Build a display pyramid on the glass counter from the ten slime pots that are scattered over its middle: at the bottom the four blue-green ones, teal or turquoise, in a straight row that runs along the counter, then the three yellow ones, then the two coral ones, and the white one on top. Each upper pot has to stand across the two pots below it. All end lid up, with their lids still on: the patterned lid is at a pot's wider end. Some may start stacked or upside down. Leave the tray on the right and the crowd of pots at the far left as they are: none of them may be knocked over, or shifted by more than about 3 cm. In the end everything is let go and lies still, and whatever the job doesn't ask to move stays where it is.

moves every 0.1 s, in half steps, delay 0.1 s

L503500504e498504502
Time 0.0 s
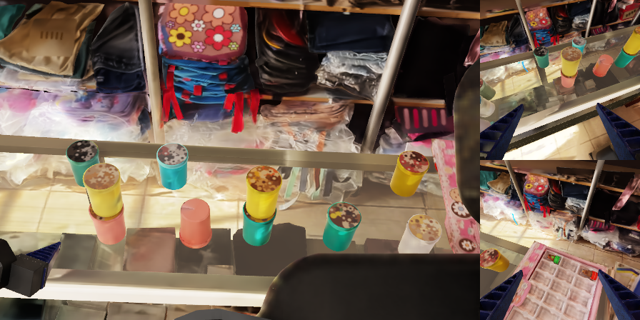C548 R627637398476560576595499532104e659636304 L447635342528557577594499466103e452596229

L512502516502504498500e489516511
L524504531504510497500e479534524
L535506547506512497500e470546535
L543502562510514497500e466554548
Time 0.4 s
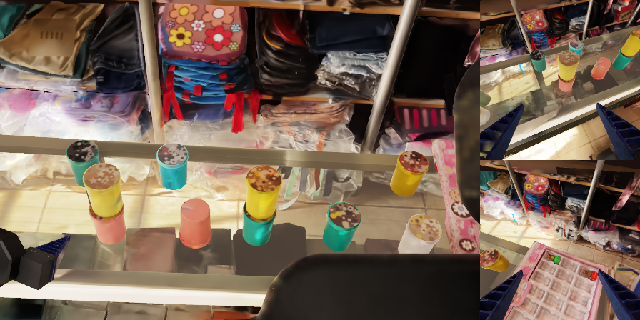C548 R627637398476560576595499532104e659636304 L450636347531556577593499463103e449600232

L554496571510516499500e462558560
L561488576512518501500e461558572
L567480579514520504500e462554580
L567472579513520506500e465546586
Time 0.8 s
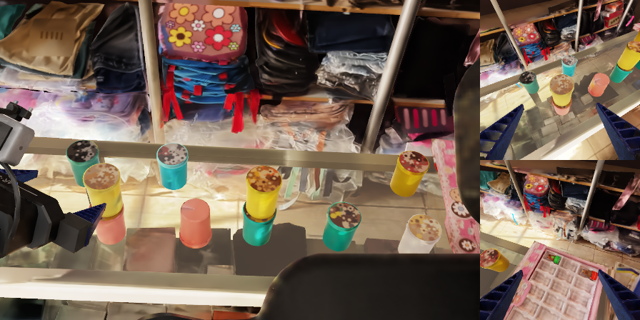C548 R627637398476560576595499532104e659636304 L459635361539551577588502453103e442611245

L565464576513518508500e469534589
L560462570513514508500e476524584
L553462559513512508500e483516574
L545464546513510510500e486510563
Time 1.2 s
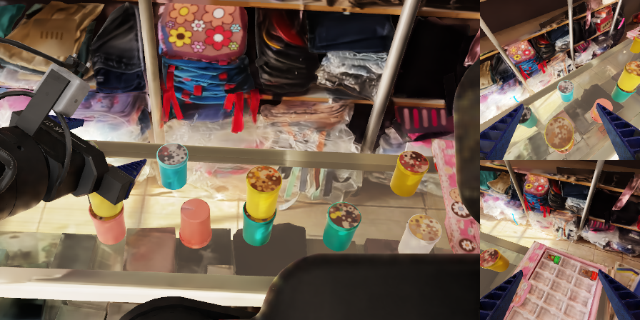C548 R627637398476560576595499532104e659636304 L472628377545545577582513445103e436618262

L534470534509508507500e490504547
L522480521505506505500e494502532
L509492509e498500514
hold
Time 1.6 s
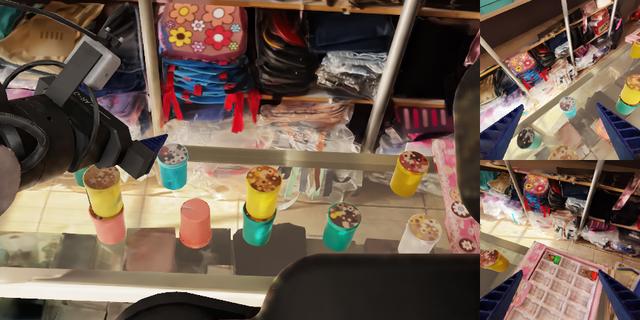C548 R627637398476560576595499532104e659636304 L477623382546543577579519442103e434619270

hold
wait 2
L500504504498498498500e500502504
L495514511492496497500e498504518
L489532523484494496500e498504536
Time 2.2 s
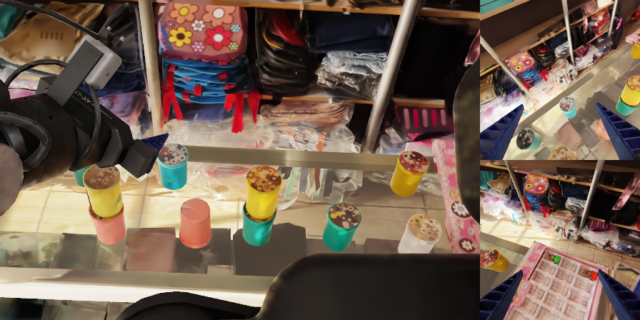C548 R627637398476560576595499532104e659636304 L477624383546544577580517443103e434619272

L486548533475492493500e495504554
L483560540468490494500e498500568
L477566543464486498500e498496578
L473570541460482499500e502490581
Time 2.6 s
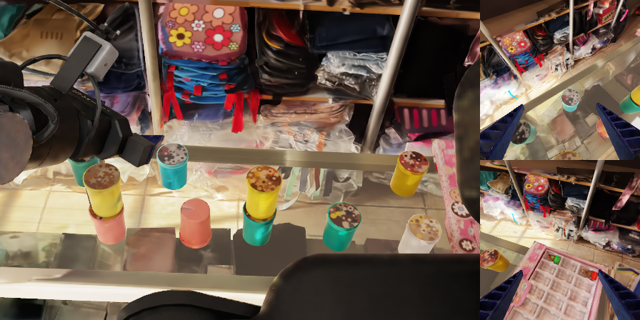C548 R627637398476560576595499532104e659636304 L473635389542557570584504447103e434619282

L465570538459478503500e504482583
L456564533459474509500e506476579
L446552526462472513500e509470576
L441536519466470516500e510466566
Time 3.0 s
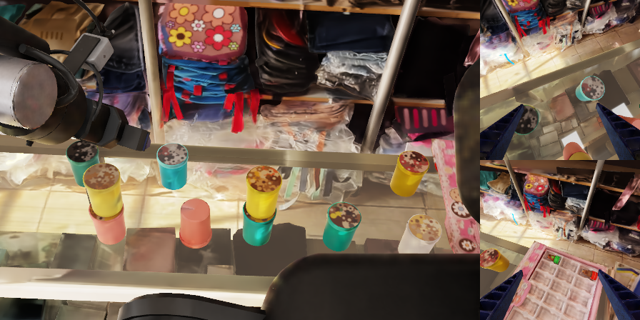C548 R627637398476560576595499532104e659636304 L465649396528577557593493463103e435615298

L440526513470470514500e511466556
L445512507478474513500e509470543
L453506502484480512500e506476531
L472502501491488509500e506484519
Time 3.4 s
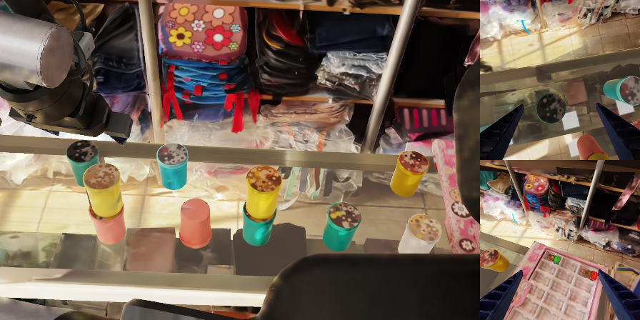C548 R627637398476560576595499532104e659636304 L452654398508590544599499485103e437609309

L488500501496494503500e503494508
hold
hold
hold
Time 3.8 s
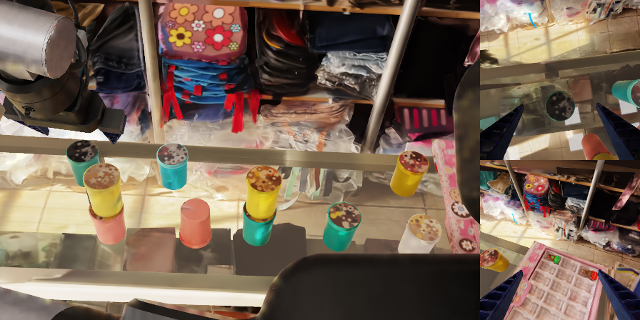C548 R627637398476560576595499532104e659636304 L450654398505591542599500487103e437608311

hold
L500512498500500500470
L500524496500500500470
L503532494498500500482
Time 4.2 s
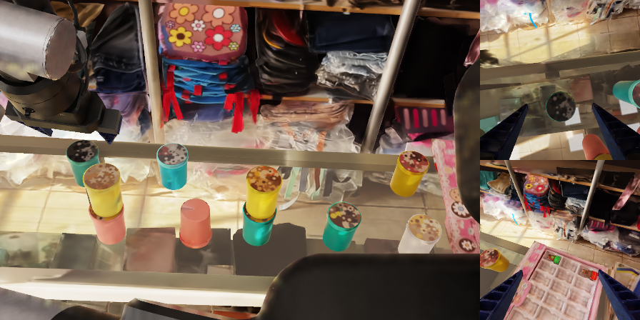C548 R627637398476560576595499532104e659636304 L450656398505591542599500488077e437608310

L502530496
L502530498
L500530498
L500530498500502500489
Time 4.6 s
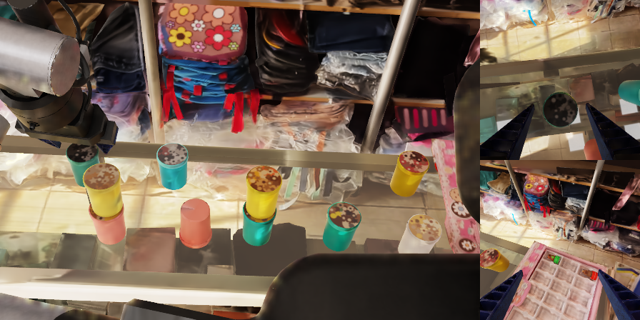C548 R627637398476560576595499532104e659636304 L450661398505591542599500488074e437611309

L500532498500502500489
L502532498500500500493
L502532498
L500524498500500500492
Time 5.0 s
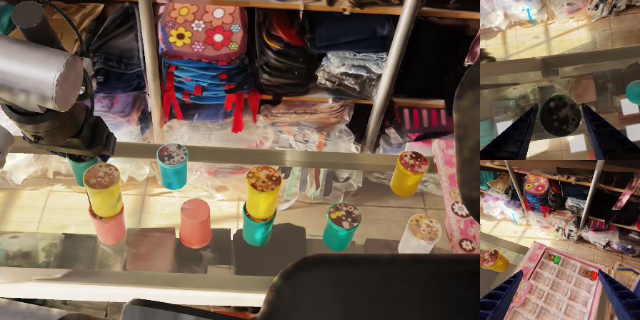C548 R627637398476560576595499532104e659636304 L450667398505590542599501488063e438613308

L500516496498500500493
L500508498498500500470
L500506498500500498473
L504484500500502498482
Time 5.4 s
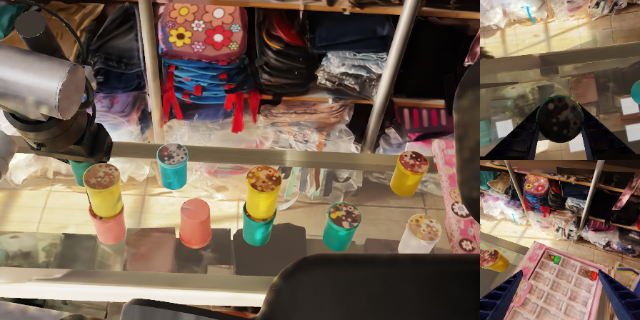C548 R627637398476560576595499532104e659636304 L450669398505591542599500488048e438614308

L506468499500502500482
L538440501502500500482
L575426497
L599422496
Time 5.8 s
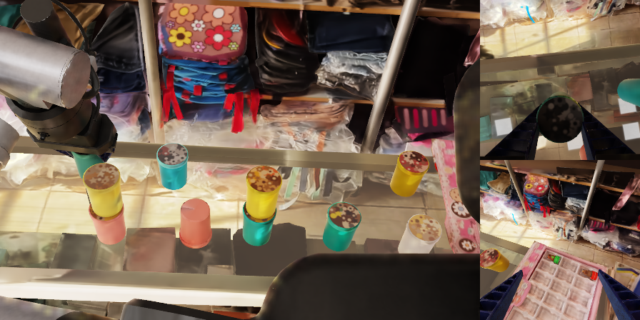C548 R627637398476560576595499532104e659636304 L458659397505591541599499489048e438611311

L601430494
L603434495
L603432495e520454549
L603432495e524444551
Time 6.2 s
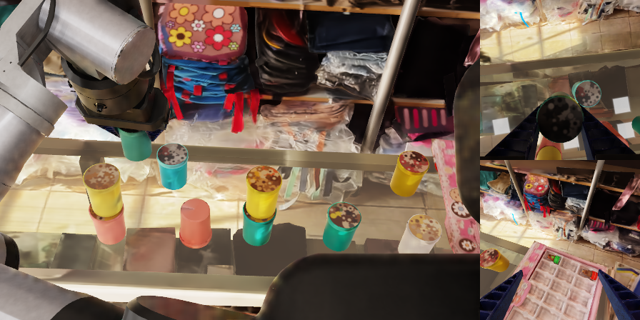C548 R627637398476560576595499532104e659636304 L478646395506591541599499489048e443607320

L597432494
L561460495
L520484500
L500500500
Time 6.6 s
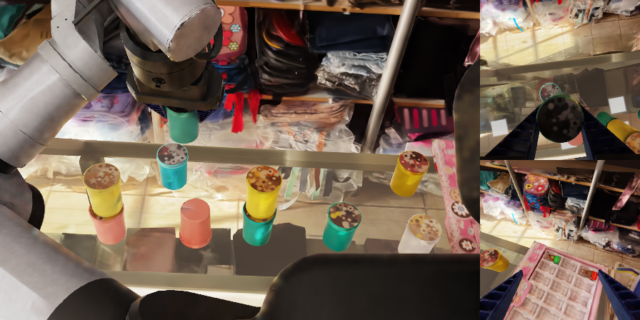C548 R627637398476560576595499532104e659636304 L490638395506591542599500487048e447601328

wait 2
L522514503500506500490e509508509
L581548510498522500490e535528530
L654588509496542500490e568548553
L706608495496556500490e595560562
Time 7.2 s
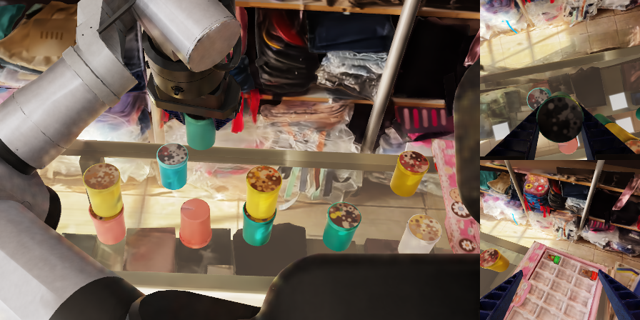C548 R627637398476560576595499532104e659636304 L506647396512591540596500472048e455606332

L721604475500560500490e606558555
L694584459502554500490e596544540
L627552463502536500490e564526522
L550520484502514500490e525510507
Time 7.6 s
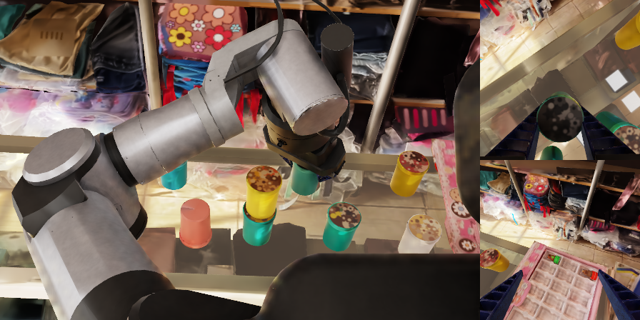C548 R627637398476560576595499532104e659636304 L544664390525591533580500440048e470615341

L508502499
hold
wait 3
L502512500
L502524500
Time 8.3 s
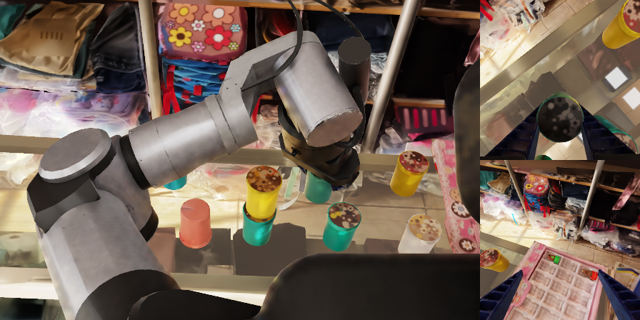C548 R627637398476560576595499532104e659636304 L545665391526590534579501439048e473616341

L500526498
L500518498
L500512498
L498510498498500500514
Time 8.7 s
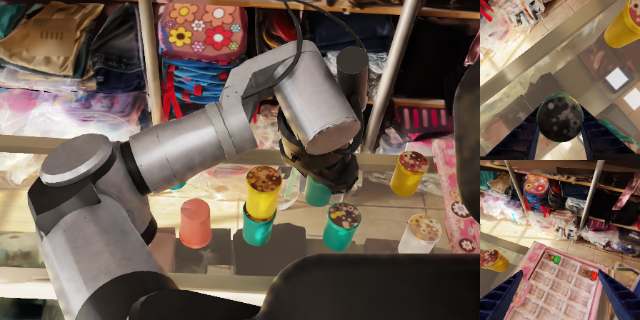C548 R627637398476560576595499532104e659636304 L545668390526590534579501439048e473617341

L500506498498500500513
L500476498498498500511
L500448498
L481420490502500500514e477446509
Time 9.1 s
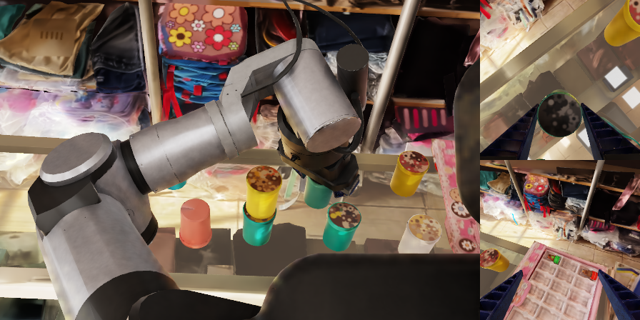C548 R627637398476560576595499532104e659636304 L545665390525591533580500439060e472616341

L461414473502500500513e456436499
L470446482502500500508
L493484495
hold
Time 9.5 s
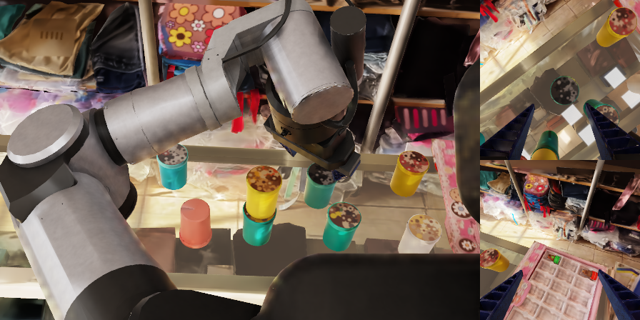C548 R627637398476560576595499532104e659636304 L540653387526590534580500440074e467607341

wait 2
L495498495498504498500e493502495
L482490486499510494500e470508482
L464476478500516486500e444512463
L452466468504524482500e424512446
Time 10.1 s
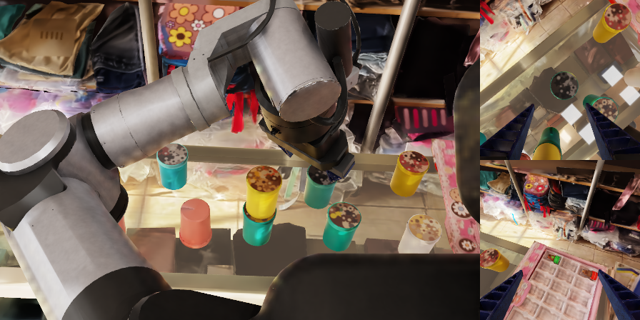C548 R627637398476560576595499532104e659636304 L537650384533589531574496433074e461608337

L440458464510526485500e417508433
L439456458513528490500e422500428
L445458457515526492500e432494429
L456468462515522496500e449492439
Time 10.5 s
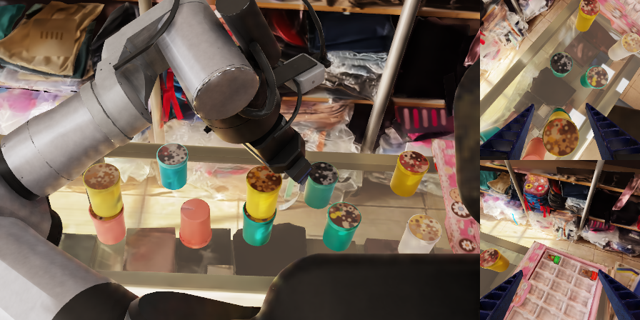C548 R627637398476560576595499532104e659636304 L525641376546583530559497419074e447608326

L473482477510514499500e470494462
L489494491e490496487
hold
hold
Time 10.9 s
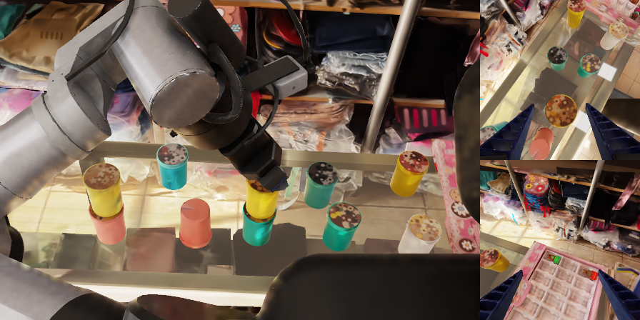C548 R627637398476560576595499532104e659636305 L522639373548582531554500416074e442607319

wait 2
R486504500500494500500e498500504
R445514501498482500500e492502517
R389524499494464499500e481504536
R342532491492446499500e471504553
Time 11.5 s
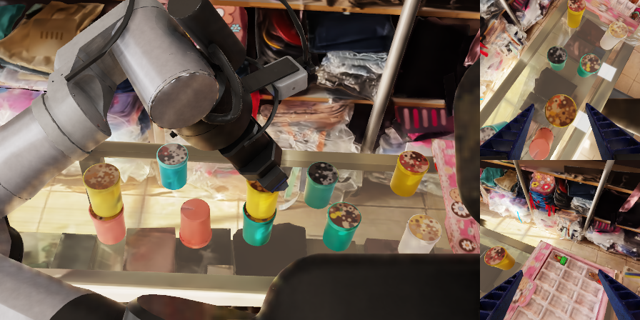C548 R619639398469561573592499540104e657636307 L522639373549582531554500416074e442608319

R314536475492434497500e464502560
R300536453494426497500e458500565
R303534432495424495500e454496565
R321534418495426493500e454492565
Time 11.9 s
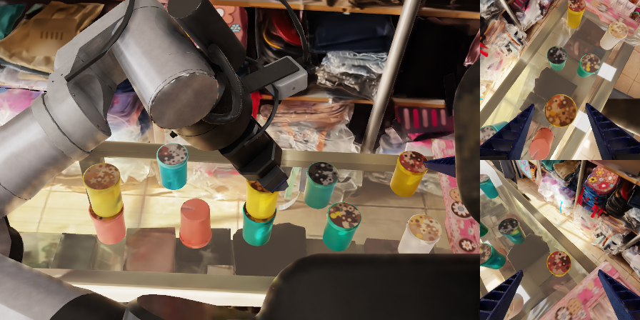C548 R582646391441566547562500578104e650636318 L522639373549582531554500416074e442608319

R346532411497430492500e456488559
R379528415497442492500e462488548
R414522429499456494500e469488537
R451514456500472496500e481494520
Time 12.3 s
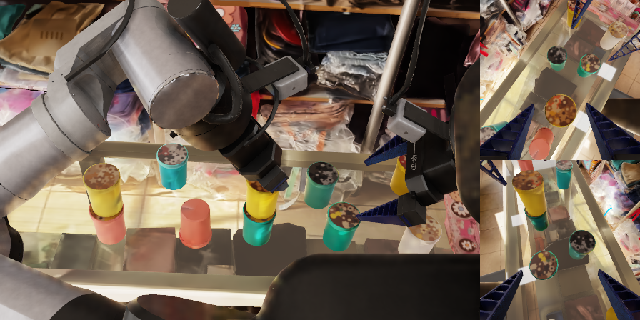C548 R551652372430570513518500598104e642634329 L522639373549582531554500416074e442608319

R482508484500488498500e493498507
R496502498
hold
hold
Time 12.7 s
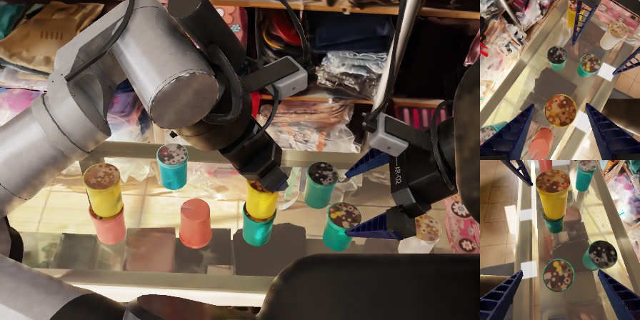C548 R549653370430571509513499599104e640634331 L522639373549582531554500416074e442608319

hold
R498510498500500500471
R499522496500500500471
R499532494498500500482
R499532496
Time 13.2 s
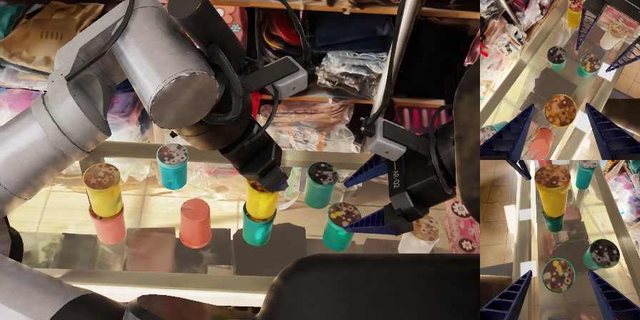C548 R549656370430571510513499599078e640635330 L522639373549582531554500416074e442608319

R500530498500500502488
R500530498500502500488
R500538498498502500492
R498542498
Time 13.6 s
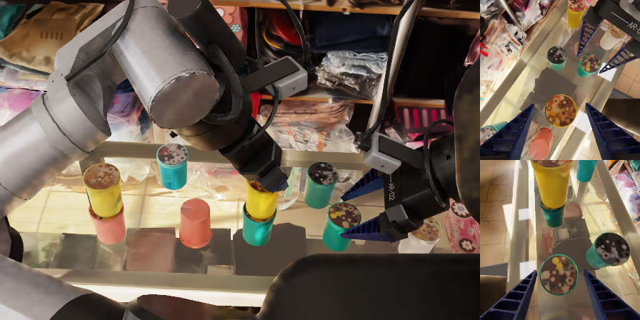C548 R549662370430571510513499599065e641638327 L522639373549582531554500416074e442608319

R500534498498500500492
R500520498500500500493
R500508500500500500469
R500506498498500500473
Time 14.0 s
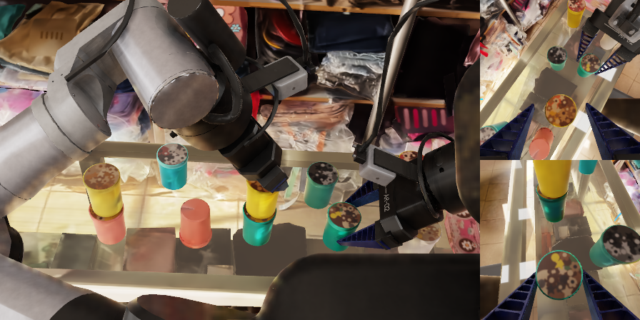C548 R549667369430571510513499599048e641639325 L522639373549582531554500416074e442608319

R500486500500500500484
R502470502500500500487
R520446533500500500487
R541434561500500500487
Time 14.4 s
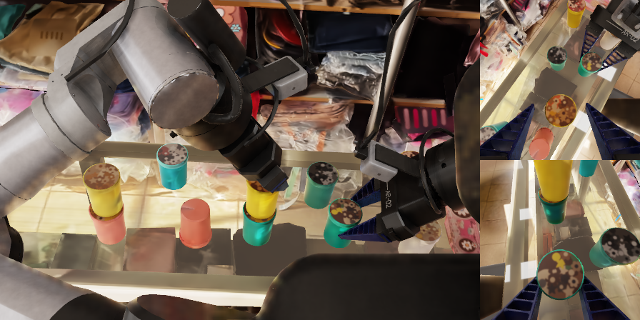C548 R549664370430571508512500599045e641638327 L522639373549582531554500416074e442608319

R551432581
R551438581
R532464550
R512486520
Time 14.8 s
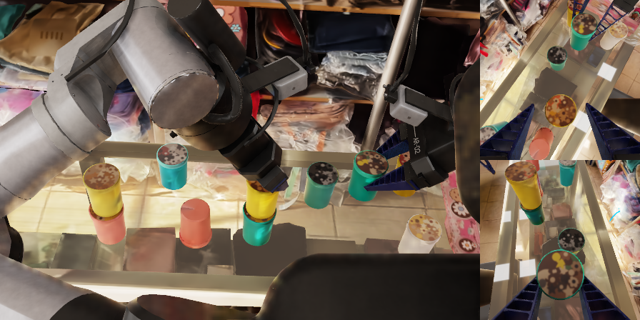C548 R559651385430571509513500599045e642629334 L522639373549582531554500416074e442608319

hold
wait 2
R500510502 L498510498
R497520508 L496522498
R495528507 L496530498
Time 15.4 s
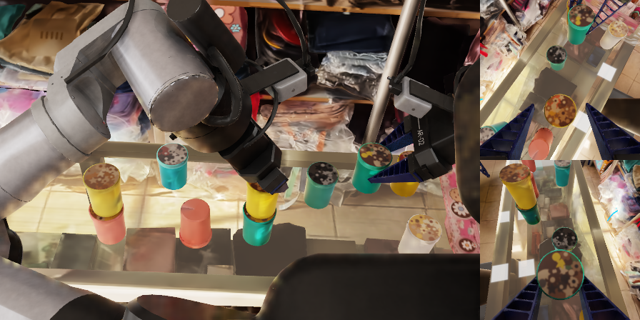C548 R559652385430571509513500599045e642629334 L522641373549582531554500416074e442608318

R495530507 L498532498
R495530507 L500526498498500502489
R495528507 L502520498498500500489
R495528507 L502516500500500500493
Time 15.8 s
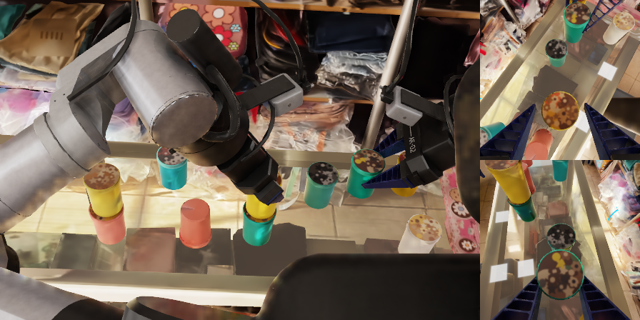C548 R558658387430571509513500599045e640631334 L521646372548582531554500416064e441611316

R497528508 L500516500
R497528508 L502516498
R497528508 L502516498
R498530504 L502516498
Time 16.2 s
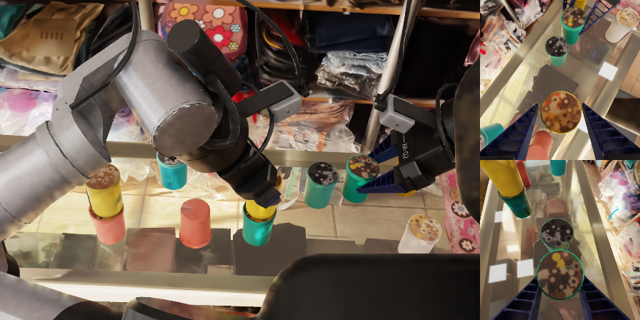C548 R557662388430571509513500599045e639632333 L521648373548582531554500416063e441612316

R498532502 L500518500
R498522500 L500516500500500500493
R500512498 L502514498500500500493
R500506500502500500518 L502510498500500500469
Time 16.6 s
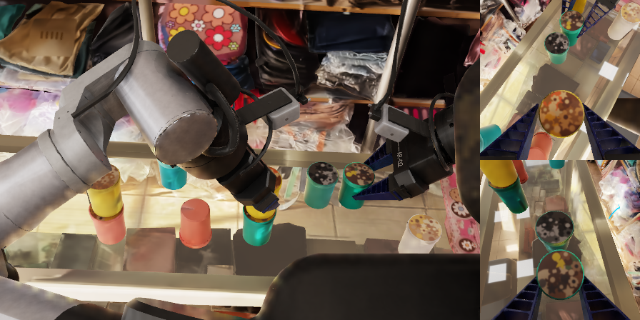C548 R557667389430571509513500599045e639634332 L521651373548582531554501416059e441613315

R500504500500500500518 L502506498498500500473
R498484498500500500514 L502486500500500500483
R498468498 L504470500500500500483
R513432506502500500514 L536444519500500500483
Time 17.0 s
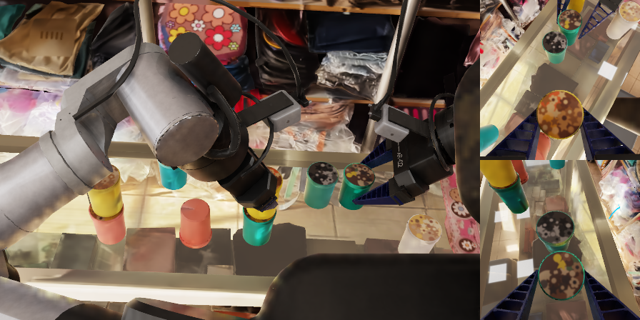C548 R557665388430571509513500599061e639632333 L522650372548582530554500416047e443613318

R531410512500500500514 L567428530
R523438513502502500508 L552450522
R507480507 L517484508
hold
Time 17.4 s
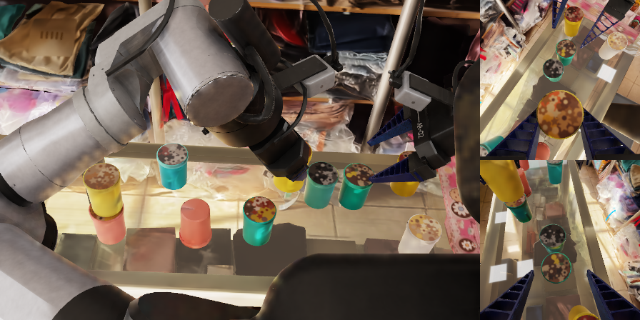C548 R560653390430571509513500599074e641627336 L530640376549582531554500416047e448609326

hold
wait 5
R540504517500510500500e518502486
R615508544500530500500e549504460
R639508549500534500500e556502452
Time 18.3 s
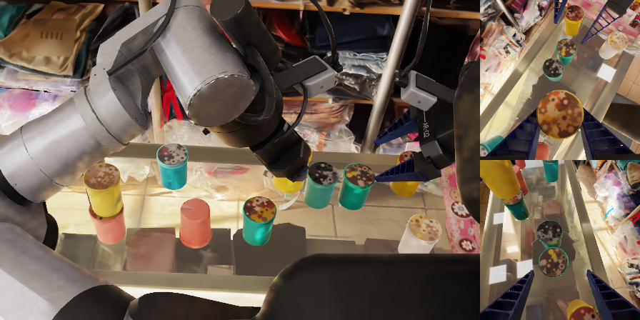C548 R570654394431571516522500598074e644628333 L530641376548582530554500416047e448609326

R579506526500518500500e529500473
R517502506
hold
hold
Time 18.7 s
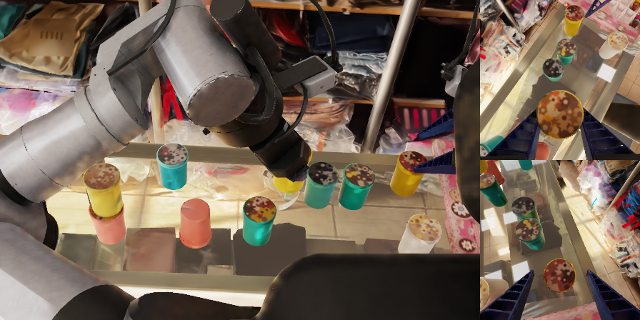C548 R580655397433571521530500595074e649628329 L530641376548582530554500416047e450610328

hold
L529506514500506498490e518504518
L590522541499518496490e564508556
L639538553500530498490e601504581
L618538539501526504490e591496566
L552520516500510504490e545494530
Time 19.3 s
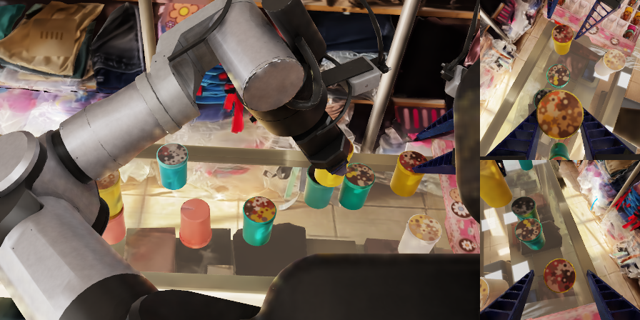C548 R580655397433571521530500595074e649628329 L549646383553581523541500409047e460611336

L509504507
hold
hold
hold
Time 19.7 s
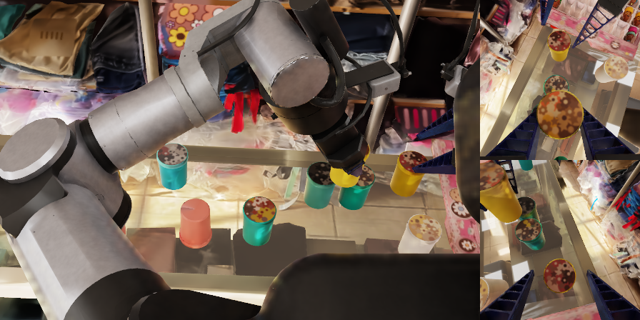C548 R580655397433571521530500595074e649628329 L553647385553582522539500408047e466610340

L501504508
L502510518
L501516522
L501520522
L502518516
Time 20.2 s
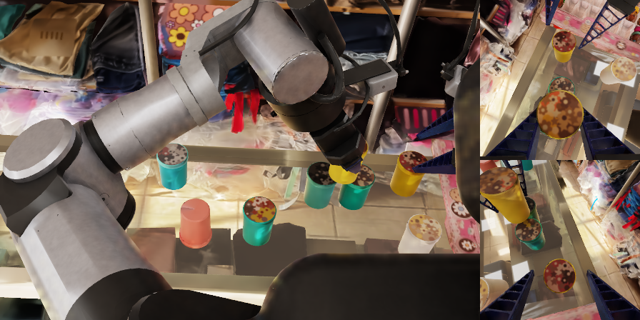C548 R580655397433571521530500595074e649628329 L553649388553582522539500408047e467611340

L501514508
L500510502
L498506500500500500514
L498504498500502500514
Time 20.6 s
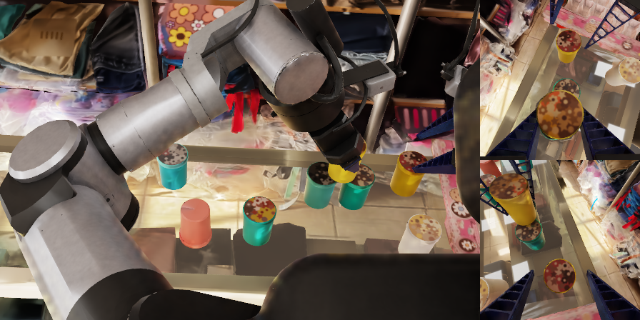C548 R580655397433571521530500595074e649628329 L554651390553582522539500408048e467611340

L477488489500502500511
L456472481
L431452469500498500514
L419442458500500500514
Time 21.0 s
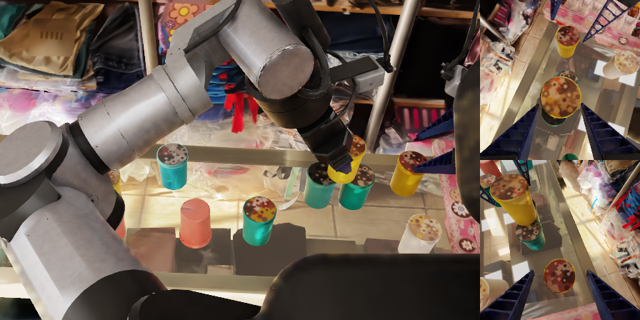C548 R580655397433571521530500595074e649628329 L547647387553582522538500408063e463610338

L447464473502500500508
L483490492
L500502496
hold
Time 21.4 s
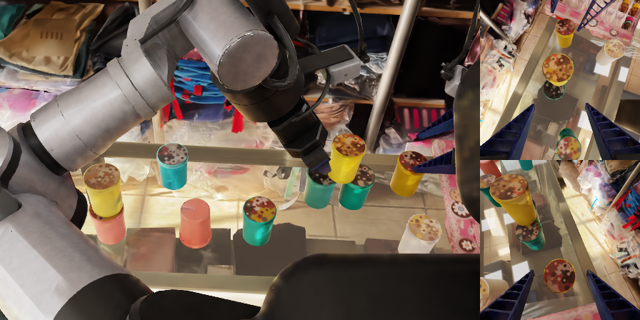C548 R580655397433571521530500595074e649628329 L539641383553582523539501408073e454607333

hold
L489510493498504500500e491508491
L462532479498510500500e472526468
L430556461498516500500e453542440
L418568446498520500500e445546423
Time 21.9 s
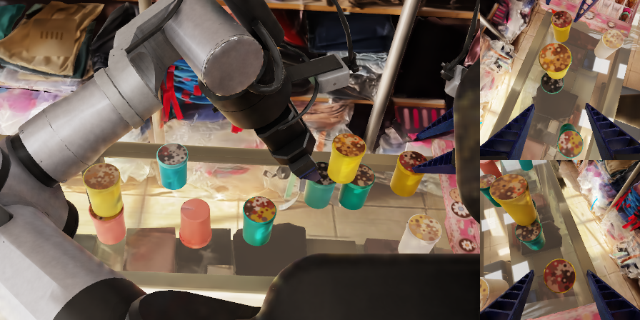C548 R580655397433571521530500596074e649628329 L534645380554582519533501406073e452609330

L424562444498518500500e451536423
L449540459500512500500e468520446
L478516483e487508476
L497502496
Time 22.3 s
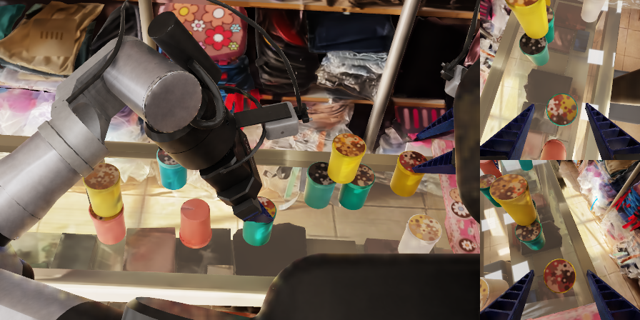C548 R580655397433571521530500596074e649628329 L521655371556582513522500403073e443616317

hold
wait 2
L500512498
L500522496
L500528496
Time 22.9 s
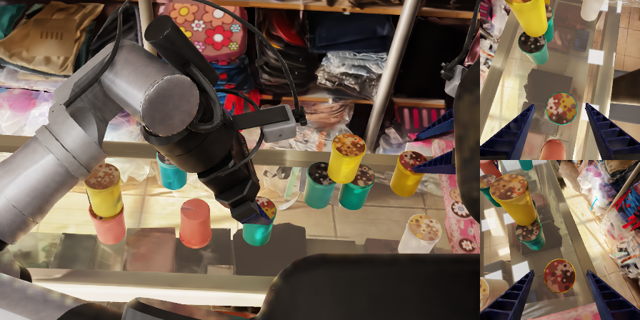C548 R580655397433571521530500596074e649628329 L521657371556582513522501403073e443617316

L502530496
L502530498498500500489
L500530498498500500489
L498530500500500500494
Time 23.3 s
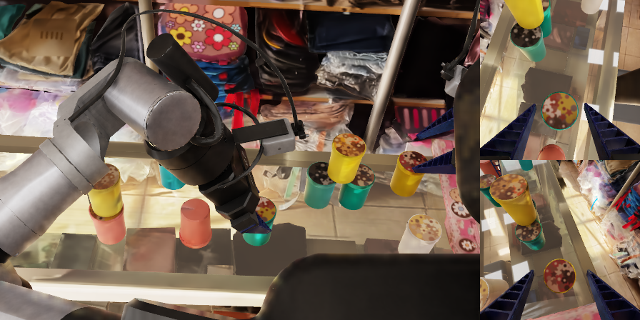C548 R580655397433571521530500596074e649628329 L521662371556582513522501402066e443619315

L498532498
L500530498
L500522498498500500493
L500514500498500500493
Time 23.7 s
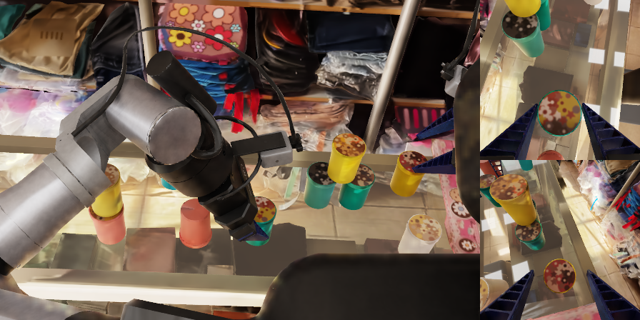C548 R580655397433571521530500596074e649628329 L521667371556582513522501402062e443621313

L500508500498500502469
L500506500500500502473
L500486502500500500483
L501470504500500500484
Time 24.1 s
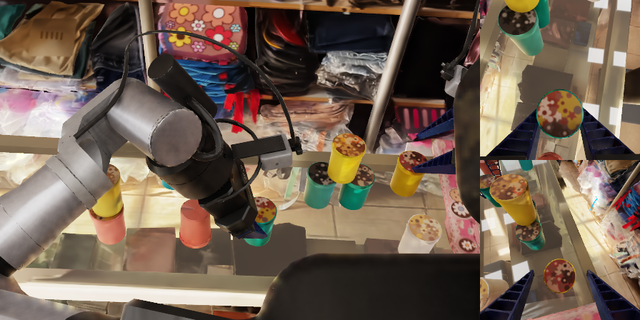C548 R580655397433571521530500596074e649628329 L521668370556582512521500402047e445621315

L520444537500500500484
L538428565
L530452548
L510484517
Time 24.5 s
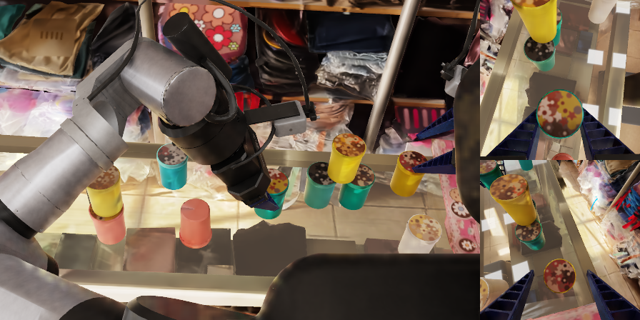C548 R580655397433571521530500596074e649628329 L526658378556582512521500402047e448618322

hold
hold
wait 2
L509514511e505502505
L520540533e518504516
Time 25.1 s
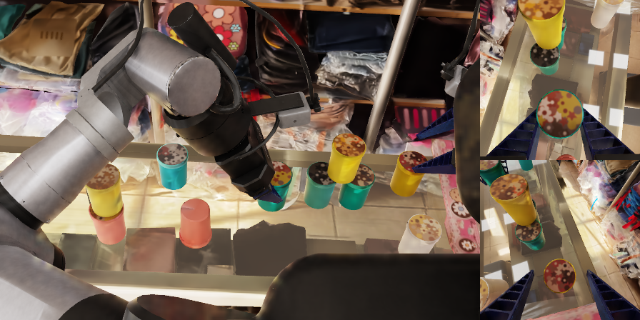C548 R580655397433571521530500596074e649628329 L527658379556582512521500402047e450618325

L521548539e520504521
L509528521e511500509
L501506506
hold
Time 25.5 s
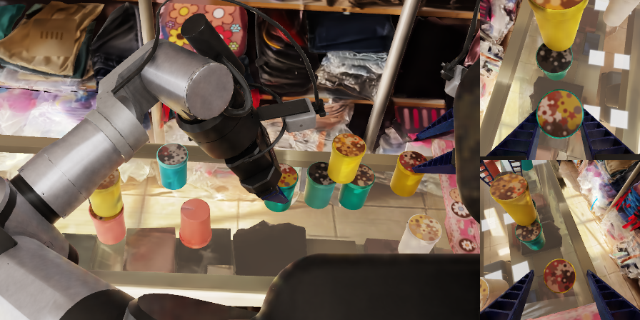C548 R580655397433571521530500596074e649628329 L530664384556582512521499402047e452618327

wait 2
R500510500 L501502506
R500522498 L505504511
R500534498 L506506513
R500534498 L506506513
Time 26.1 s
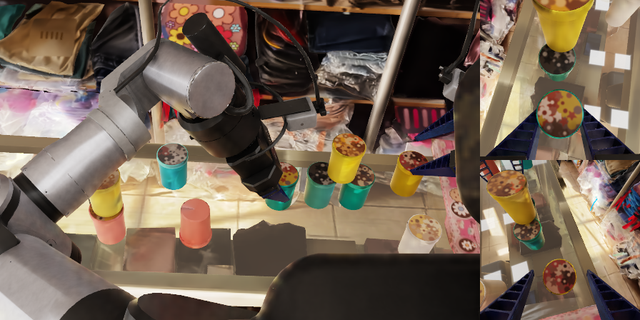C548 R580658397432571521529499596074e649629328 L530665386556582512521500402047e454618328

R502532498498502500490 L506510513
R502532498498502500490 L508512513
R502534498500500500493 L508514515
R502534498 L508512515
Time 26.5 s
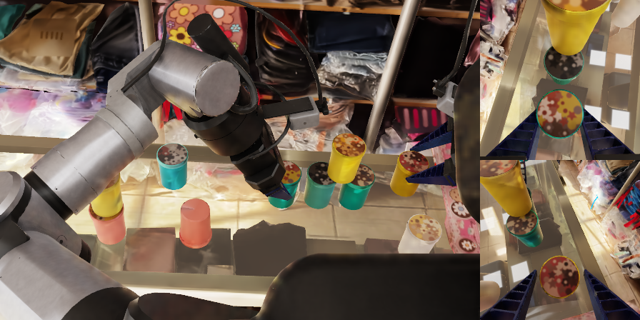C548 R580664397432570522530499595065e648632326 L532667388556582512521500402047e456619329

R502526498498500500492 L505510509
R502518498498500500492 L502508502
R502510498500502500469 L500506500502500500515
R502508498500502500473 L500504500500500500515
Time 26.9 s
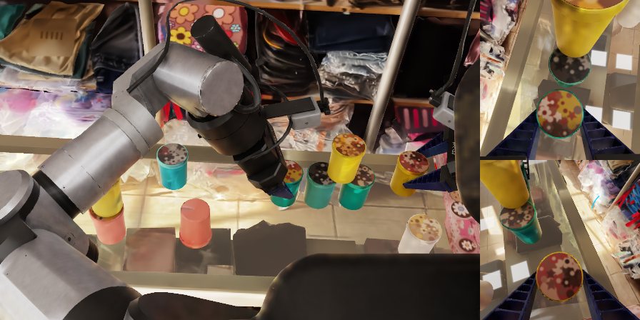C548 R580667397432570522530499595047e648633325 L532668390556582513522500402049e457619330

R500486498500500500484 L493494495500500500511
R502468498498500500487 L487484494
R502422500500500500487 L470460494500500500513
R502390502502500500487 L459444491498500500513
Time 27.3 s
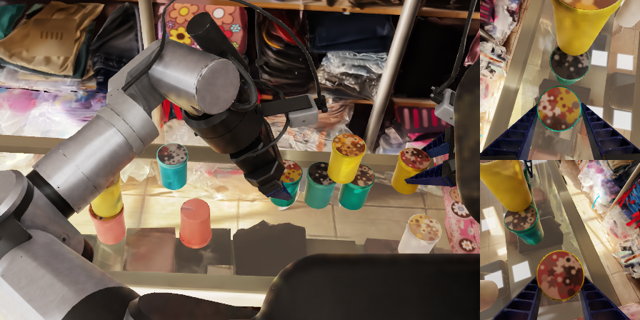C548 R580661396432571520530502595045e648630328 L530665388556582512521500402065e454617329

R501374506 L452432500502500500508
R501378504 L453434504
R501376504 L453434508
R503376504e514410532 L450436510
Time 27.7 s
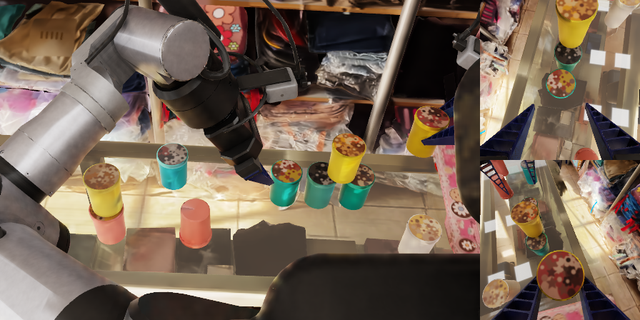C548 R580636397432570521530501596045e649619334 L520651388556582512521500402073e450611328

R503426504e516436516 L469460508
R505480505 L489488505
R502504498
hold
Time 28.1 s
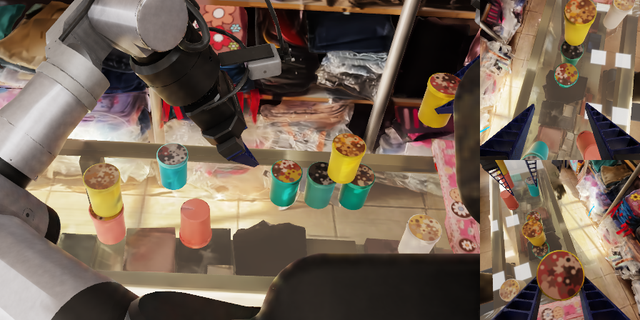C548 R580627397432570521529499596045e651611337 L516646390556582513522501402073e449607327

hold
L443524519493478509500e487486490
L331558550486440529500e463460469
L290562551488432533500e458452461
L384530522494464517500e479474477
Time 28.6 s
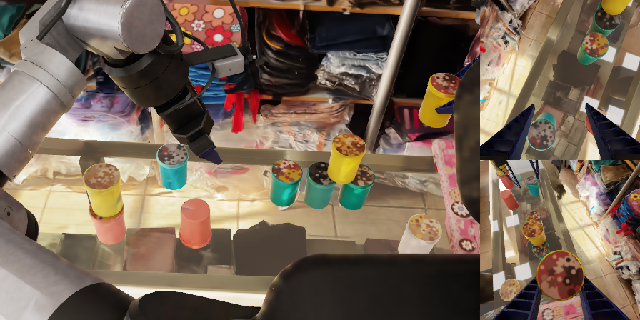C548 R580627397432570521530500595045e651611337 L490654397538590522551500414073e445603324

L473510503498492504500
hold
hold
hold
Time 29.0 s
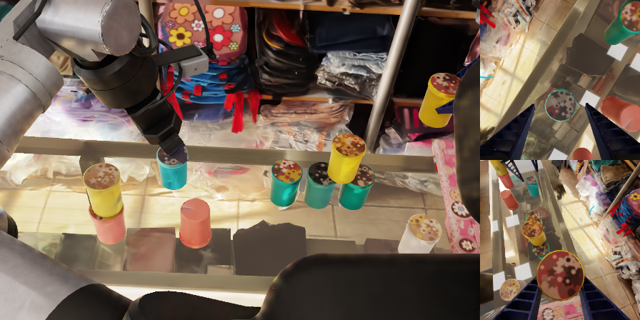C548 R580627397432570521530500595045e650611338 L487656397535591523554500416073e443601322

R472502497500494500490e487500510
R403506488498480504490e455496535
R324508470500462504490e416490560
R291512448502454500490e393480567
R310514438502456496490e394474556
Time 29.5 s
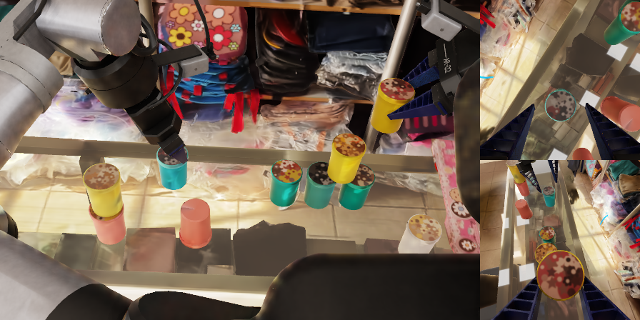C548 R556628393428569509513501599045e641610344 L487656397536591523554500416073e443601322

R377512451503470494490e425478533
R450504480502488496490e468488514
R488500497
hold
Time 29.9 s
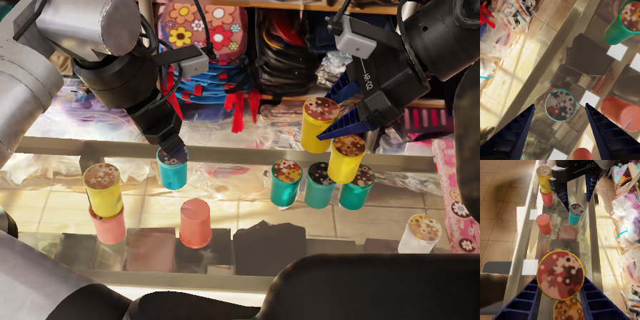C548 R536630385429571497496500600045e627607351 L487656397536591523554500416073e443601322

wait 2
R497510506 L500512500
R499522510 L500524498
R501530510 L499526496
R501532508 L500520496
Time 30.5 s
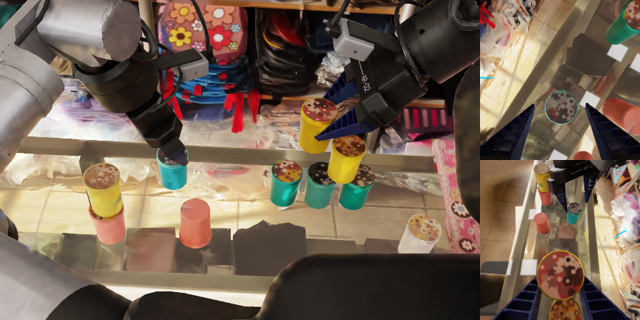C548 R536632386429571497496499600045e627607351 L487658397536590523554500416073e443602322

R499530508 L500516498
R499530508 L500518498
R501530508 L500518498500500500490
R501532506 L500516498500500500490
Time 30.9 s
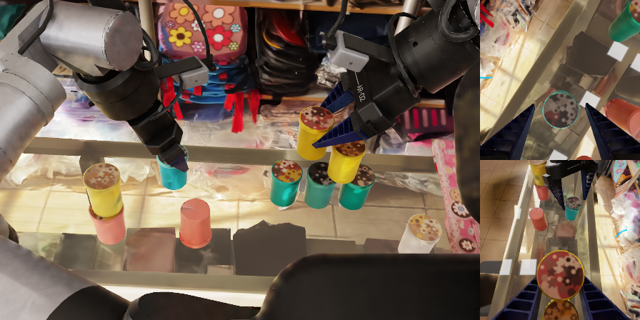C548 R536638388429571497496499600045e627610350 L487661397536590523554500416071e443603322

R500532502 L498516498500500502493
R498532500 L500516498
R498532498 L500518498
R500532498 L500518498
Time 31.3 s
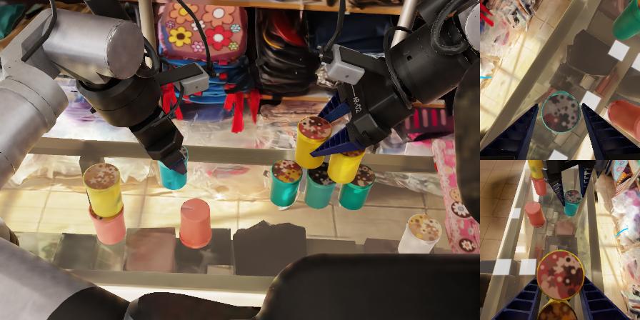C548 R536644389429571498496499600045e627613349 L487664397535591523554501416063e443605321

R500532498 L498518498
R498532498 L498516498
R498522498 L498516498500500500493
R498514498 L498516498500500500493
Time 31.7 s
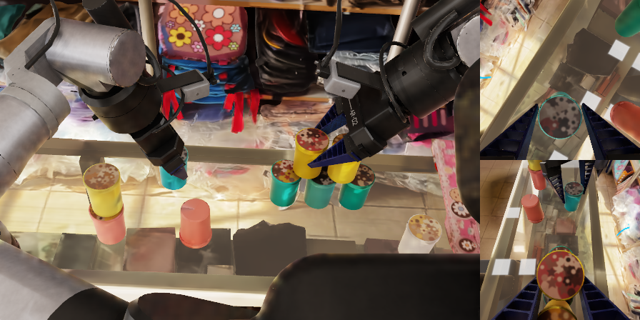C548 R536650389430571497496500600045e628616348 L487667397536590523554501416060e443606321

R498506500500500502518 L498512498498500500470
R500506498500500500518 L498506500498500500473
R500486498500500500514 L500486498500500500482
R500466498 L502470496500500502482
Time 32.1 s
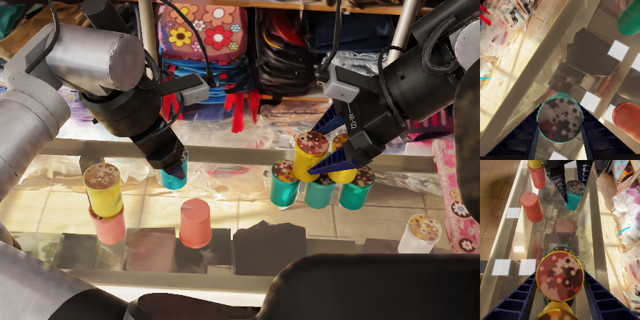C548 R536650389429571497496500600061e627615348 L487668397536591522554500416048e443606321

R500424500500498500514 L534442486500500502482
R500394500500498500513 L568426474
R500426504502500500508 L551450482
R502476502 L515482494
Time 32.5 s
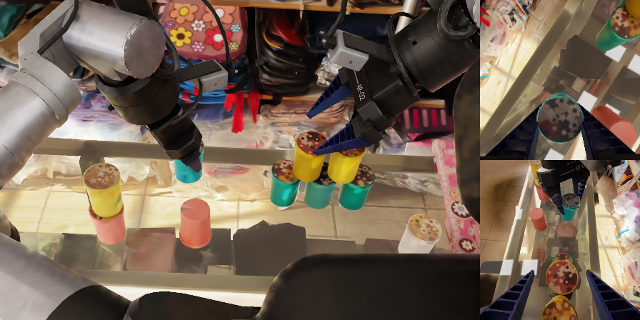C548 R535634389429570497495499600074e626609351 L496658393536591522554500416048e443603322

L496498500
hold
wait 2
R499502496496502501500e502504498
R496502487485508508500e505514495
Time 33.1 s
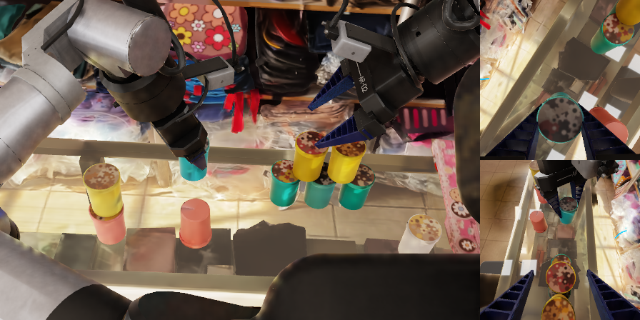C548 R536634389429570497496501600074e627609350 L496657393535591522554500416048e443602322

R491498475468514518500e509530489
R488492464452520526500e514542482
R490486463440526531500e519552476
R496478463427530535500e522560468
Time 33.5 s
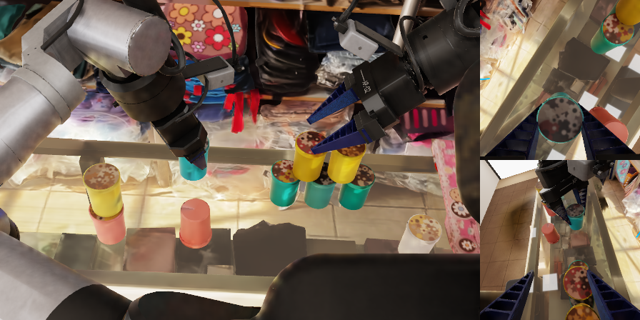C548 R534633383419558488506527596074e629615348 L496657393535591522554500416048e443602322

R504466468419532538500e523566460
R517456478412532542500e526568453
R531448492406530543500e527568445
R548448506404528543500e526566439
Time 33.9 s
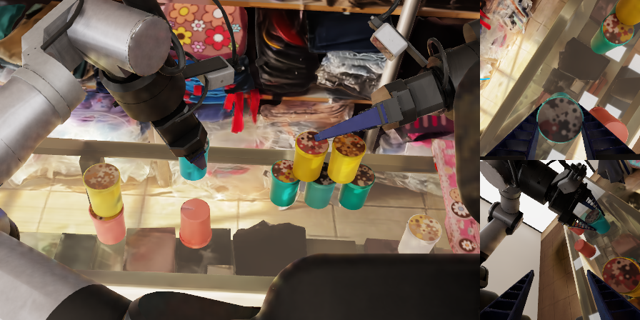C548 R536625376404523483508580560074e634627340 L496657393535591522554500416048e443602322

R564448520406528543500e524562432
R579452530410524543500e525556430
R590458535416520544500e520548432
R594470536425516539500e516540435
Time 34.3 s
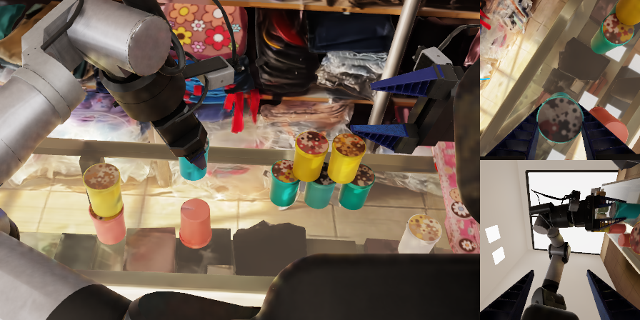C548 R549614380401484497485599496074e639639327 L495657393535591522554500416048e443602322

R593478534435512536500e513532441
R581484528450510532500e512524451
R562492524465508524500e509516463
R538498515480506514500e503510478
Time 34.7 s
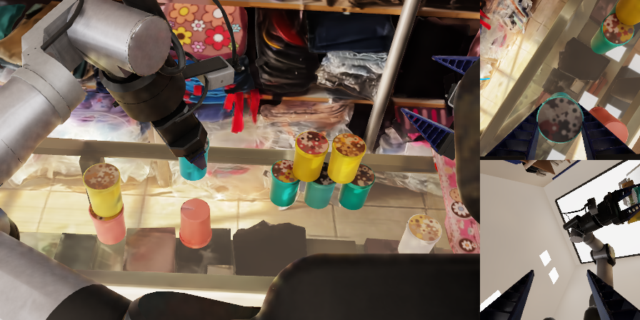C548 R567609386408464516461582458074e641645316 L495657393535591522554500416048e443602322

R517500506491502505500e501506490
R506498503
hold
hold
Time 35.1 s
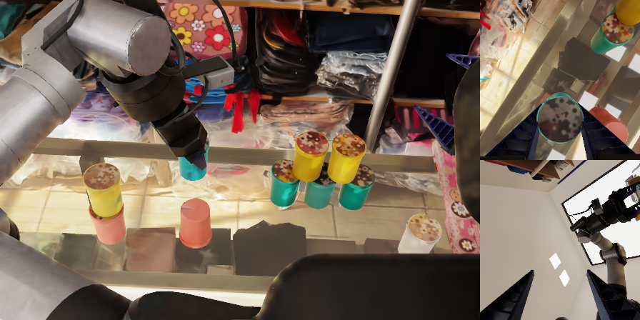C548 R570609387410462519457577453074e642646314 L495657393535591522554500416048e443603323

hold
L528512489500508500490e507516505
L583532466500522500490e526552519
L628542445498532498490e545582526
L609528453500526496490e542570521
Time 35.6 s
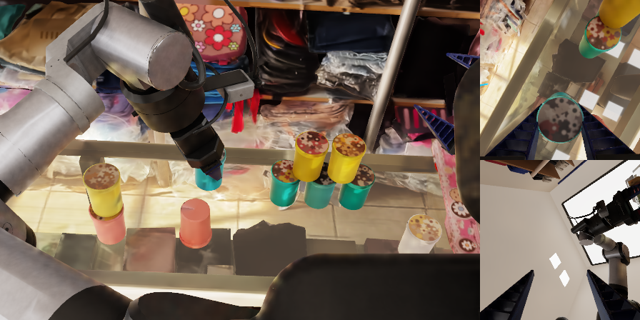C548 R570609387410461519457577453074e642646314 L506662389536591519546500411048e446608324

L549508480502510498490e519530506
L511500495
hold
hold
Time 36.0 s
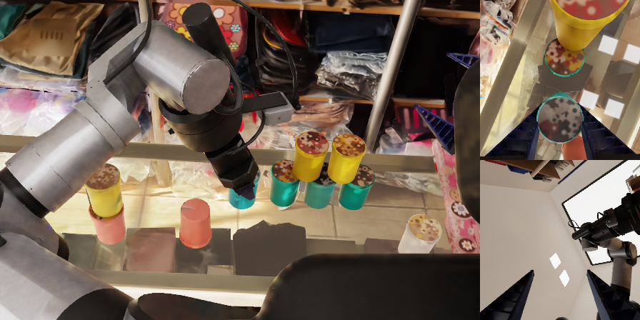C548 R570609387410461519457577453074e642646314 L515664385539591517539500408048e451615326

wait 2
L505506509
L510510519
L513516524
L513516524
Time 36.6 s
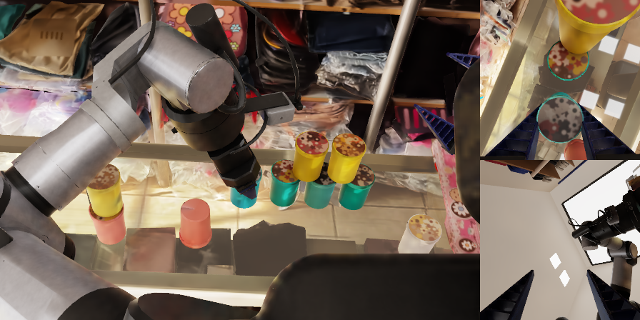C548 R570609387410461519457577453074e642646314 L516665387538591517539501408048e452616328

L512516518
L507510511
L501508504
L502504502500500500514
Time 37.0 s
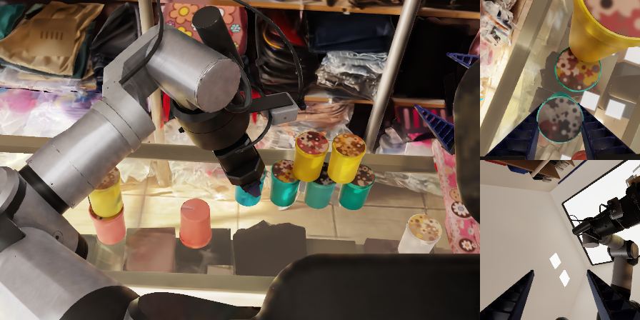C548 R570609387410461519457577453074e642646314 L518668390538591517539501408048e454617329

L502504500498500500513
L479486491498500498510
L458470483
L428450475502500500514
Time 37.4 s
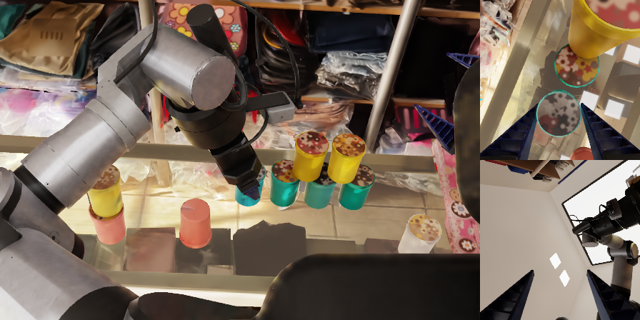C548 R570609387410461519457577453074e642646314 L515666389539591516539500408060e452616328

L418440464500502500514
L408434463500500502508
L408434463
L446462479
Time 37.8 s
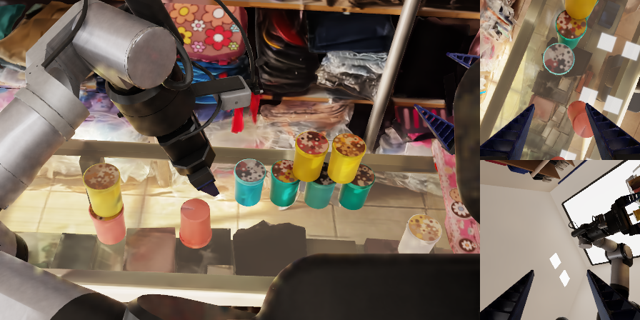C548 R570609387410461519457577453074e642646314 L498654382539591516538500407073e442608320

L484490496e488484486
L502502498e497492496
hold
hold
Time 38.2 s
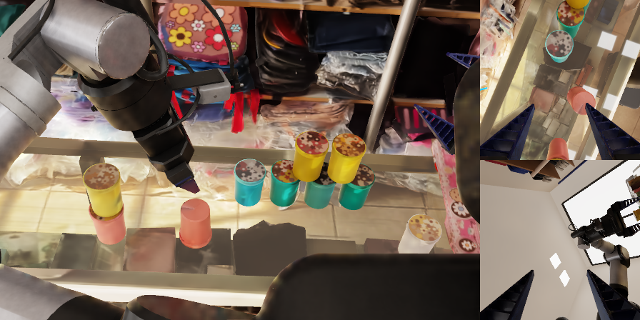C548 R570609387410461519457577453074e642646314 L494651380538591516539500408073e439604315

hold
L508510481502510498500e493498489
L521528442500530498500e483496472
L521536428498534500500e484496470
L511522459498516502500e492498485
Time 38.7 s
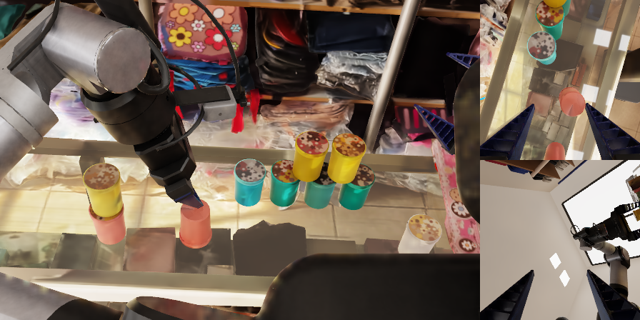C548 R570609387410461519457577453074e642646314 L497655372542590510523500403073e437604313

L501508488
hold
hold
hold
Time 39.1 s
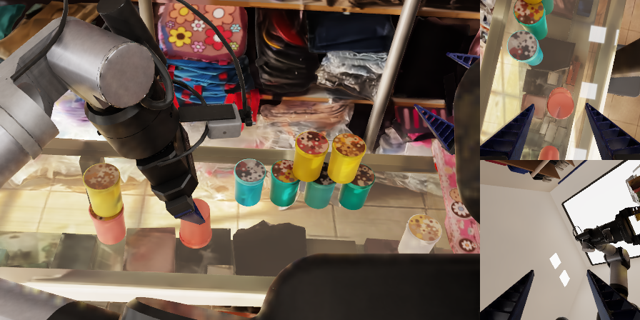C548 R570609387410461519457577453074e642646314 L497656370541591509522500402073e436604311

L500512500
L500524498
L502530496500500500489
L502530496500500500489
L502530498498502500493
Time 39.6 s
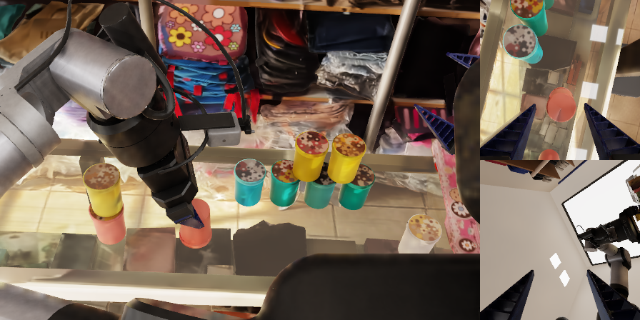C548 R570609387410461519457577453074e642646314 L497660370541591510522501403067e436605310

L500532498
L498532500
L500524498500498498493
L500514498500498498493
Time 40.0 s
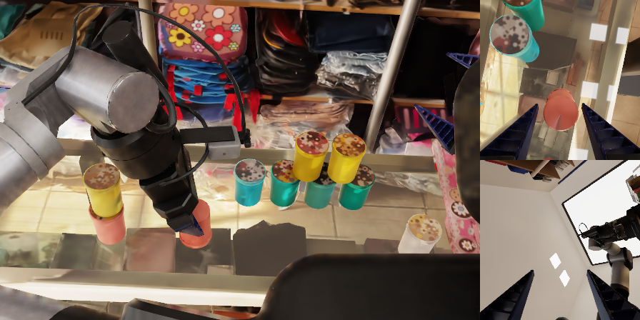C548 R570609387410461519457577453074e642646314 L498666370541591509522500402060e437608310

L500506498500500500470
L500502500500500500473
L502484500500500500484
L506468501500500500489
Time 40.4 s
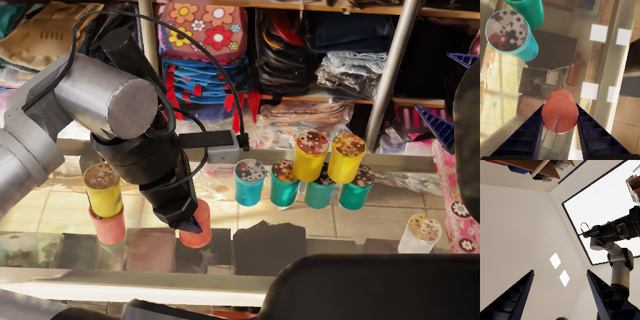C548 R570609387410461519457577453074e642646314 L497667370541591509522500402042e437608309

L535438510505498489489
L561422513509496475489
L574416517514496469490
L577420515512494471490
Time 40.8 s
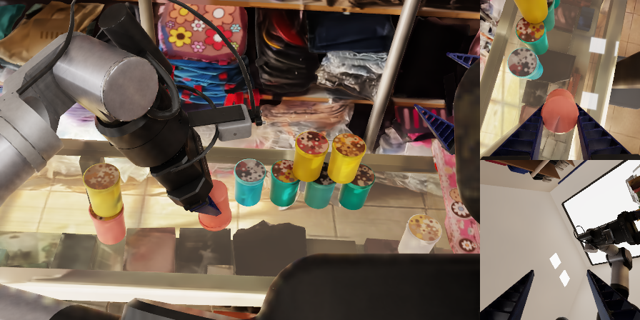C548 R570609387410461519457577453074e642646314 L508652372553584515525502403042e437607311

L581424514512494471490
L581422516512496469490
L581420514512496469490
L581420516512496469490
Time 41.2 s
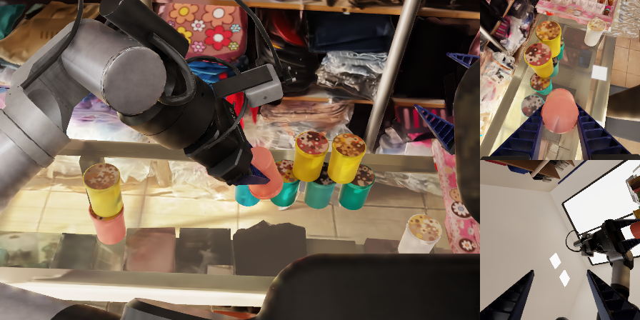C548 R570609387410461519457577453074e642646314 L522639375567571522529502404042e438609312

L581420514514496469490
L579420514512494471490
L579418512512496471490
L581418514514496469490
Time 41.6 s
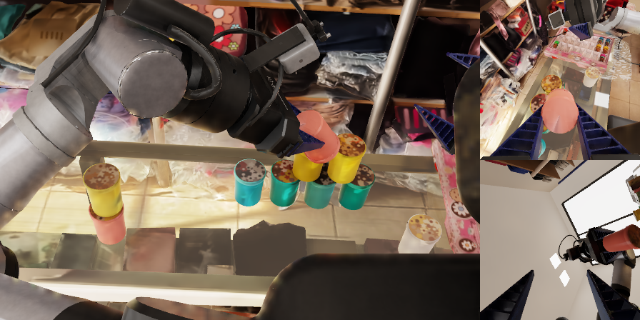C548 R570609387410461519457577453074e642646314 L538623378579553531534503406042e441612316

L581422512512496469490
L581422510512496471490
L581422510512496471490
L582420508512496471490
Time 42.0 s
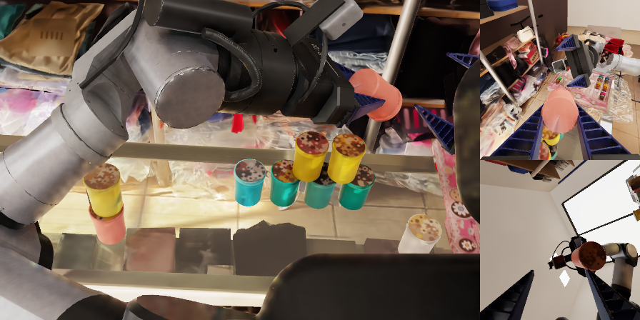C548 R570609387410461519457577453074e642646314 L556605382587530539540503408042e448615323

L548452502506500483490
L517484496503502494490
hold
hold
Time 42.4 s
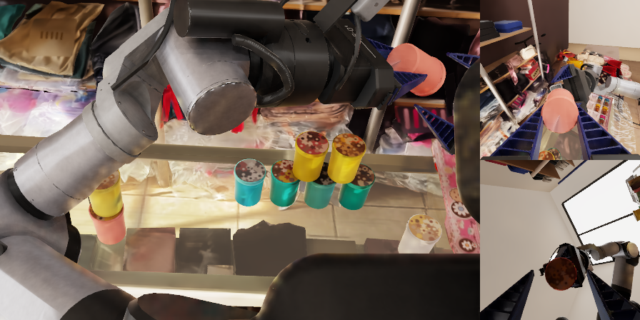C548 R570609387410461519457577453074e642646314 L562599382589522540540503409042e452617327

hold
hold
R489490495
R475480489
R468476482
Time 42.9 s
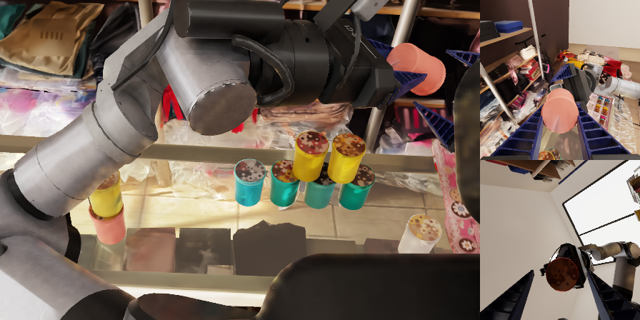C548 R569607387410461520456577454074e642646314 L562599382589522540540502409042e452617327

R468478480
R472480482
R474482485
R481488490500500500490
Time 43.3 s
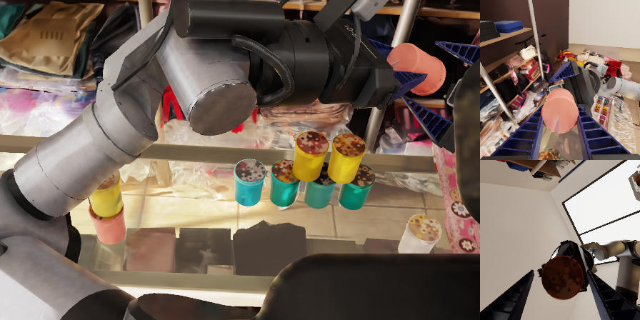C548 R562602384410461520456577454074e642647313 L562599382589522540540502409042e452617327

R487494490500500500490
R493498495500500500460
R496500498500500500465
R498502500500500500478
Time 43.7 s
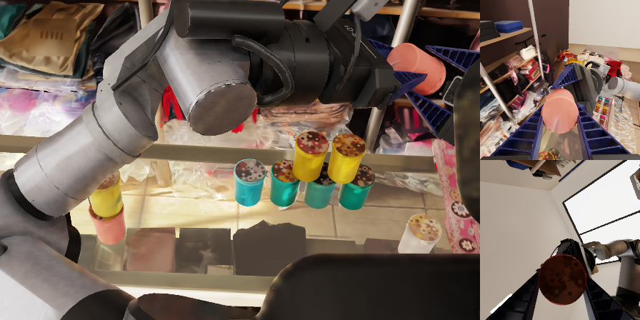C548 R561601383410461520456577454050e641647312 L562599382589522540541503409042e452617327

R500502500500500500484
R500502500500500500484
R500502500500500500484
L500500500500500500522
L500500500500500500522
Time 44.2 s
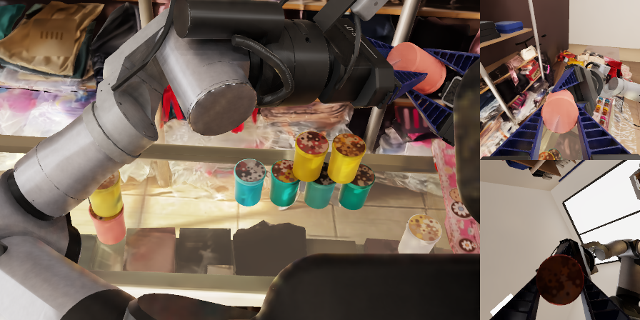C548 R561601383410461520456577454047e641647312 L562599382589522540541503409044e452617327

L487490494500500500527
L473478489500500500513
L454460484502500500507
L444452477
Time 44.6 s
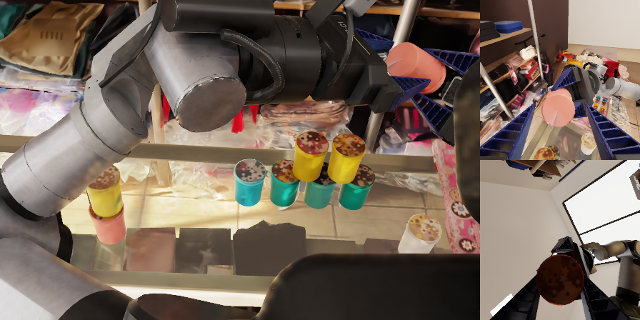C548 R561601383410461520456577454047e641647312 L558595379589522539539502408073e449615325

L463468489
L488490499
hold
hold
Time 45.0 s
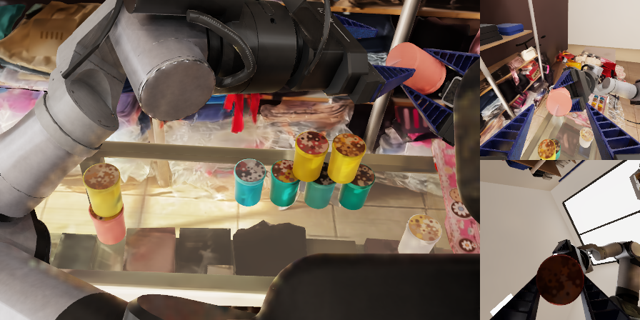C548 R561601383410461520456577454047e641647312 L553591377589522539540502408073e445613322

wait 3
L487504508500496502500e497500496
L456522527497490506500e490508483
L414548548495482511500e480518463
L370574559490476517500e473526444
L334594552485472522500e470528430
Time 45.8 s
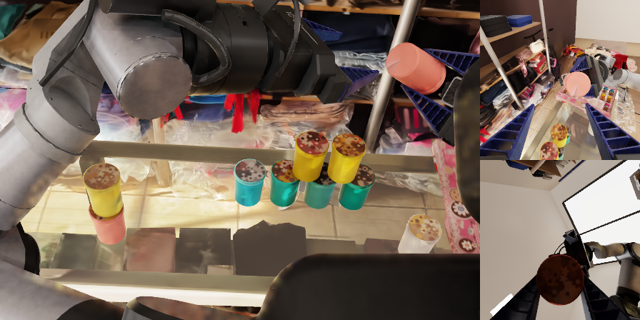C548 R561601383410461520456577454047e641647312 L537600385582531548549504413073e442615315

L310608535479472526500e468524417
L298614507477474527500e469516410
L297612479477476525500e471510406
L309604450475482525500e477504407
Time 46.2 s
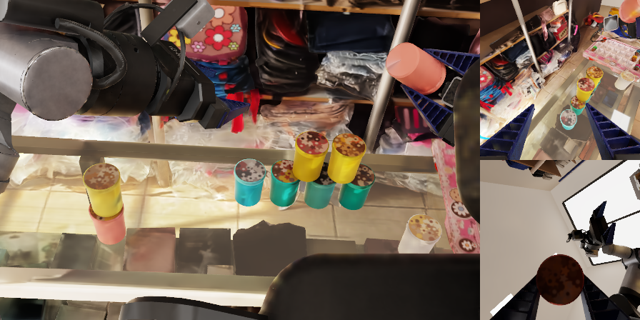C548 R561601383410461520456577454047e641647312 L503620388567550554561503421073e437619301

L331586435475486523500e482494419
L361564431478490517500e486488432
L399544439482494512500e490488446
L440524462489496507500e496492469
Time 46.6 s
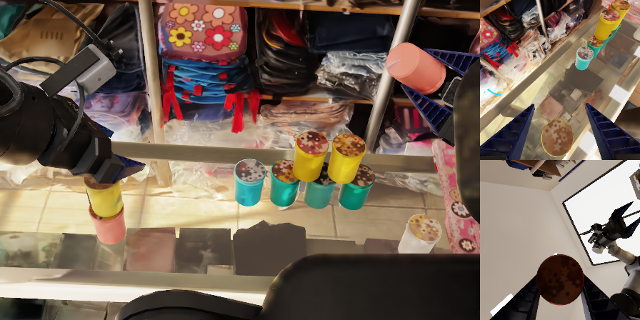C548 R561601383410461520456577454047e641647312 L469638373553569548567501426073e433618285

L476508485e499498488
L494502497
hold
hold
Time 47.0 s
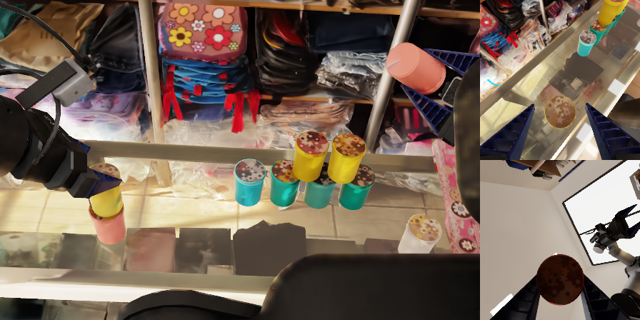C548 R561601383410461520456577454047e641646313 L466639372552571548568500426073e433617283

hold
R489500493504498497490e501496506
R460502477520492484490e499488522
R425508455542486469490e496476548
R401518436562480457490e494460568
R395538423577472449490e492446582
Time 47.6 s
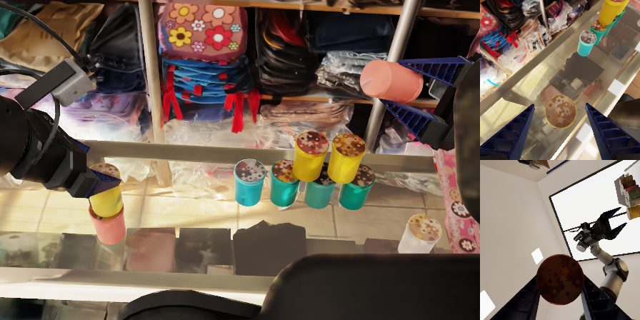C548 R550604377404473507472591469047e641643319 L466639372552571548568500426073e433617283

R404558426590468440490e487430591
R426576445601466436490e483416591
R457584473607466434490e481404586
R487582506607466434490e481398576
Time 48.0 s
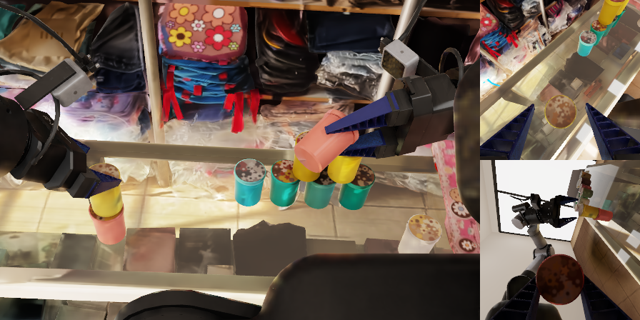C548 R532621364406529482520588543047e637626337 L466639372552571548568500426073e433617283

R513566538601468436490e478394564
R532542564594472439490e480396550
R543518578583478444490e481404536
R543496576568484454490e485418524
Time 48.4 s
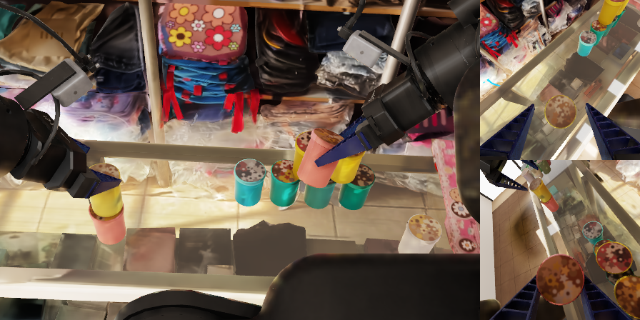C548 R538632376432574502533528590047e634608348 L466639372552571548568500426073e433617283

R537484563551488466490e488438515
R523486539531494480490e493462507
R508490515513498492490e498482504
R501496504
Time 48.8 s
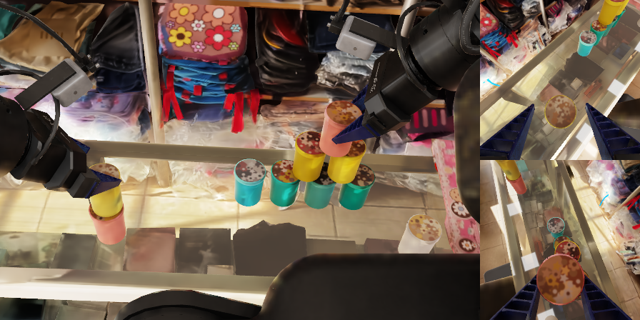C548 R543630384445582517530501595047e632598351 L466639372552571548568500426073e433617282

R502496502
R502496502
R500496502
R500496502
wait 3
R499502506 L500512500
R499504510 L500522498
R499506512 L500530498
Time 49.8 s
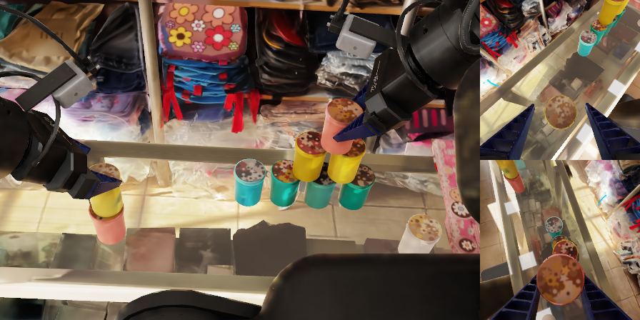C548 R544630385445582518530499595047e632598351 L466640372552571548568500426073e433618282

R497508512 L500530500
R499512512 L502530498500500500489
R499514512 L500530498500500500489
R499516512 L500530498500500500493
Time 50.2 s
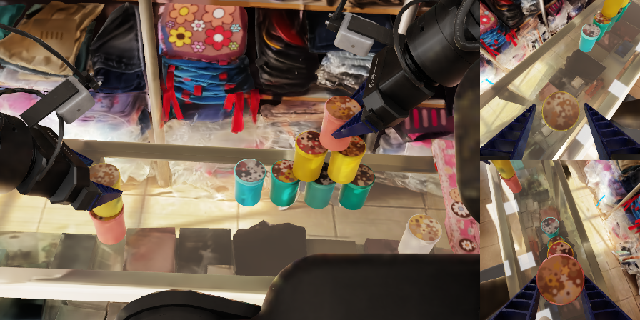C548 R544631388445582518530499595047e631598351 L466646372552571548568500426067e435621281

R497516512 L500530500
R497514506 L500524500500500502493
R500512502 L500516498500500502493
R500508500498500500515 L500508498500500500469
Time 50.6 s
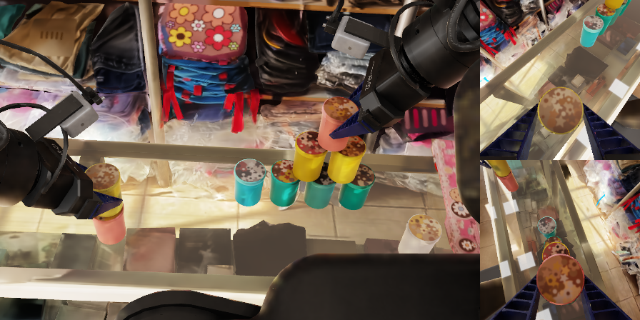C548 R543634389445582518530499595047e631599351 L466651372552571548568500426057e436624279

R498506500498500500515 L500504500500500500473
R513494496500500500512 L502484500500500500484
R528484489 L504468500500500500486
R557460477500500500514 L537442513502500502486
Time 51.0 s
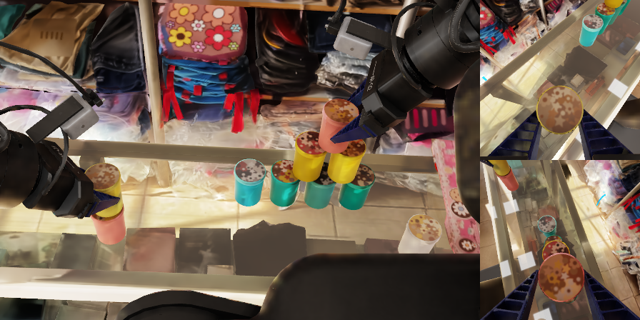C548 R545633389445582518530499595061e633599350 L466650371552571547568499427045e435623280

R579444465498500500514 L570428521502500502486
R551462480500500500509 L553452515
R515492494 L518484504
R500506496
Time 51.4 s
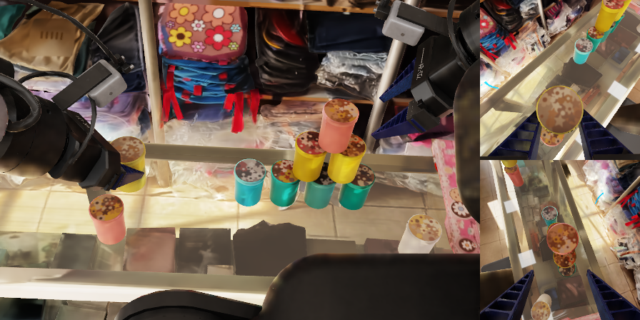C548 R556625384445582518530499595074e641596347 L475641374552571548568500427045e434618284

R500504498
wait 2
R510516497e517508490
R538550488502494502500e554518466
R570592468504486502500e595524431
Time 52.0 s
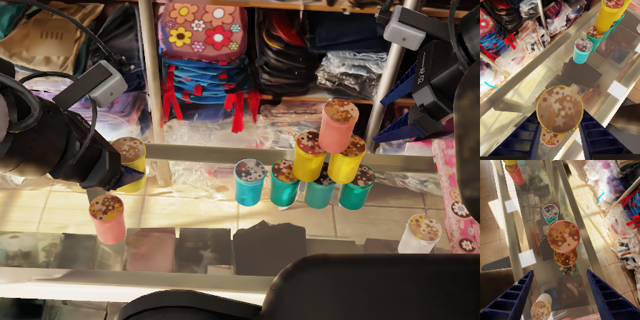C548 R559629384444581517527498596074e647597342 L475641374552571548568500427045e434618284

R590620438500482498500e613516403
R590624410497482496500e602500394
R572604404494484497500e578488403
R545568427494490499500e546486435
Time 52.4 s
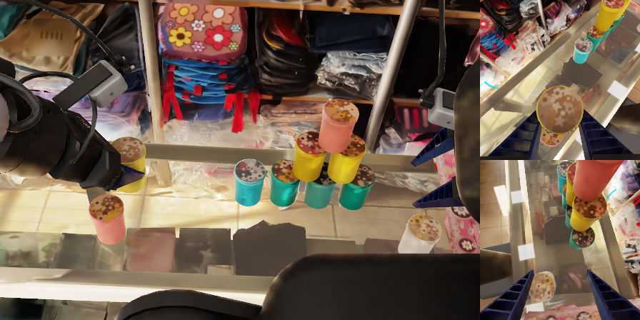C548 R574649371443581511516498599074e662598328 L475641374552571548568500427045e434618284

R518528466e517492474
R503506490
hold
hold
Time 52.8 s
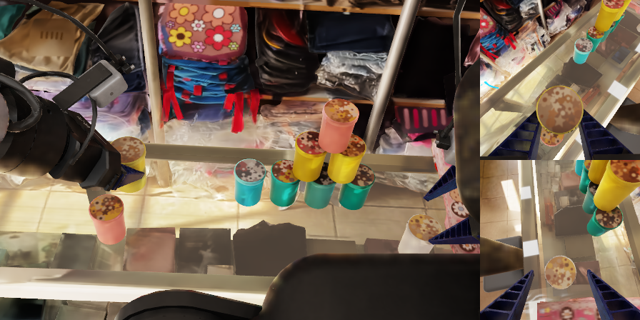C548 R578655365443582508513500599074e668597321 L475641374552571548568500427045e434619285

hold
L510504503e503506506
L537516515499502496490e511522528
L577532528495508493490e526542554
L614538536495512495490e539550579
L646528540498516498490e551548595
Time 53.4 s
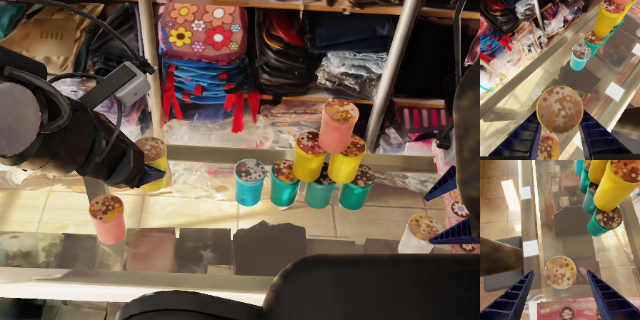C548 R578655365443582508513500599074e668597321 L485645378554571546567497426045e437624292

L661516534500520500490e558538602
L658504523504522502490e561524596
L631498514506520503490e553514577
L584496504504514502490e536506549
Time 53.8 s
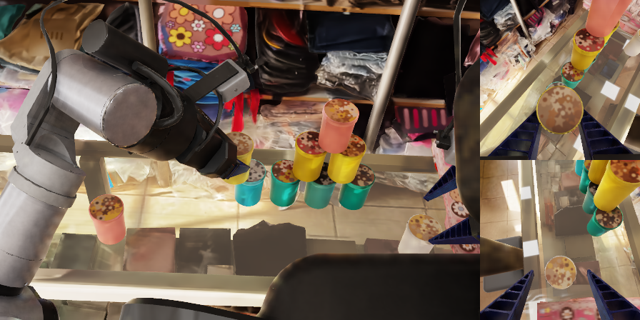C548 R578655365443582508513500599074e668597321 L515648385559571540557499418045e448631310

L536498500502506502490e516502520
L510502499
L502504498
L502502498
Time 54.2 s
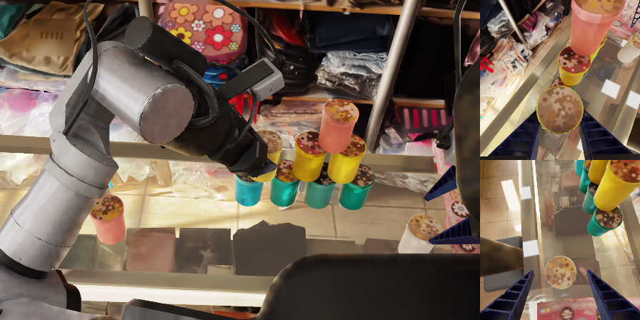C548 R578655365443582508513500599074e668597321 L522647386559571539554501416045e452631316

L502502498
L502502498
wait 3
L505506509
L510510517
L511514524
L511516522
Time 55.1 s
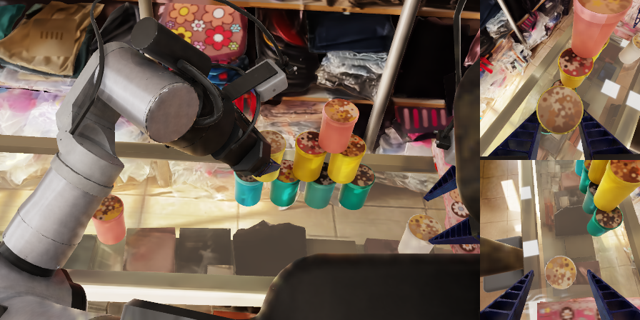C548 R578655365443582508513500599074e668597321 L524649387559571538554501416045e453632317

L510516519
L505512511
L501508504
L500504502500498500517
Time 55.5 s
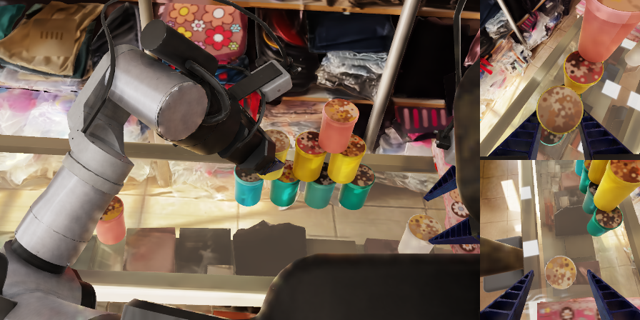C548 R578655365443582508513500599074e668597321 L525651390560571538554501416045e455633318

L498504500498500500517
L479488487498500500513
L459472477
L432450463500498500513
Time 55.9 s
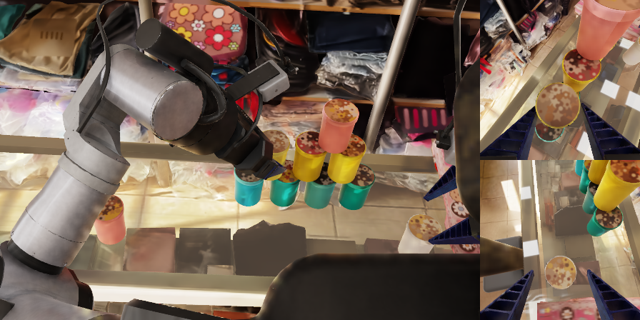C548 R578655365443582508513500599074e668597321 L522649388560571538553500415060e452631316

L419438452500498500513
L445460471502498502508
L481490494
L498502498
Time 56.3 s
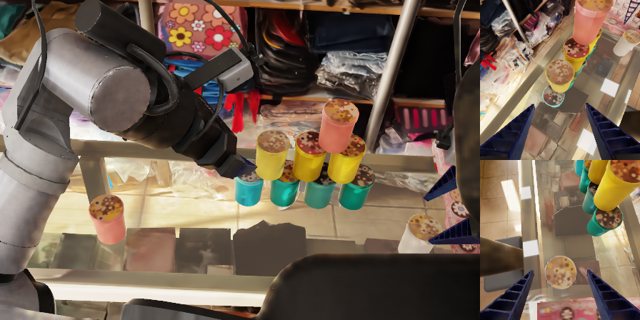C548 R578655365443582508513500599074e668597321 L512641382560571538554500416073e446628311

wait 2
L498502500
hold
L476510499498496502500e494502487
L422532494493490505500e477502457
L359552485491482509500e463496423
L319562468488478513500e456488400
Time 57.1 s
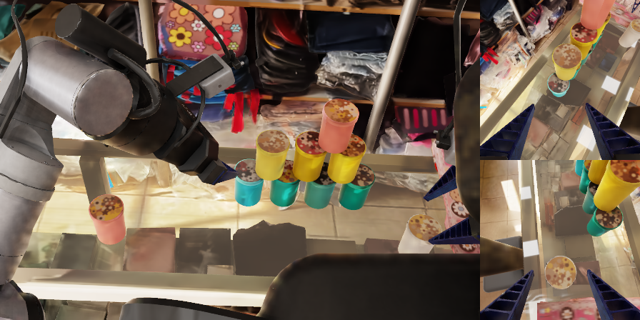C548 R578655365443582508513500599074e668597321 L501645381556573539557500418073e443627306

L313558451486478514500e460478398
L339542446488482515500e468472415
L396522461493488509500e481478445
L458508483498494504500e493490479
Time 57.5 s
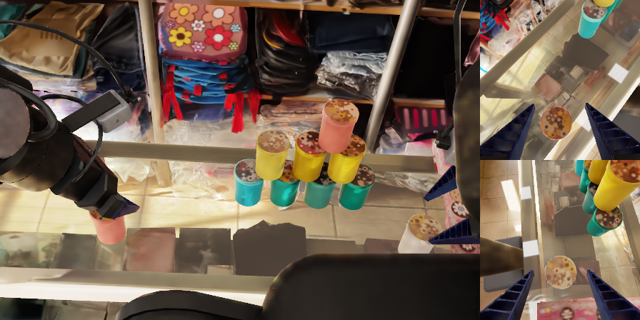C548 R578655365443582508513500599074e668597321 L466655371542582539567500426073e436623288

L490502497
hold
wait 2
L500510502
L502522500
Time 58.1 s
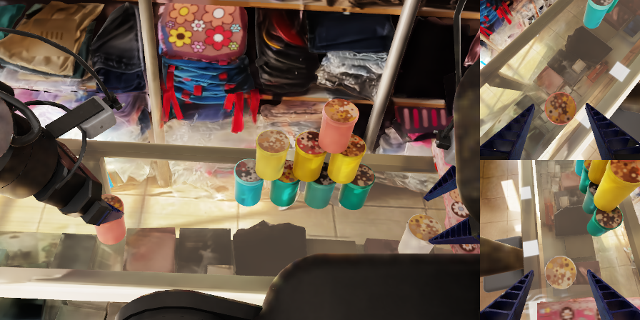C548 R578655365443582508513500599074e668597321 L465656371542582540568501427073e436623285

L502532496
L502532498e499500488
L502532498498502500489e499498490
L500532496498502500489
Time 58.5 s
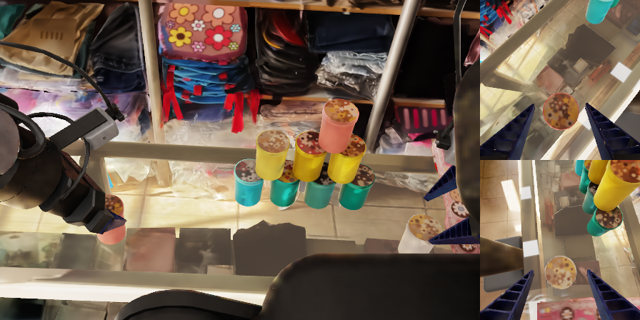C548 R578655365443582508513500599074e668597321 L466662371542582539567501426069e436625284

L498532498498500500494
L498532498
L500524500500500500493
L500518498500500498493
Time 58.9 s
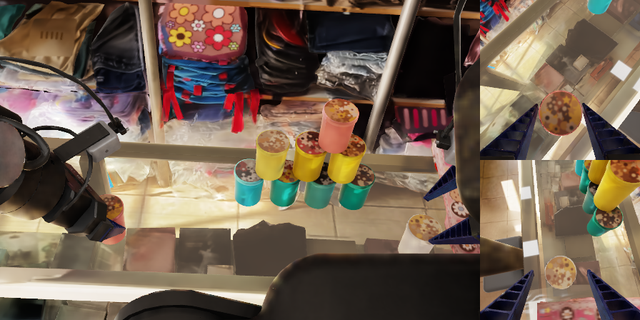C548 R578655365443582508513500599074e668597321 L465667371542582539567501426062e437626283

L500510498498498500469
L500506498498498500473
L504486500500500500483
L506470501500502500483
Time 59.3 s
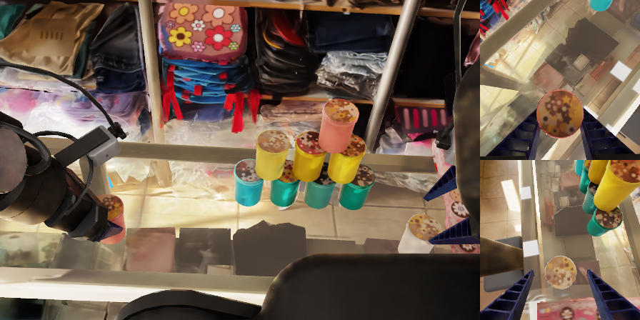C548 R578655365443582508513500599075e668597321 L465668370542582539568500427047e437626283

L539446511502508500483
L570432521502512500490
L590430523502516500490
L592434521502516502490
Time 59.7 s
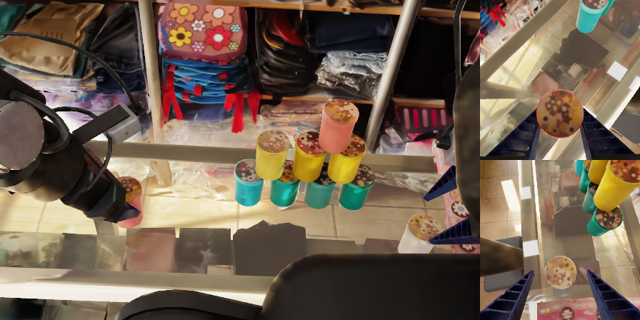C548 R578655365443582508513500599075e668597321 L475658373544582537565499424047e436623289

L594436522502516502490
L594436522502516500490
L592438521500516500490e511450578
L592438521500516500490e516446581
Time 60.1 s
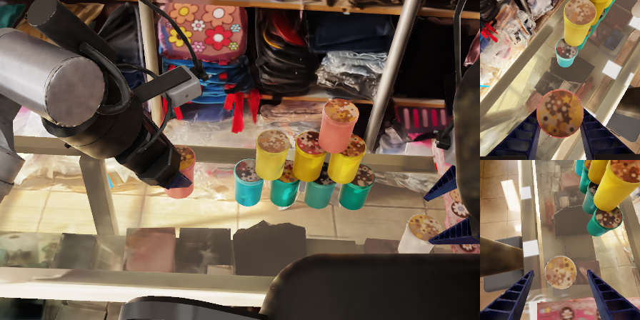C548 R578655365443582508513500599075e668597321 L496644377548582531555499417047e438615307

L588436525502516502490
L592436523502516500490
L594436524502514500490
L592438521500514500490e551448577
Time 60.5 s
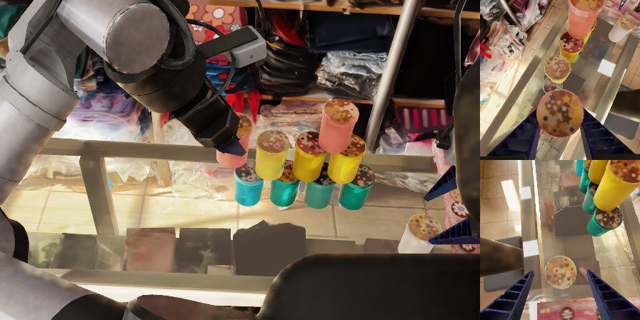C548 R578655365443582508513500599075e668597321 L515632382551582526547500412047e445606323

L592436523500516500490e554440569
L590436523502514500490
L553462513502508500490
L515486506
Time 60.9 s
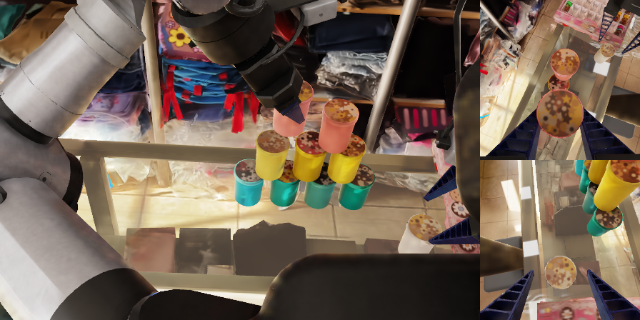C548 R578655365443582508513500599075e668597321 L531620385553582522538501408047e455599335

hold
hold
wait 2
R498512502 L501510504
R498524502 L503520508
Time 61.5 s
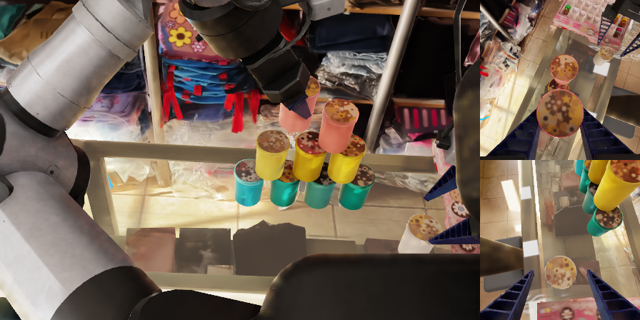C548 R578655365443582508513499599075e668597321 L531621386553582522538501408047e456598336

R498524498 L505528509
R500518500 L505530509e493500495
R498516500 L503530508e493498493
R498516500 L501530508
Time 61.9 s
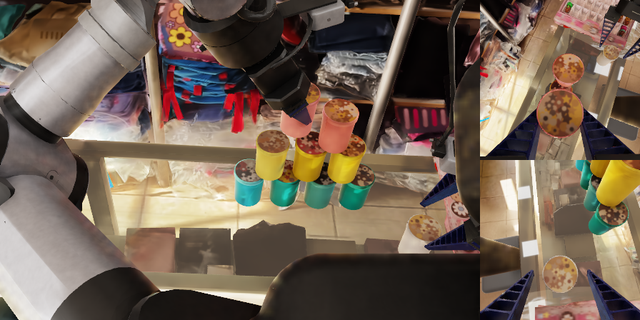C548 R578659365443582508513500599075e668599321 L532626388553582522538501408047e456599335

R500522500500498500489 L503528508
R500528500500498500489 L503530508
R500532500500500500493 L503530508
R498530500 L503532506
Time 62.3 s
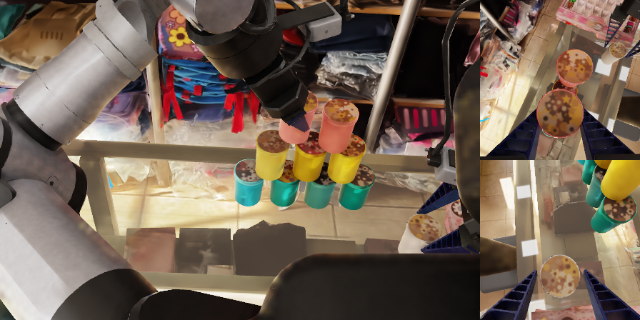C548 R578663365443582508513499599065e667601321 L532631390553582523538501408047e455601335

R498524498498500500492 L502524502
R500518500498500500492 L500516500
R500510500500500500469 L502508498498500500514
R500504500500500500473 L502504498498500500515
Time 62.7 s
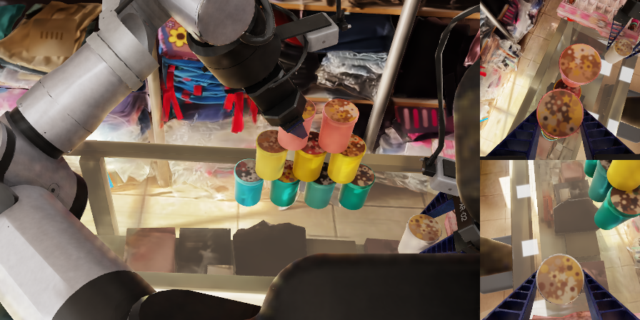C548 R578668365443582508513500599047e667603321 L532635390553582522538500408049e455603335

R498484500500500500484 L495492495500500500512
R500468500500500500485 L489482495
R500424504502498500485 L473458489500500500513
R500392504 L464440483500500500513
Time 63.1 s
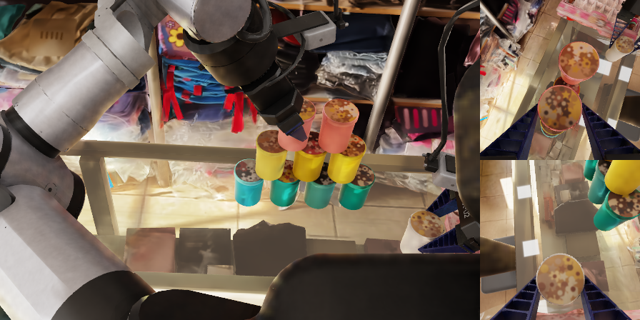C548 R578661364443582506513502599047e667599321 L530632388553582521538500408066e454601334

R497376508 L456432484502500500508
R499380506 L456434482
R490382513 L456436484
R482382516 L458436485e475452475
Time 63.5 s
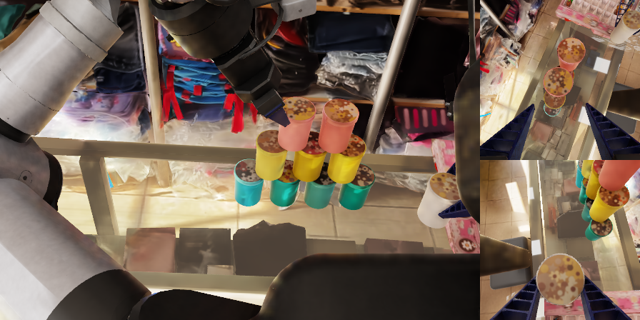C548 R577637364443582506513501599047e664591326 L520618385552582522538500407073e450593330

R448400528 L458436483e475446471
R422418541 L456436484
R410430543 L454438482
R410432545 L456434482
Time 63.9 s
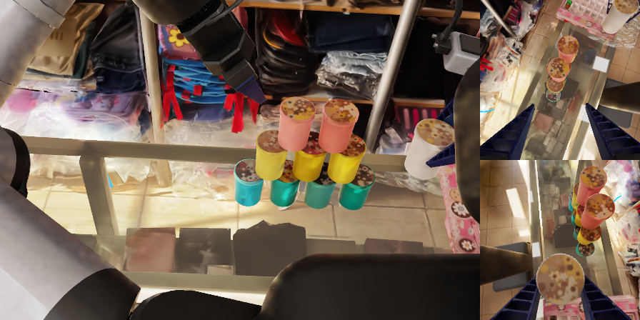C548 R564620371443582507513500599047e654586337 L511606381552582522538500407073e446585326

R448458526 L475460491e490468481
R485484508 L492486499e494482487
hold
hold
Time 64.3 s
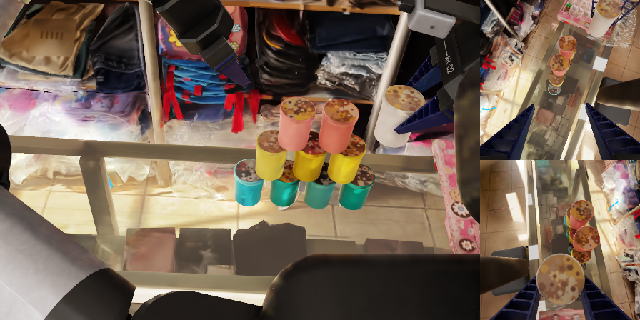C548 R557615374443582507512500599047e644583345 L508601380553582522538501408073e445581324

hold
R474496517500508500490e476496513
R418494546500522502490e425490539
R372492561500528500490e383482550
R388494545500522498490e395478537
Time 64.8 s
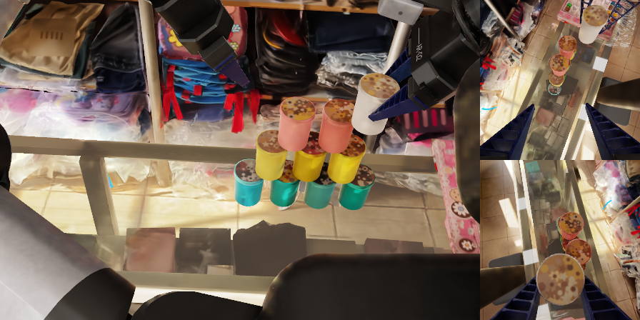C548 R543614382444582515526500597047e636582348 L508601380553582522538501408073e445581324

R447496520502510500490e450486514
R489498507
hold
hold
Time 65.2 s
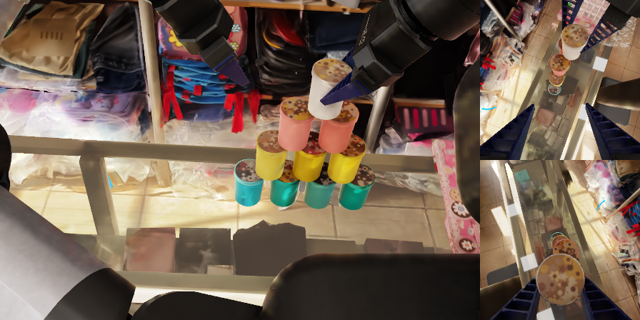C548 R536614385445582518530500595047e626580352 L508601380553582522538500408073e445581324

hold
R501506510
R500510520
R499520526
R499524524
R500520514
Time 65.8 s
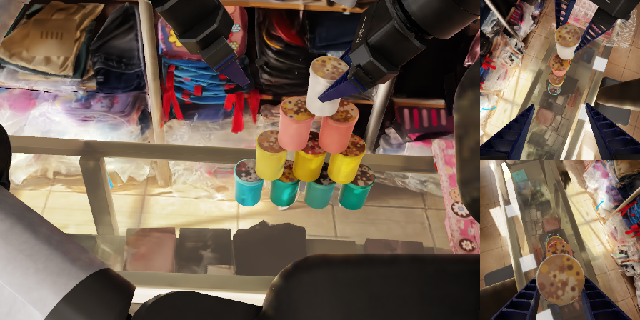C548 R536616388445582518530499595047e626582352 L508601380553582522538500408073e445581324

R500512504
R498506500500498500516
R500504500500498500516
R521486493500500500512
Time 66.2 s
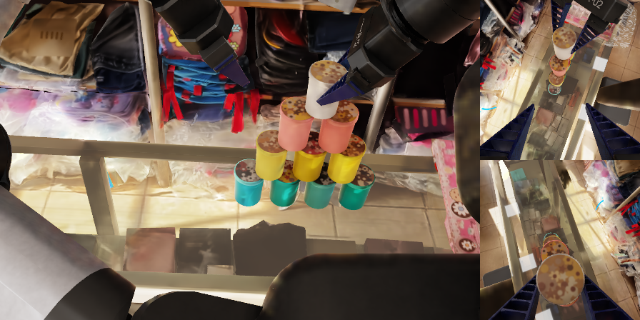C548 R537618390445582518530500595054e626583352 L508601380553582522538500408073e445581324

R544470485
R571448478500500500514
R586438472500498500514
R594432473502500500509
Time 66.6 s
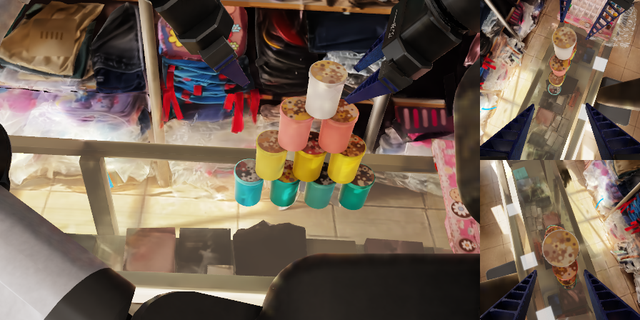C548 R550609386445582517530500595073e635579348 L508601380553582522538500408073e445581324

R594432471
R555460482
R515488496
hold
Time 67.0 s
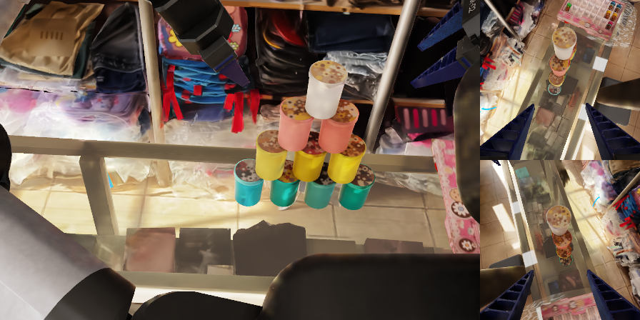C548 R561600382445581518531500595074e643576344 L508601380553582522538500408073e445581324

hold
hold
hold
hold
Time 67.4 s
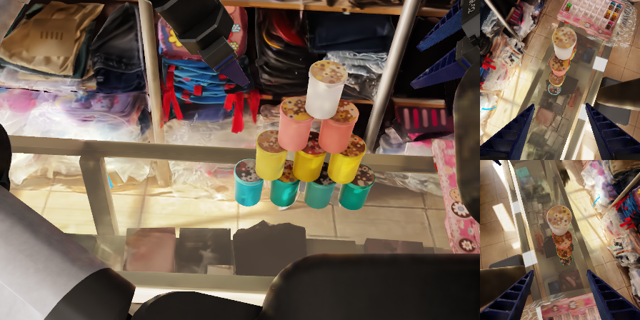C548 R561601382445581518531499595074e643576344 L508601380553582522538500408073e445581324

hold
hold
hold
hold
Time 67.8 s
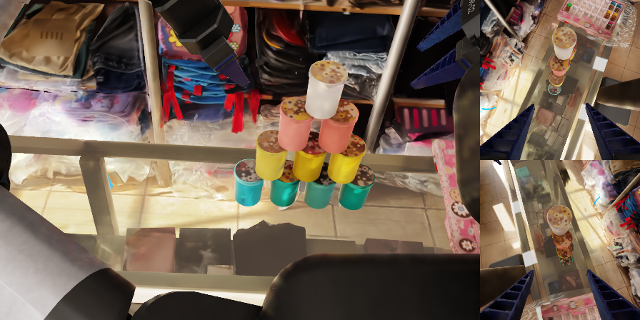C548 R561601382445581518530499595074e643576344 L508601380553582522538500408073e445581324

hold
hold
hold
hold
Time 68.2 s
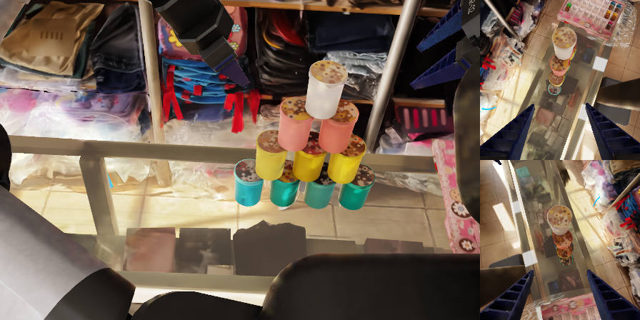C548 R561601382445582518530499595074e643576344 L508601380553582522538500408073e445581324

done
